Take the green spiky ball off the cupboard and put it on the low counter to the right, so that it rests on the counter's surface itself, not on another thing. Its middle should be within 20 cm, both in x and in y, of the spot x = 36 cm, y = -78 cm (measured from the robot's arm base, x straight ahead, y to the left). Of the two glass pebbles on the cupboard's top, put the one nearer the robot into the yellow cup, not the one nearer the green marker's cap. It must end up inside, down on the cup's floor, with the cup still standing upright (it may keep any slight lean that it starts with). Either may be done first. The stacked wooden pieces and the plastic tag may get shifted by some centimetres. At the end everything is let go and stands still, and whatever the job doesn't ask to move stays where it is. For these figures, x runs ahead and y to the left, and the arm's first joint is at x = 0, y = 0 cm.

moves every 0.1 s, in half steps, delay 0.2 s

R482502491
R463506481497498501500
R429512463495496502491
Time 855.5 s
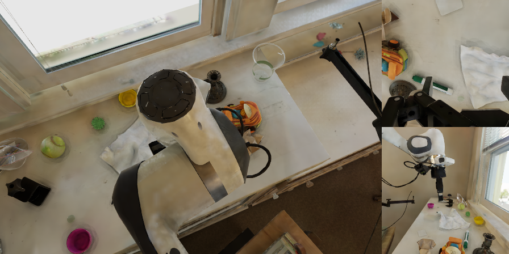C566 R502654304505598520411513457088e552568185

R404516449491496501491
R383520436488496502486
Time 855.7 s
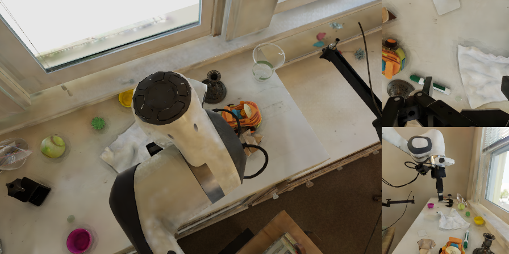C566 R498655302504598520411512455087e552567186

R373520430487494501494
R369518428487494501488
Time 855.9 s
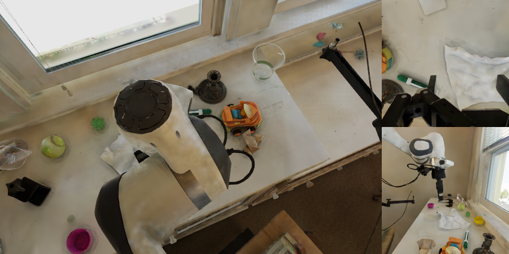C566 R490656298503598518412511453078e551567187

R369518430487496501493
R369518430487496501487
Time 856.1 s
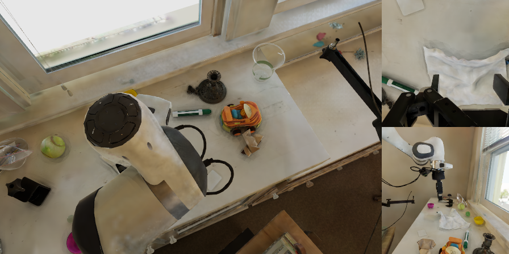C566 R477658291501599515414509450070e549567189

R369518430485496500491
R366518431485496500487
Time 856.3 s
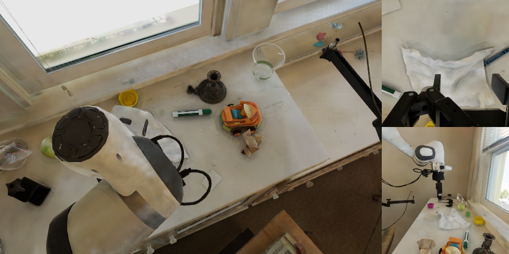C566 R467660285500599513415507448062e547566192

R366518431485496500493
R363520432483496500488
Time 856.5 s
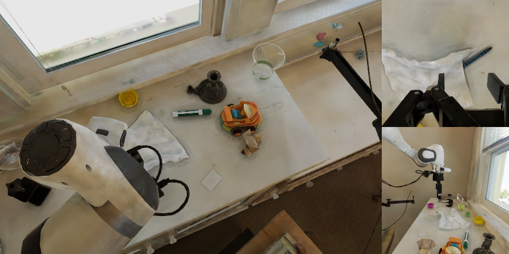C566 R457662279500599510416505446055e543566195

R365522433484494498493
R376536439486496498489
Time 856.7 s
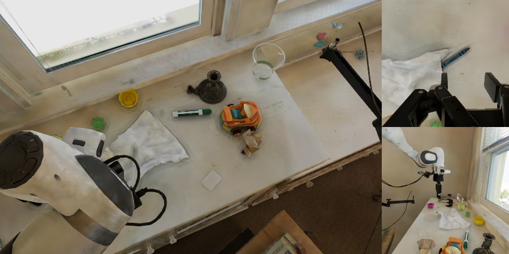C566 R449663275499600508417504445051e540566198

R387550444486496498494
R411568458487498499494
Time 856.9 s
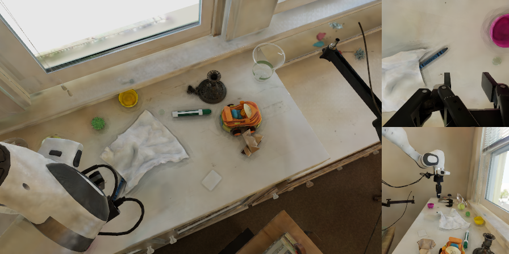C566 R440665270499600505418502442044e536566202

R428580471491500501500
R448574484
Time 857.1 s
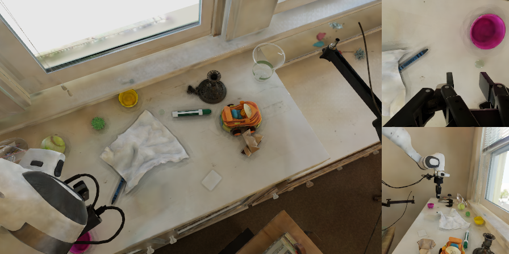C566 R433670266500600502419501441039e531566206

R464564492
R478538500
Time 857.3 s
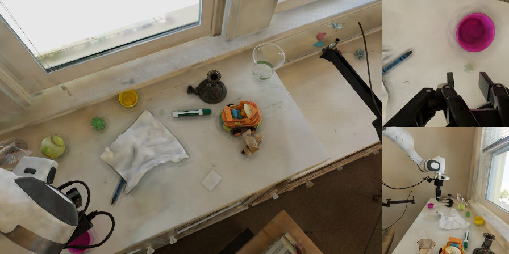C566 R429676264500600500420500441038e527567210

R486516503
R492500503
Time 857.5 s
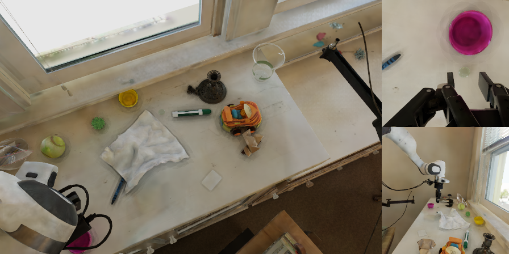C566 R427681263500600498419499441038e525568212

R494494504
R494494504
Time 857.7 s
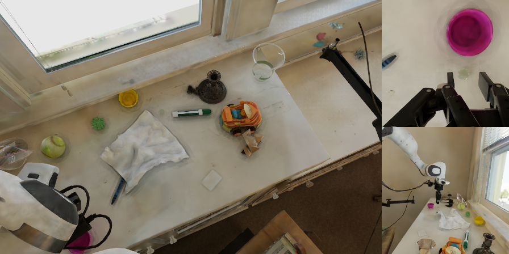C566 R427682263500600498419499441038e524568213

R495494502
R497496503
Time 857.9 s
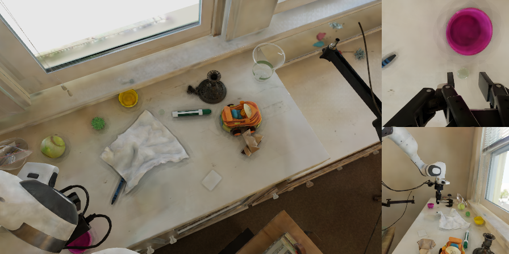C566 R427681263499600498419498441038e524568213

hold
hold
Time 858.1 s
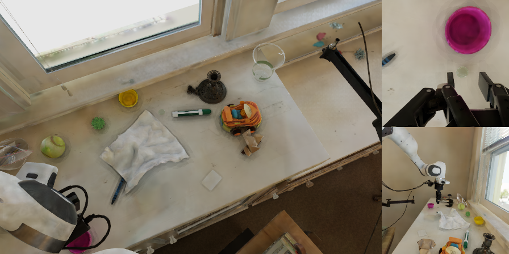C566 R426681263499600499419499442038e524568213

hold
hold
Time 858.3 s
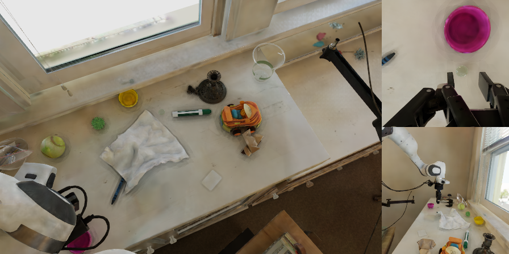C566 R426681263499600500419499442038e524568213

R499516504
R494532504
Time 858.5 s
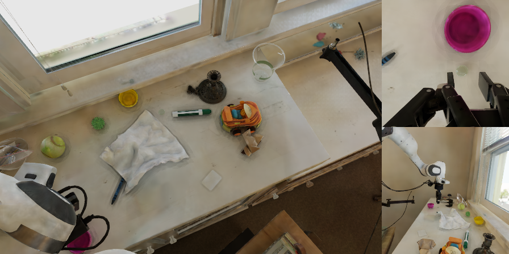C566 R426681264499600500419499442038e524568213

R493546506
R494556504
R497556501
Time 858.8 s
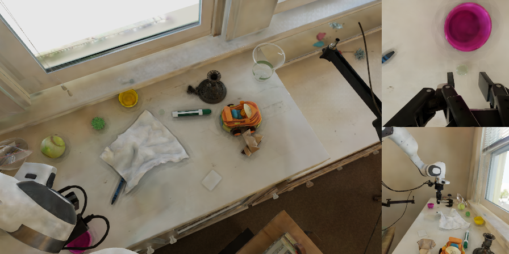C566 R425683264499600500419499442038e523569214

R500552500
R503546499
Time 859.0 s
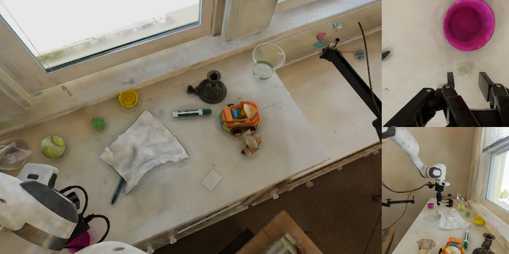C566 R425687265499600500419499442038e521570216

R503542497
R505530498
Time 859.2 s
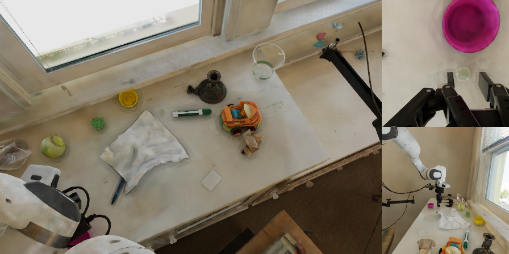C566 R424690265499600500419499442038e520570217

R505520498
R506514496500502500462
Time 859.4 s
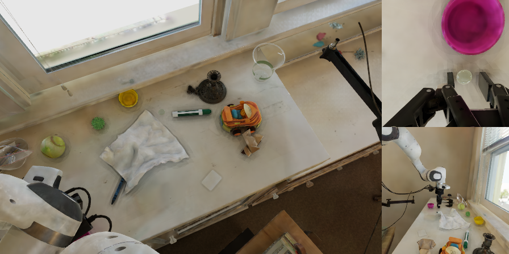C566 R424692265499600500419499442038e519571218

R508514497500502500462
R508514497501500498465
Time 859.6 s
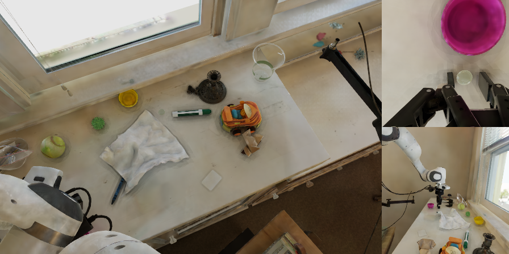C566 R424692265499600500419499442036e519571218

R510516496499500497474
R512516496499500497481
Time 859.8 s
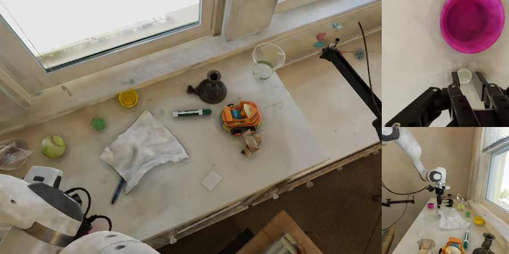C566 R423692265498600501419499442019e519571218

R512516496499500497481
R512516496499500497481
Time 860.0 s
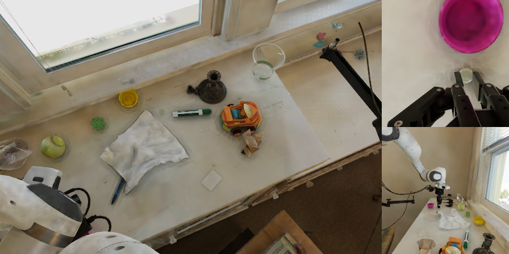C566 R423692265498600501419499442019e519571218

R512516496
R512516496
R512516496
R512516496
R512516496
R512516496
R512516496
R512516496
R512516496
R512516496
R512516496
R512516496
R512496498
R511476500
R509438504
R510398508
R519368533502502501490
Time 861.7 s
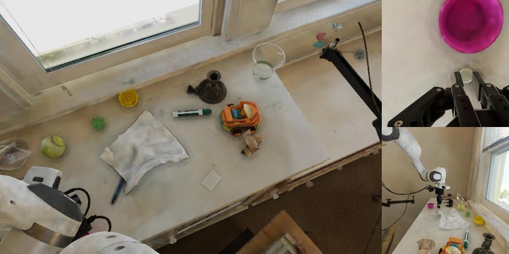C566 R423690265499600501419500442019e520570217

R527356556503504503490
R547384586507506505490
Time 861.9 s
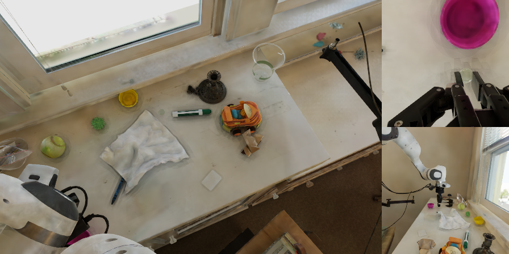C566 R423684267499600502418500442019e521570216

R563416607508508507490
R571448619510508508490
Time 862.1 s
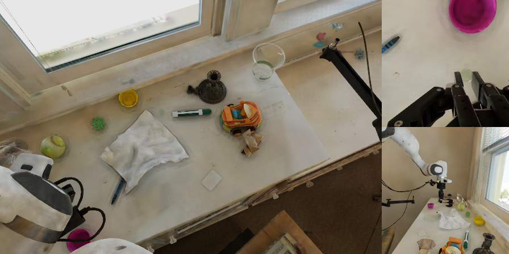C566 R425675273498600505417501444019e524568214

R572466626511508509490
R571472630515506510490
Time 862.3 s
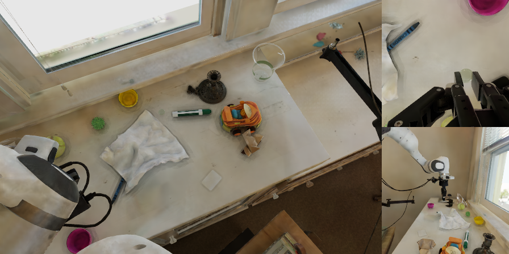C566 R432670285496600509414501448019e527568213

R571474630517506511490
R570474627518506509490
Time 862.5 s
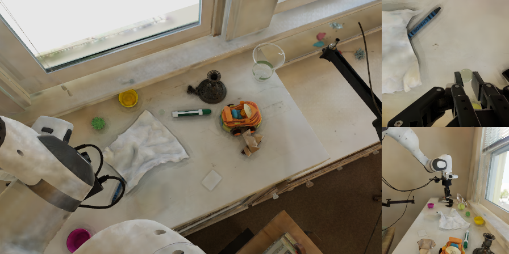C566 R435669293494599512413500450019e528568214

R570474625518506509490
R570474627518506509490
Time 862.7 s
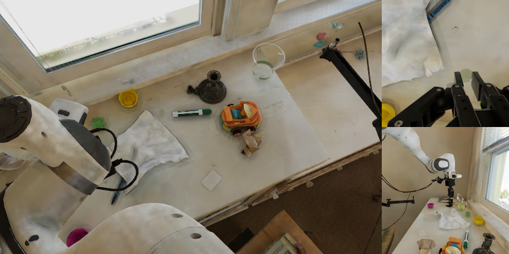C566 R440668303492598516412500453019e529568215

R569476629518506509490
R566484632518508509490
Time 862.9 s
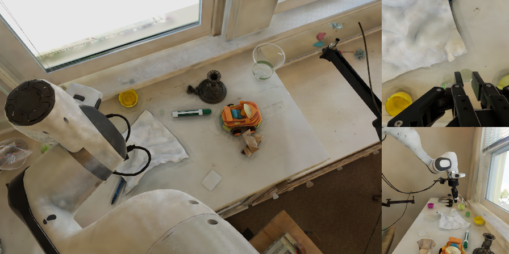C566 R447666315489597522410500456019e530568216

R564492636518508509490
R555506626512504507490
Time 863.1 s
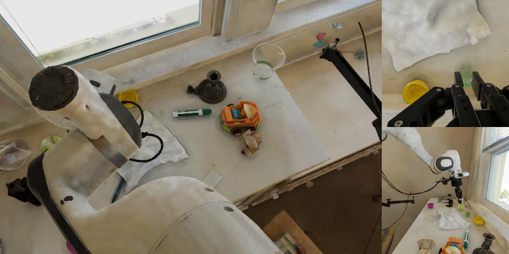C566 R451665323488596526409500459019e531568218

R547518618507498503490
R533522595
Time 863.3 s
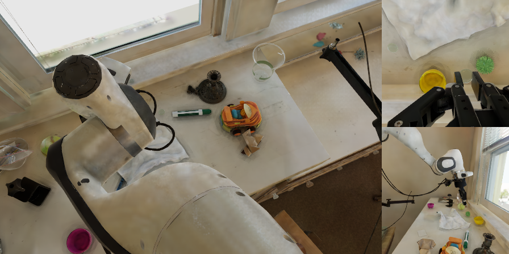C566 R458666334487594531408500462019e530569221

R519520577
R505510552
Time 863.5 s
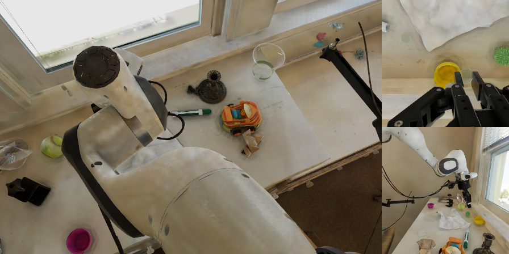C566 R461669340487594532408500462019e529570225

R496498531
R493490519
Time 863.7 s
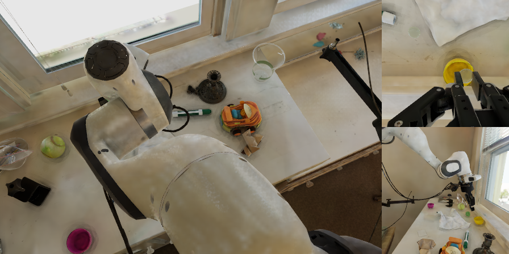C566 R462670343488594532408501461019e529571227

R495486513
R496486511
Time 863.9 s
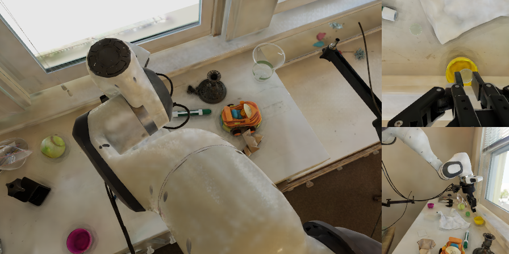C566 R462671344487594532408501461019e528571228

R496488509
R499490508
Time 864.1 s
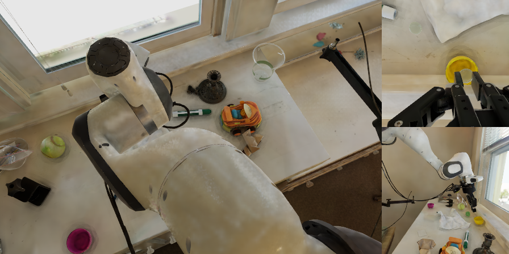C566 R462670344487594532408501461019e528571228

R500494506
hold
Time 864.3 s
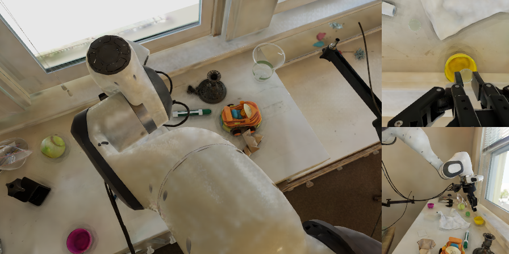C566 R461669345486594532408500460019e528571228

hold
hold
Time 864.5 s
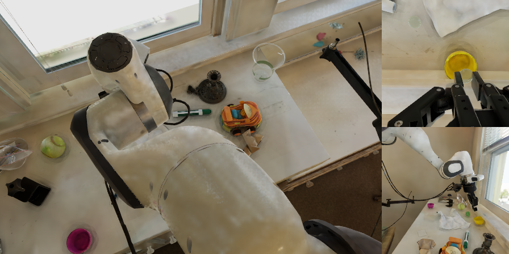C566 R461669345485593532409500460019e528571228

R501502496
R501500496
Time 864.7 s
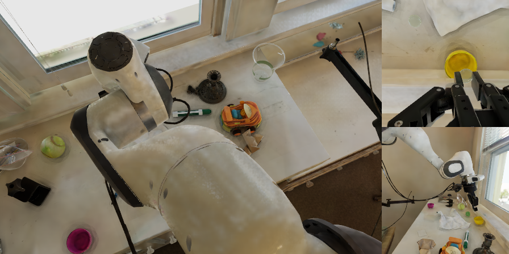C566 R461669346485594532409500459019e528571229

hold
hold
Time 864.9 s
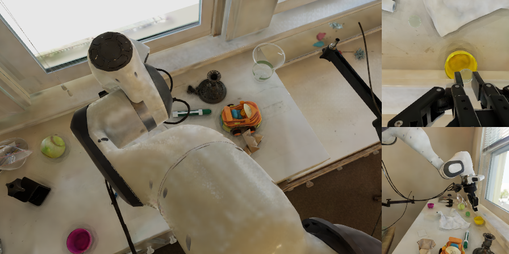C566 R461669345486594532409500460019e528571229

hold
hold
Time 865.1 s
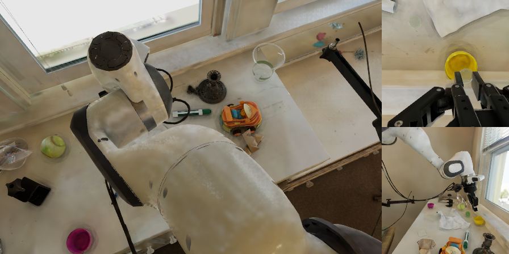C566 R461669345486594532409500460019e528571229

hold
R495516507
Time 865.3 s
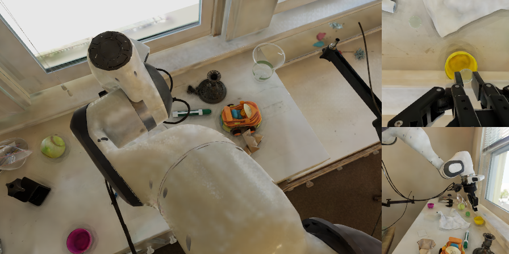C566 R461669345486594531409500460019e528572229

R491532518
R485548526
R480558535
R480554535
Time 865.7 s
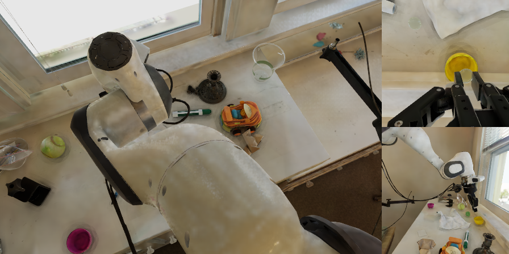C566 R461672346486594530409500460019e527572231

R482546534
R485538531
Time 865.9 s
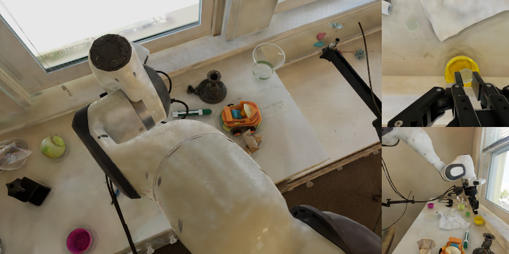C566 R460676347486595529409499459019e526574233

R487532527
R490530526
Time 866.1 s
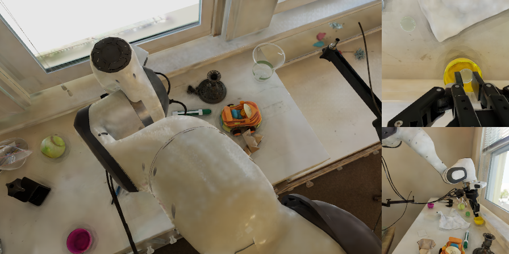C566 R459680349486595529409499459019e524575236

R490530524
R492522520
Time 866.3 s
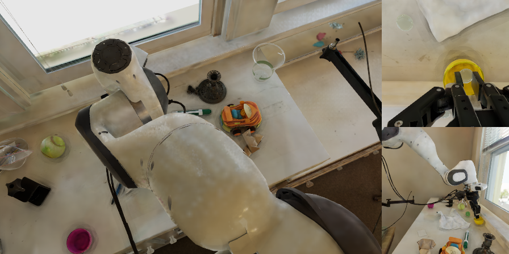C566 R458682350486595529409499459019e523576238

R493512517
R497504514506502502514
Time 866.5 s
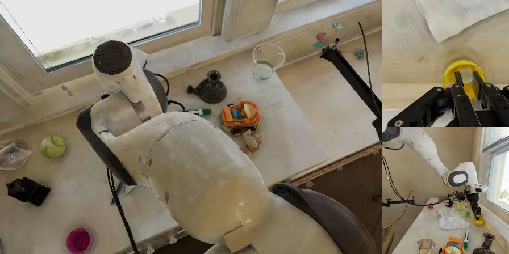C566 R458684350486595529409499459019e523577239

R497500512506502500506
R497500512506502500506
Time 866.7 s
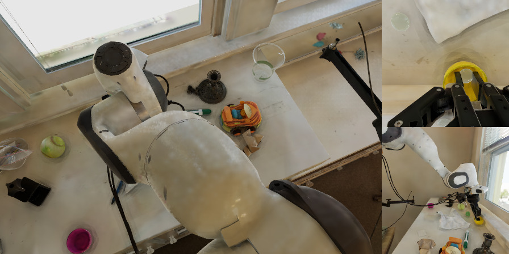C566 R458684351486595529409499460022e523577239

R496500509
R497502507
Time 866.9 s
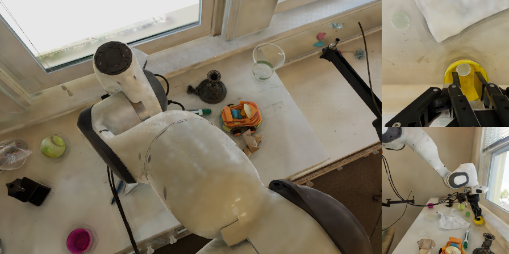C566 R458684352486594530409499460024e523578240

R499504504
hold
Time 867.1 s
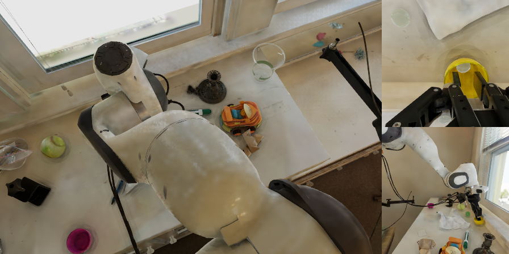C566 R458684352486594531408499460024e522578240

hold
hold
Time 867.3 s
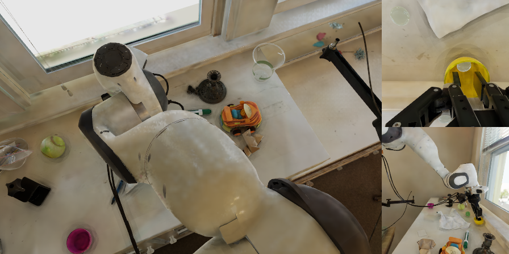C566 R458684352486594532408500460024e522578240

hold
hold
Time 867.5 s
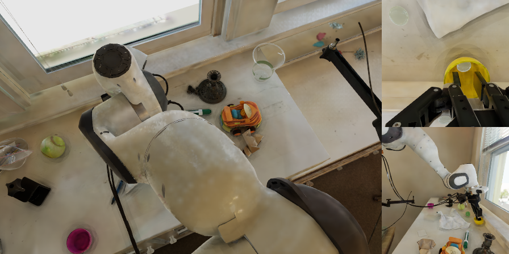C566 R457685352486594532408500460024e522578240

hold
hold
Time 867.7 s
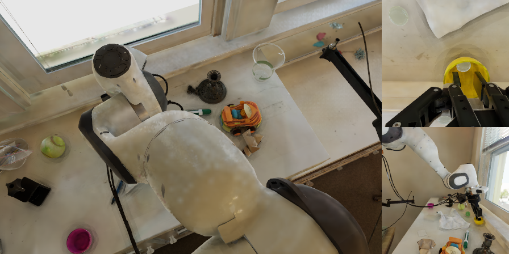C566 R457685352486594532408500460024e522578240

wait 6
R503484493
R504470489
R507454481
R512442477
R515424467496500499511
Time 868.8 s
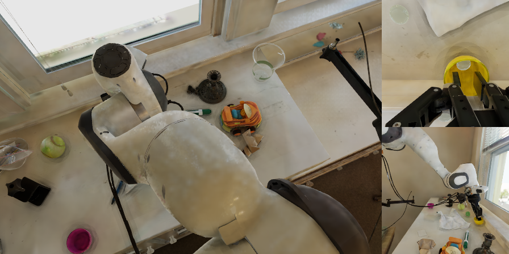C566 R457682353485593533408500460024e523577239

R517406464496500499511
R516398461496498500525
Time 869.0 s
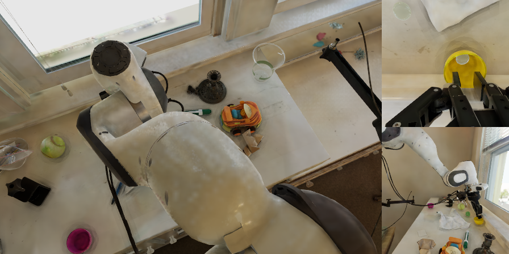C566 R458678352486593533408500460027e524576237

R514396460496498500517
R510414463494498500524
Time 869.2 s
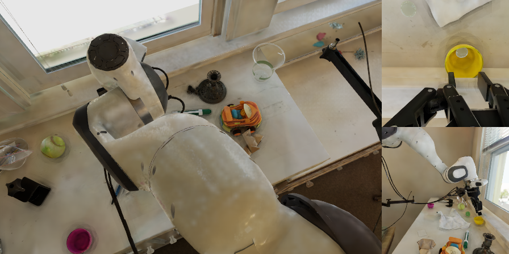C566 R459671351486593534408500461036e526574233

R507434466494498500515
R502462475493496501506
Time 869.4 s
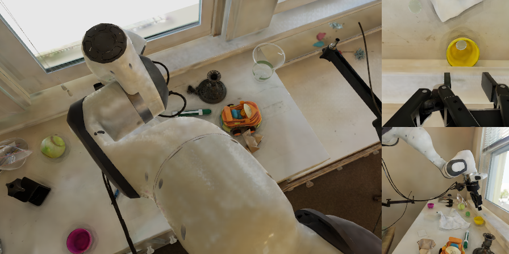C566 R460663349486593534408501461054e528572229

R497482481493496501500
R495494485493496501500
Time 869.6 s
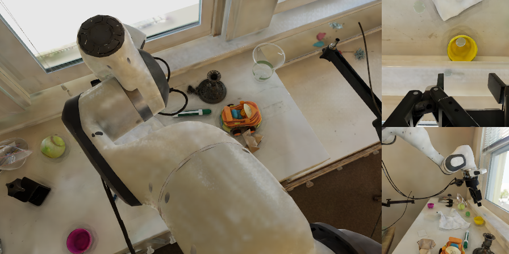C566 R461659348487593535408501461061e529571227

R495500485493496501500
R494500487493496501500
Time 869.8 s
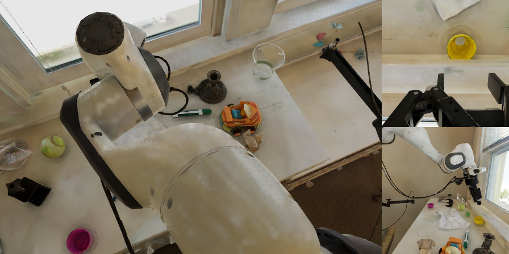C566 R461658348486593534408501462060e529570226

R494500487493496501500
R496498490496496500500
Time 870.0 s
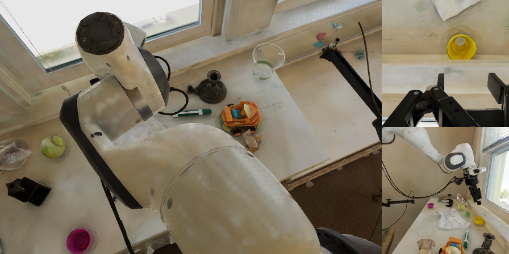C566 R461659347486593533408500461060e529570226

R498494495
R499494497
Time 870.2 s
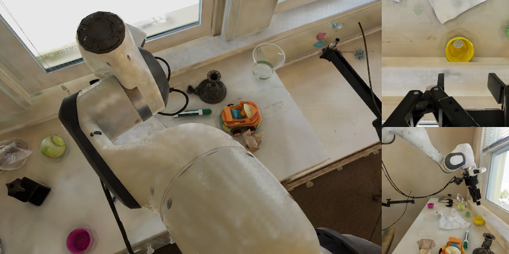C566 R460659346486594532408499460060e529570226

R502494501
R501496503
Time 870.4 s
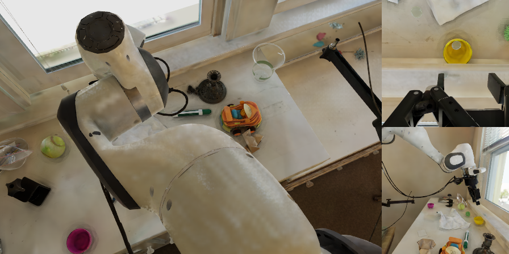C566 R460659346485594532408499460060e529570226

R502498505
hold
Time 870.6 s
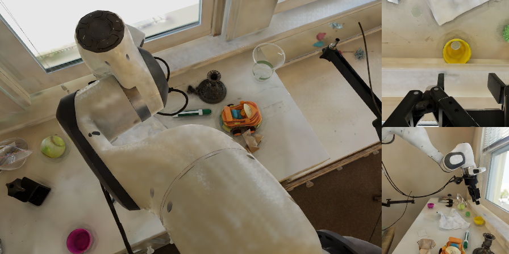C566 R460658346485594532409499460060e529570226

hold
hold
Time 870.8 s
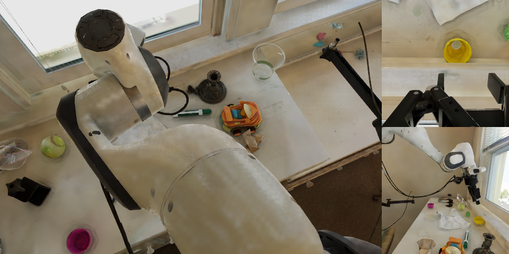C566 R461658346485594532408499460060e529570226

hold
hold
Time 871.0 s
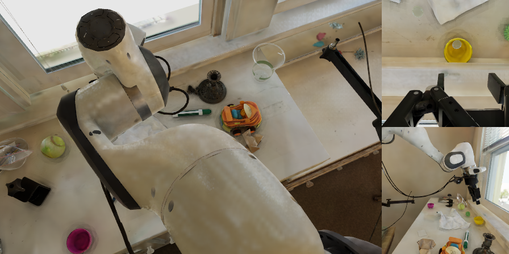C566 R460658346485594532408499460060e529570226

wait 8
R492508499498500499500e495502507
R476524490495500496500e489508517
R451544476490498492500e483514532
R430562465486500488500e478522549
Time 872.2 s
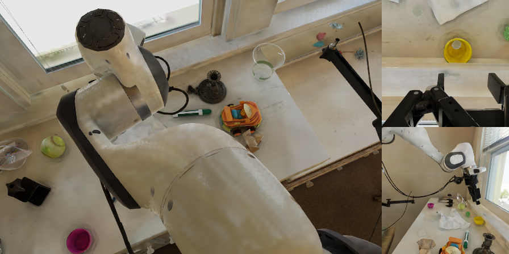C566 R460659345486594531409499459060e529571227

R415570459484502485500e478530565
R411566460486502488500e484536573
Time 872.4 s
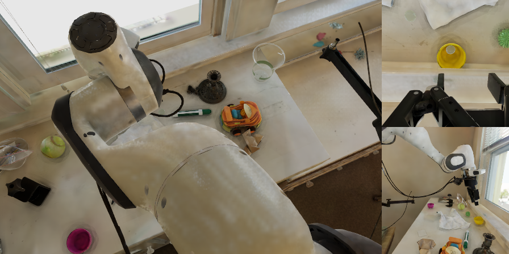C566 R455663342488596527409500458060e527572229

R413552465486504492500e493538577
R422532473488506497500e503536572
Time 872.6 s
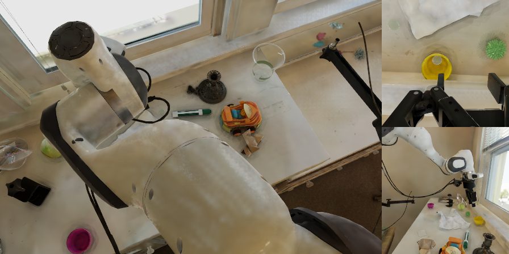C566 R448669337491597522410502457060e526574233

R439512486491508501500e508532561
R458502496495508502500e509524547
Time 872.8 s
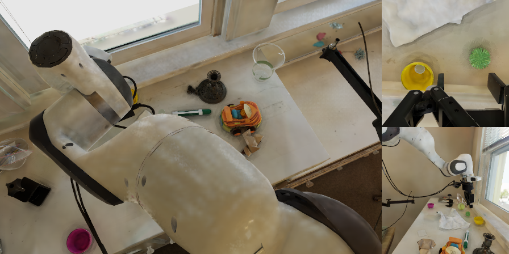C566 R440672333492598517410501457060e526576239

R477500504497506501500e506516528
R490500504
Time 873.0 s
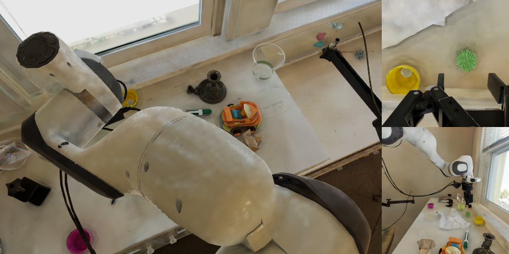C566 R437672332492598516409499458060e527578242

R497502503
R500504500503504497500
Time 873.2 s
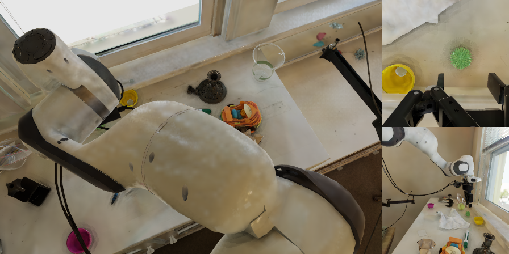C566 R436672333491598515409498458060e527579243

R501504498503504497500
R501504498503504497500
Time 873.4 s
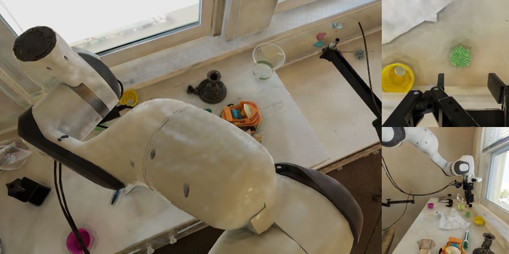C566 R436672333491599514409497459060e527579244

R501504498
R501504498
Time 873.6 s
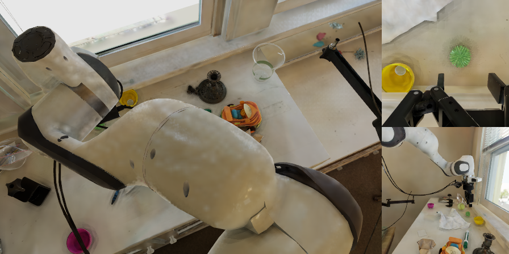C566 R436672333491598515409498460060e527579244

R503504499
hold
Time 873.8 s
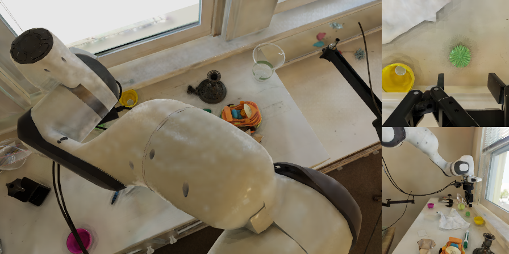C566 R436672333492598516408499460060e527579244

hold
hold
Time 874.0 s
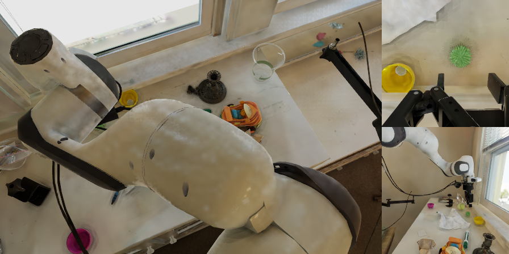C566 R436672333492598516408499460060e527579244

hold
R501518496
R501534496
R499550497
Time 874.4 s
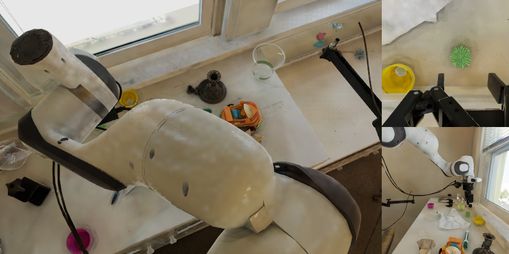C566 R436673333492598516408499460060e527579244

R496562500
R493560506
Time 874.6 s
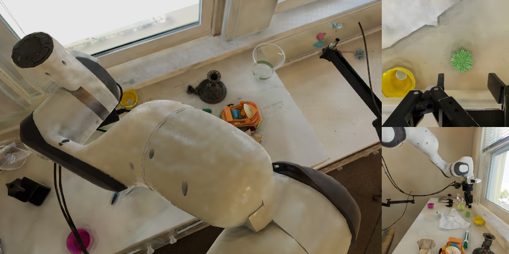C566 R437675332494599515408500460060e527580245

R493554508
R493544508
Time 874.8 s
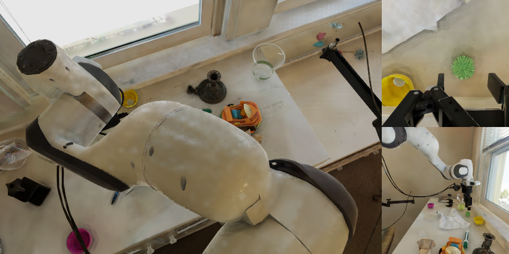C566 R437681331494599515408500460060e527581247

R493538508
R493536508
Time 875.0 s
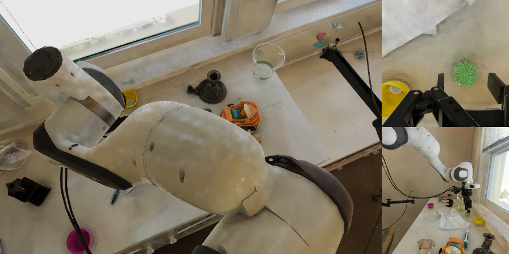C566 R437684331494599514408500460060e527582248

R493536508
R493526508
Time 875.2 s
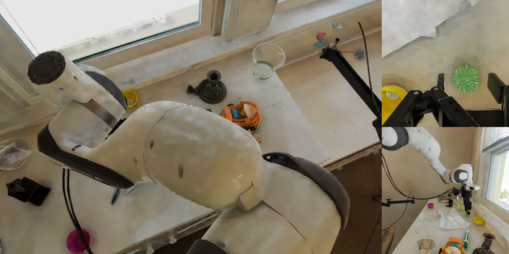C566 R437687331494599514408500460060e526582249

R493514508
R494506509504500501460
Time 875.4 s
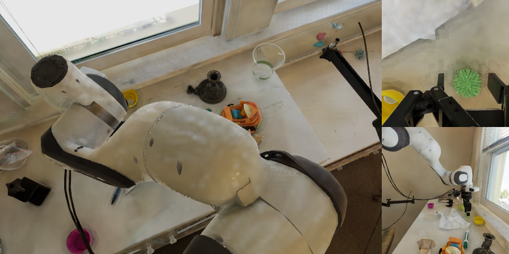C566 R437690331493599514408500460060e526583250

R494500509504500501460
R494500509504500501460
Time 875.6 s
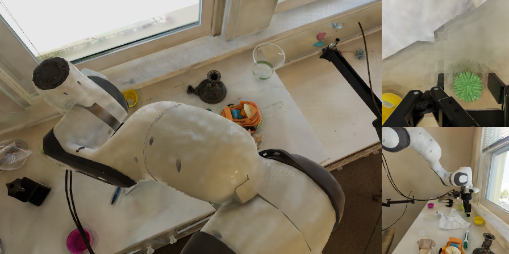C566 R437690331494599514408500460057e526583250

R494500509503500503460
R495498507503500503461
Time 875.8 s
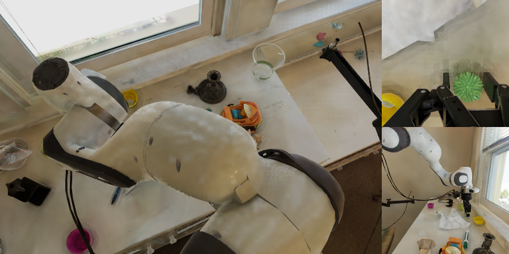C566 R437690331494599515408500460039e526583250

R498498506502500501470
R499500502502500501471
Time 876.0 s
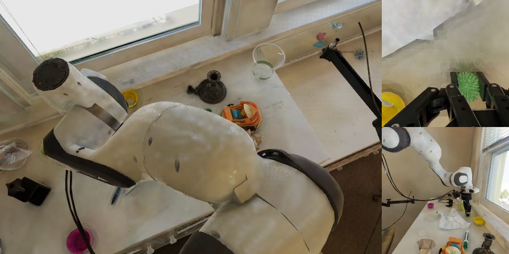C566 R436690332493599516408500460029e526583250

R500498500500500500471
hold
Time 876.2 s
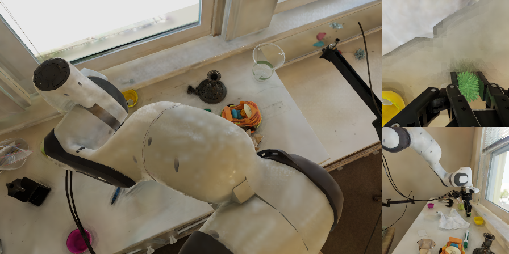C566 R436690332493598516408500460029e526583250

hold
hold
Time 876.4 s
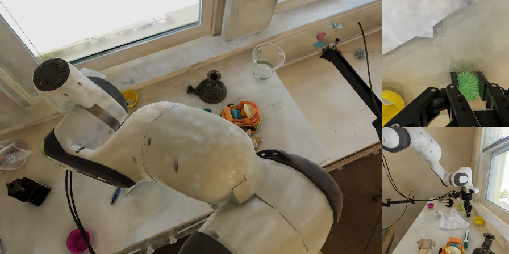C566 R436689333492598516408499460029e526583250

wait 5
R503478497
R504456495
R521420491
R538392485
R575384479
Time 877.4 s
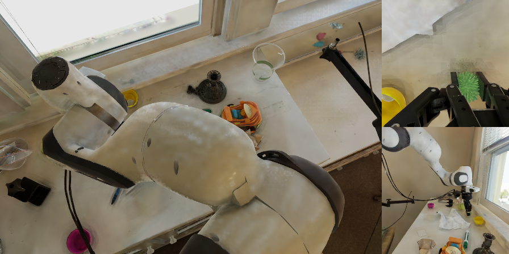C566 R436686333492598517408499461029e526582248

R608386472497496497490
R640414468496496494490
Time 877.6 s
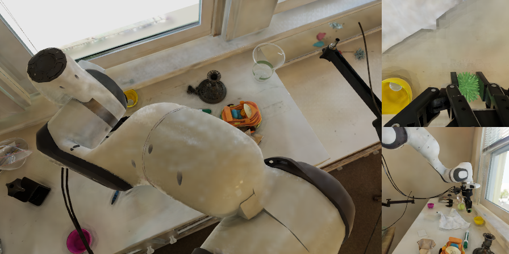C566 R440675333491598517408498462029e528578242

R659440463496496494490
R667460459497496492490
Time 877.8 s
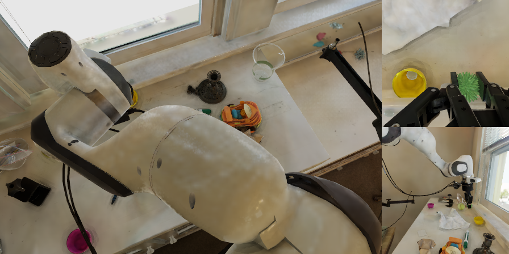C566 R449667333490598516408497461029e531573234

R668468458497496492490
R668470458497496492490
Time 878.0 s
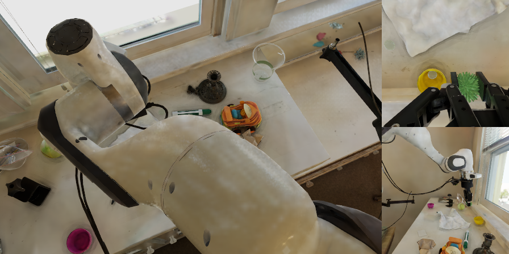C566 R458664332490598516408497461029e532571228

R665468459497496492490
R665466461496496494490
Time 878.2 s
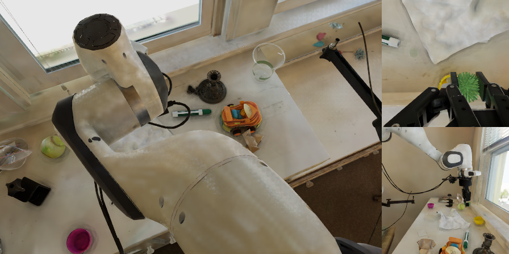C566 R469662331491598515408497461029e532568220

R660464461498496495490
R658466462498496495490
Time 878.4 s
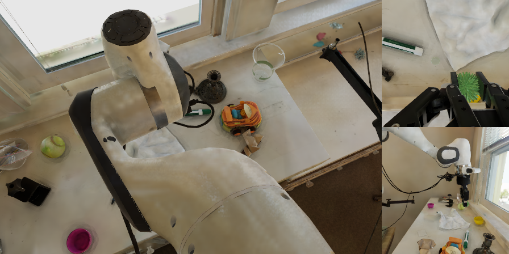C566 R482659330492599515408498462029e532567213

R654468461495496496490
R651468462495496496490
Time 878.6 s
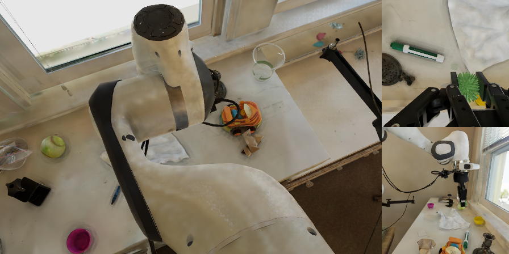C566 R494656329493599515407499462029e532566207

R648470465494494498490
R645470466494494498490
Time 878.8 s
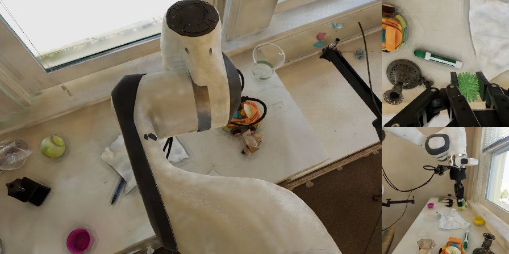C566 R506653327494599514407500462029e532566202

R643470467494494500490
R640470468494494500490
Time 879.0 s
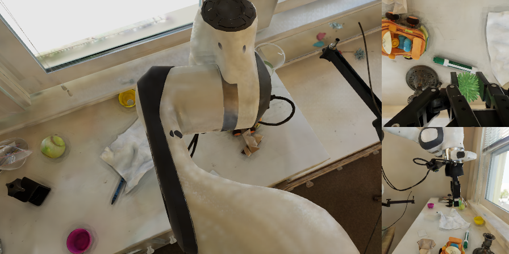C566 R521649326495599514407500462029e533566198

R639472470494494500490
R640472472494494500490
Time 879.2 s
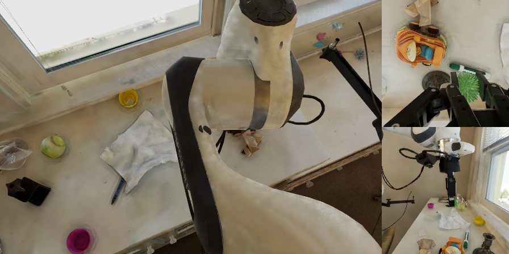C566 R530646325495599514407500463029e533566197

R642470475494494498490
R643468478493494497490
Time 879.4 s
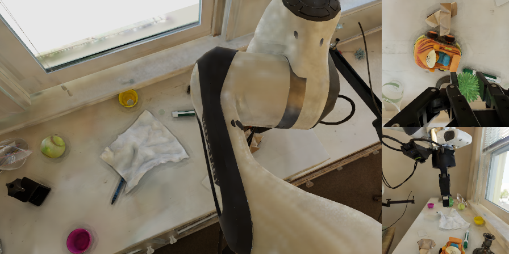C566 R541644323494599513407500463029e534566195

R644464480493492495490
R645464483493492495490
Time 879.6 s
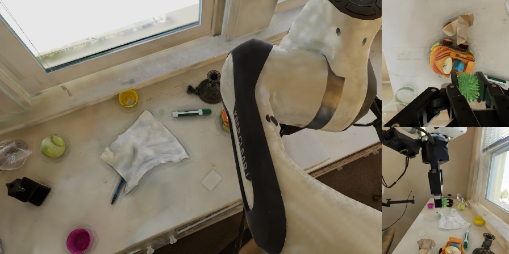C566 R555641321494599513407500463029e535566195

R646464485491492496490
R647466488491494496490
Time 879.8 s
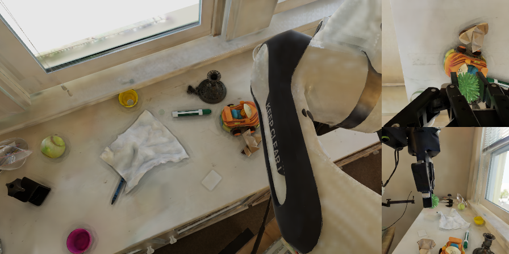C566 R566638319495599514407500463029e536566195

R649468493490494498490
R642472497490494498490
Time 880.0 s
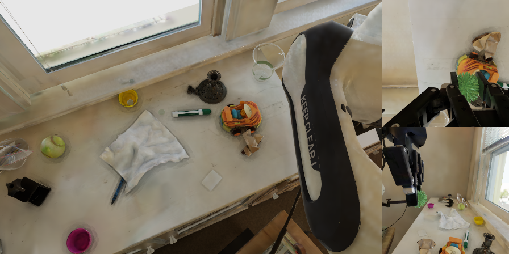C566 R575635317495599513407501463029e537566196

R632476499488492497490
R604484503488492497490
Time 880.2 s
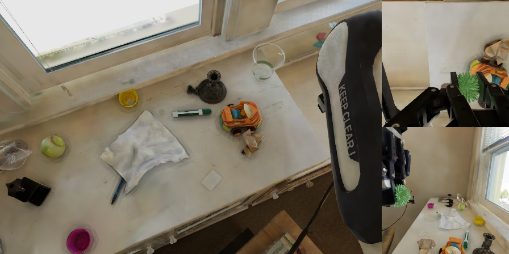C566 R586632316496599513407501463029e539566198

R581488507490492498490
R548496509490494498490
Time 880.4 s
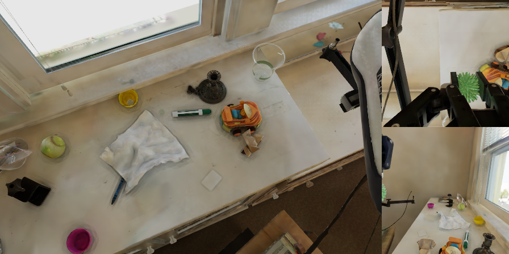C566 R596630315496599512407501463029e542565201

R527500507492494499490
R513504505492494499490
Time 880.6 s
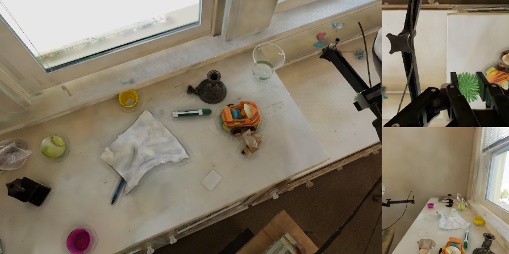C566 R599629316496599512407501463029e543565203

R507506503492494499490
R508506501492494499490
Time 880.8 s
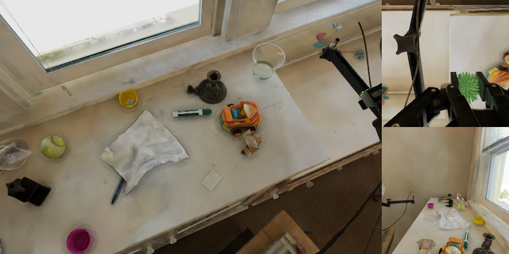C566 R600629316496599512407501463029e543565204

R508506501492494499490
R507506503494494498490
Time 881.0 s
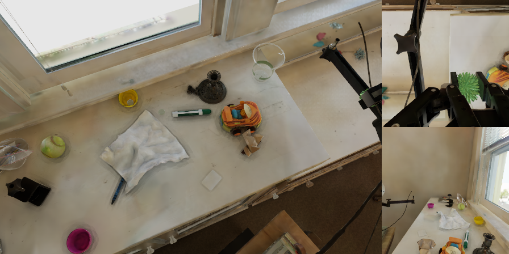C566 R600629316496599511407500462029e544565204

R505504504496496499490
R501502503
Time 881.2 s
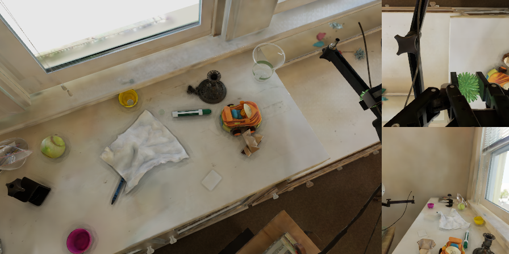C566 R601629316496599510408500461029e544565205

hold
hold
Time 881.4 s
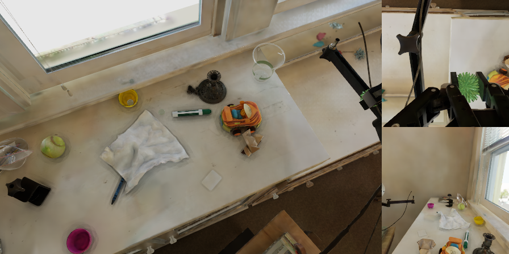C566 R601630317496600508408500460029e544566206

hold
hold
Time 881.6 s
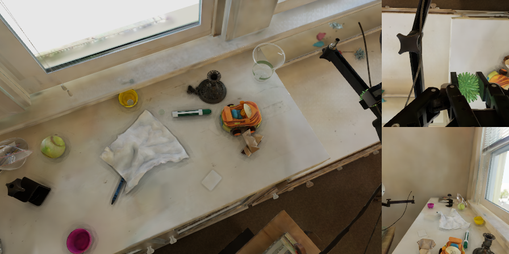C566 R601630317496600508408500460029e544566207

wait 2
R519500506502498501490
R539500511505496504490
R574500525509494506490
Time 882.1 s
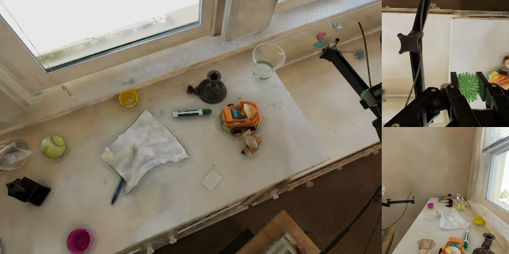C566 R602629316496600509409500459029e545566207

R602502541511492509490
R626504557516490513490
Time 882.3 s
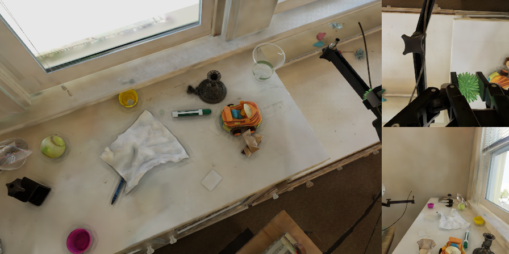C566 R605629316496600509409501458029e546566208

R641504567517488516490
R647508574519488516490
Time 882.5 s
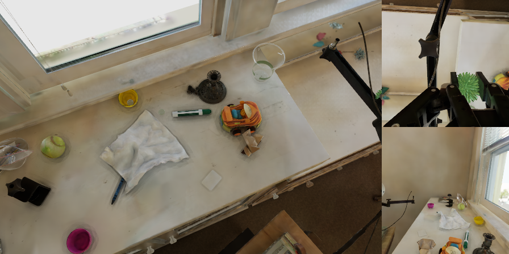C566 R613629318494599512410500456029e549566212

R647512579519486516490
R640528580519484516490
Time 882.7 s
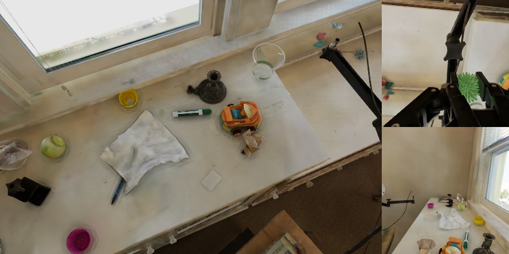C566 R624629321491598516412499453029e555568218

R635544582521482517490
R617572579523484518490
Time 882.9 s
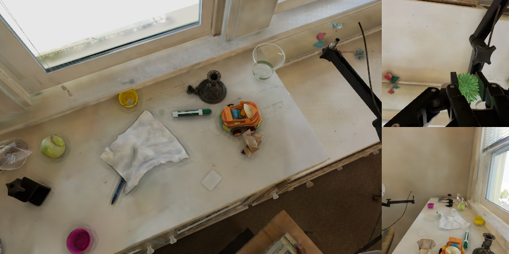C566 R638631326485597522414498449029e564572226

R602596578527486519490
R573618570527488519490
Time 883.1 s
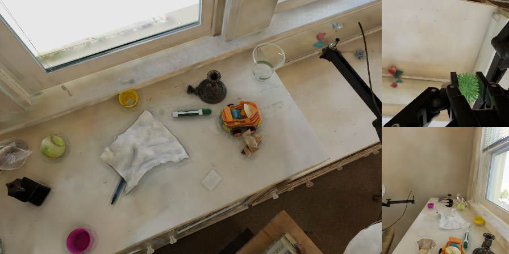C566 R645635330482595525416498447029e569576231

R552632564527492518490
R527638561526494515490
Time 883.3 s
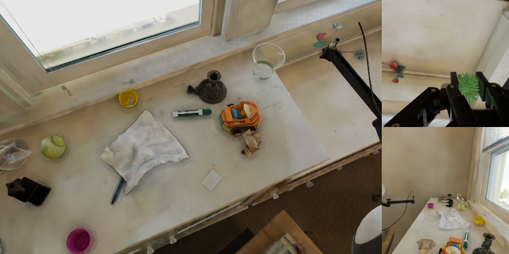C566 R651644333475592529418496443029e576580235

R511642554527496513490
R498644547527498513490
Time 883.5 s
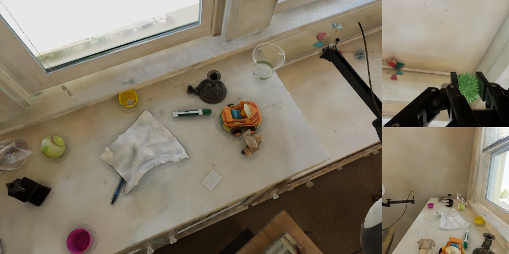C566 R654655336470589534419496441029e581585238

R493646540525498512490
R489648532525498512490
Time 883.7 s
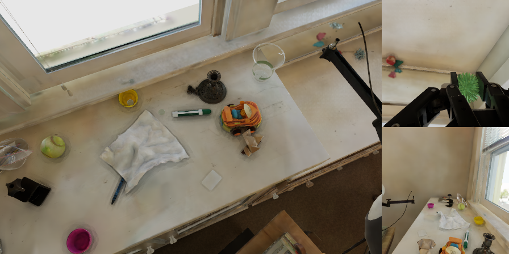C566 R655668340465585540421496439029e585589241

R486650529525500512490
R480650524523500512490
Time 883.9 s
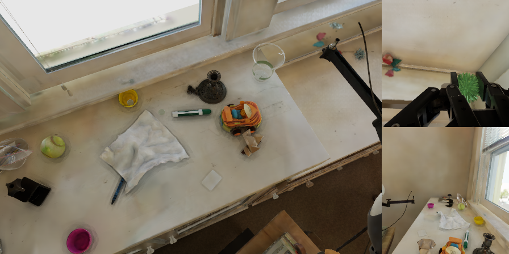C566 R654680342462581544422497437029e588593242

R475652518522502511490
R465648512519502507490
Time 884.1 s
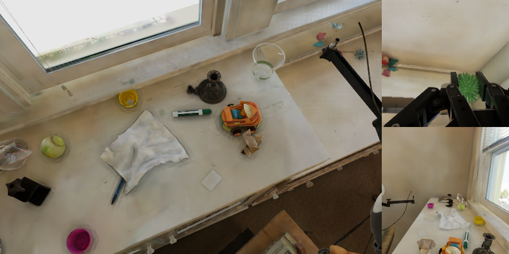C566 R653688343459578547423497437029e591595243

R458648507513504505490
R449644499511504504490
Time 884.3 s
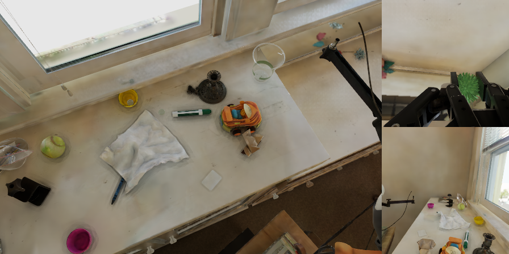C566 R650703344456574551423498436029e595600244

R441642491509504504490
R442632488507506503490
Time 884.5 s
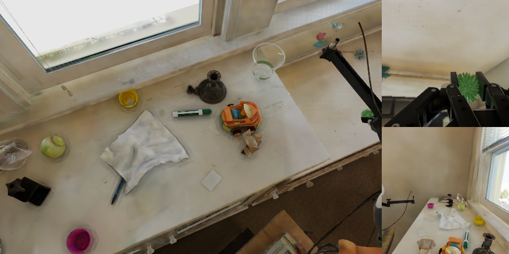C566 R648711344455573552423499436029e596603245

R446622485506506502490
R458598485504506501490
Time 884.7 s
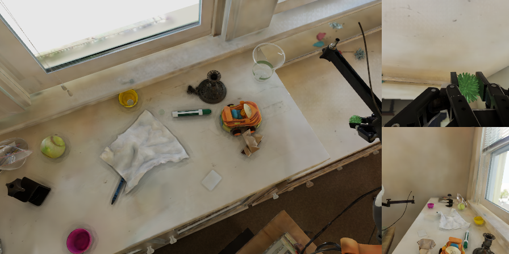C566 R642723343454570554424499436029e598607246

R468578487503506499490
R480562490
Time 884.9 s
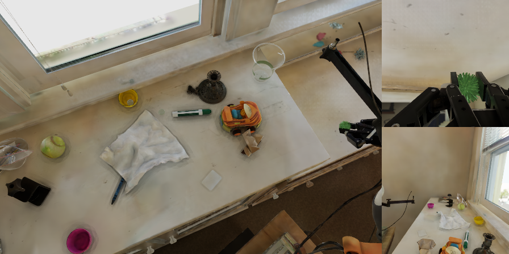C566 R639729343453570554424499436029e599609247

R485554490
R489550491
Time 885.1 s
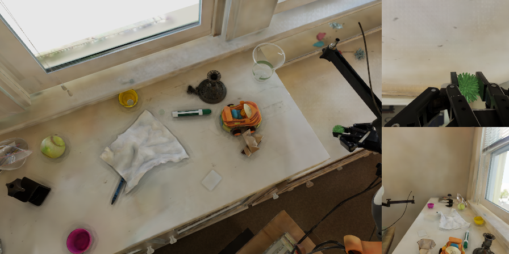C566 R638734342453569555423499436029e600611247

R489550489
R493538491
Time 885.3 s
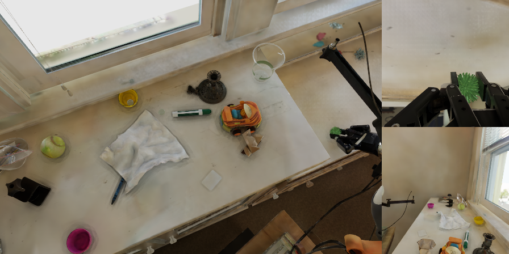C566 R637738342453569555423499436029e601612248

R494526493
R498516495
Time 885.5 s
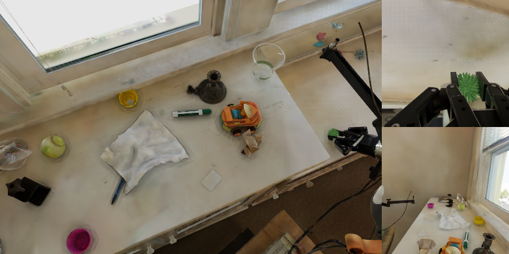C566 R636740341453569555423499436029e601613248

R499512497
R499510497500504500531
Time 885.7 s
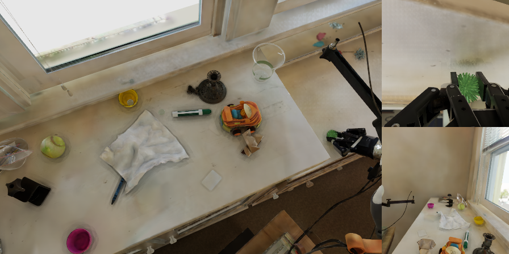C566 R636741341453569555423499436029e602614248

R499512497500504500531
R497512497500504500531
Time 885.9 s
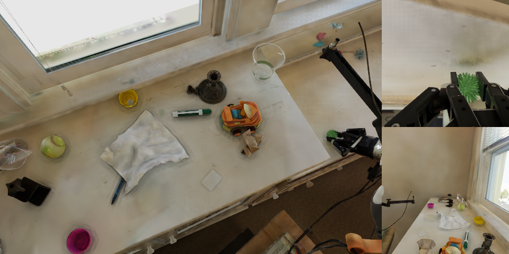C566 R636741341453569556423499436033e602614248

R498510495498502499523
R495506496498502499515
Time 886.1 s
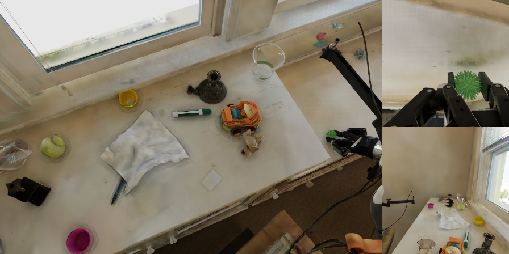C566 R637741341454569556422500437045e602614248

R497500497500500500506
hold
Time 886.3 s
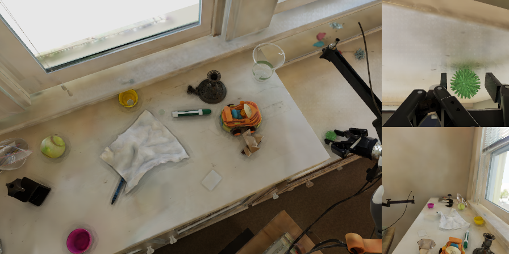C566 R636742341454569556422499437060e602614248

hold
hold
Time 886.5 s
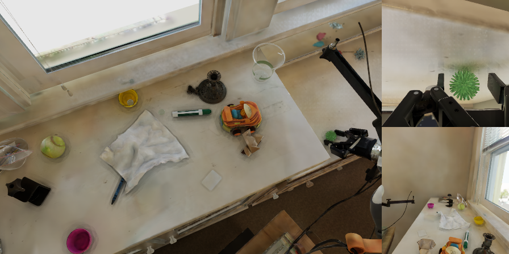C566 R636742341454569556422499437060e602614248

hold
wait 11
R505486493
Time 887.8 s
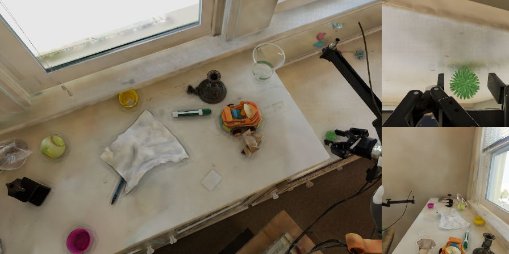C566 R636742341455569556422500437060e602614248

R512472487
R523446481
R532428474
R536418476497500501507
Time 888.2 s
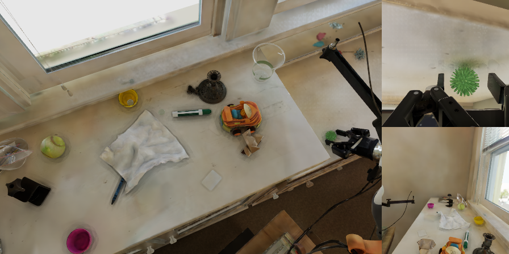C566 R638739340455569557422500438060e602612247

R536418476496498500507
R527434481493498501508
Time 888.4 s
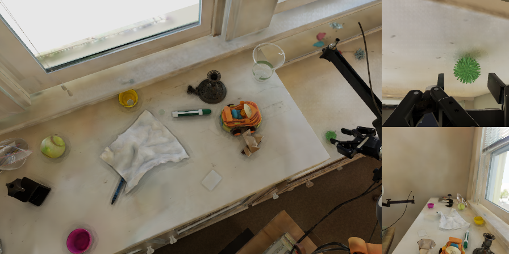C566 R642731339455568559422502438064e601608244

R519452484493498501500
R509476489491500501500
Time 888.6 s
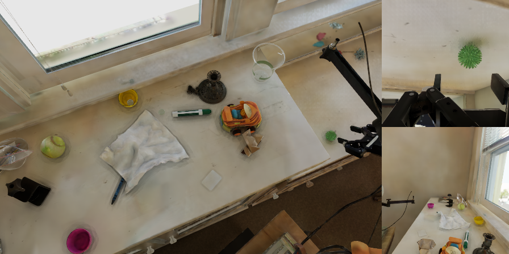C566 R644726338455567559422502438067e601606243

R502494490491500501500
R497506490490498503500
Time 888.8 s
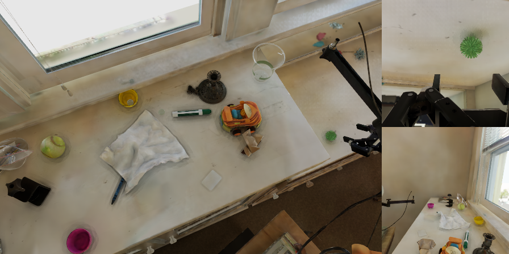C566 R645722338456568559422503438070e600604242

R497508490492498503500
R499508491493498501500
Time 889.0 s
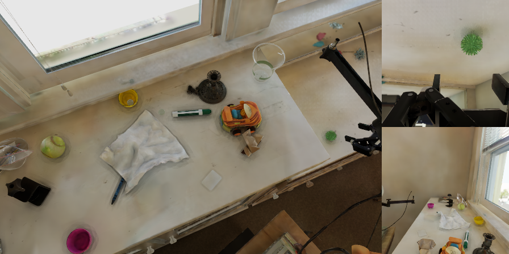C566 R645722338455568559422502438070e600604242

R503508493493500501500
R502506494493500501500
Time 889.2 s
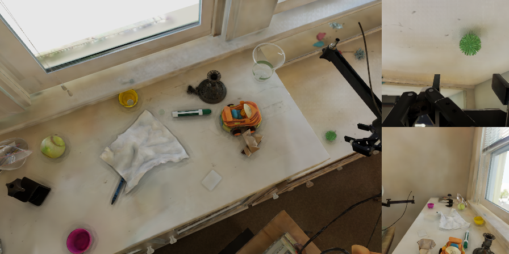C566 R645722337455568558422502438070e600604242

R503504499
hold
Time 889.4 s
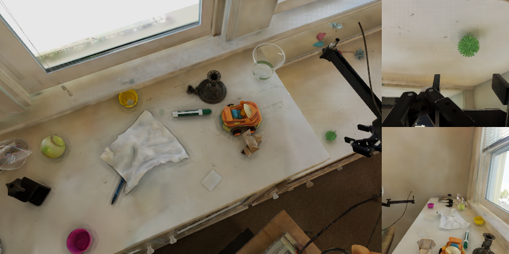C566 R645723336455569557422500438070e600604242

R502500505
R504500506
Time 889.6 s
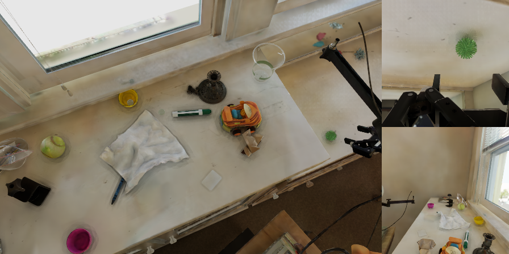C566 R644723336454569556422499438070e600604242

R505500504
R503500503
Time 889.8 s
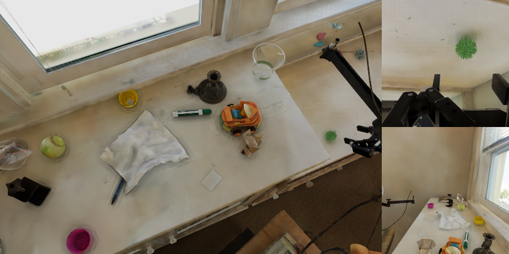C566 R645723336455570556422499437070e599604242

hold
hold
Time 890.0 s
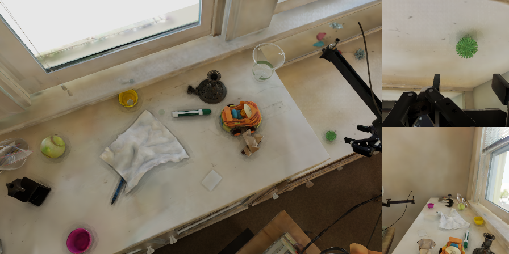C566 R645723337455570556422499437070e599604242

hold
hold
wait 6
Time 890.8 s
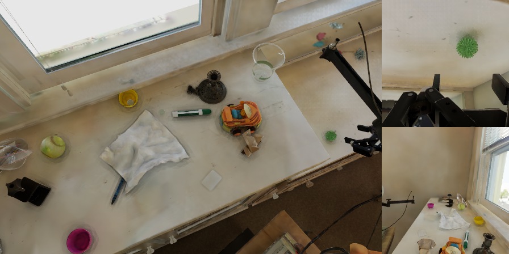C566 R645723337455569556422499437070e600604242

hold
hold
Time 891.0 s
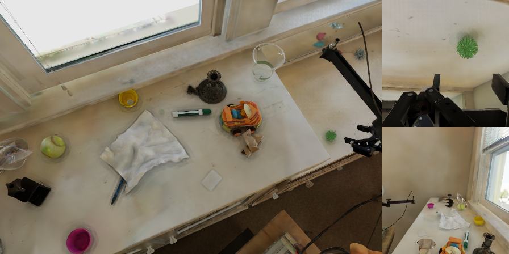C566 R645723337455569556422499437070e600604242

hold
hold
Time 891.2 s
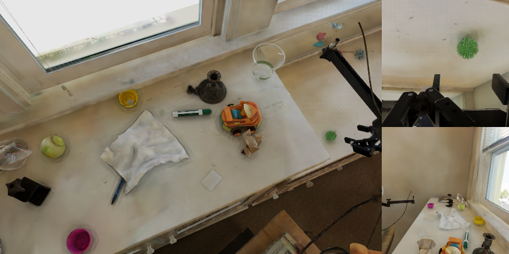C566 R645723337455569556422499438070e600604242

hold
hold
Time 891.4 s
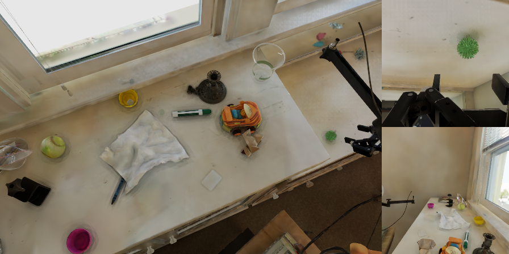C566 R645723337455569556422499438070e600604242

hold
hold
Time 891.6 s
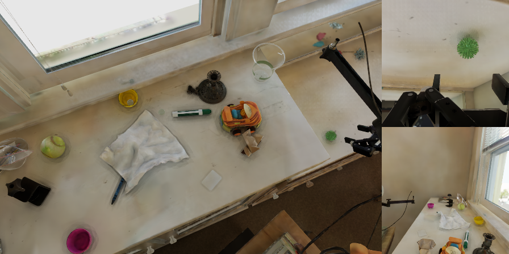C566 R645723337455569556422499438070e600604242

hold
hold
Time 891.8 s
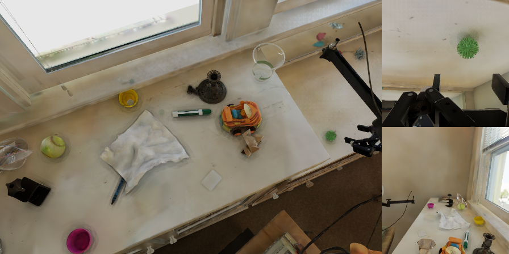C566 R645723337455569556422499438070e600604242

hold
hold
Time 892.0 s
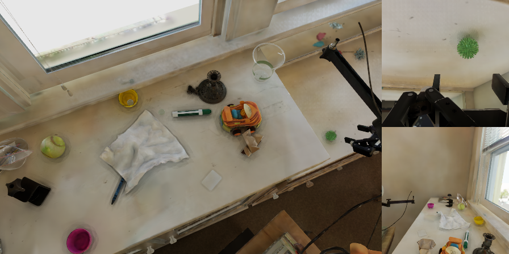C566 R645723337455569556422499437070e600604242

done
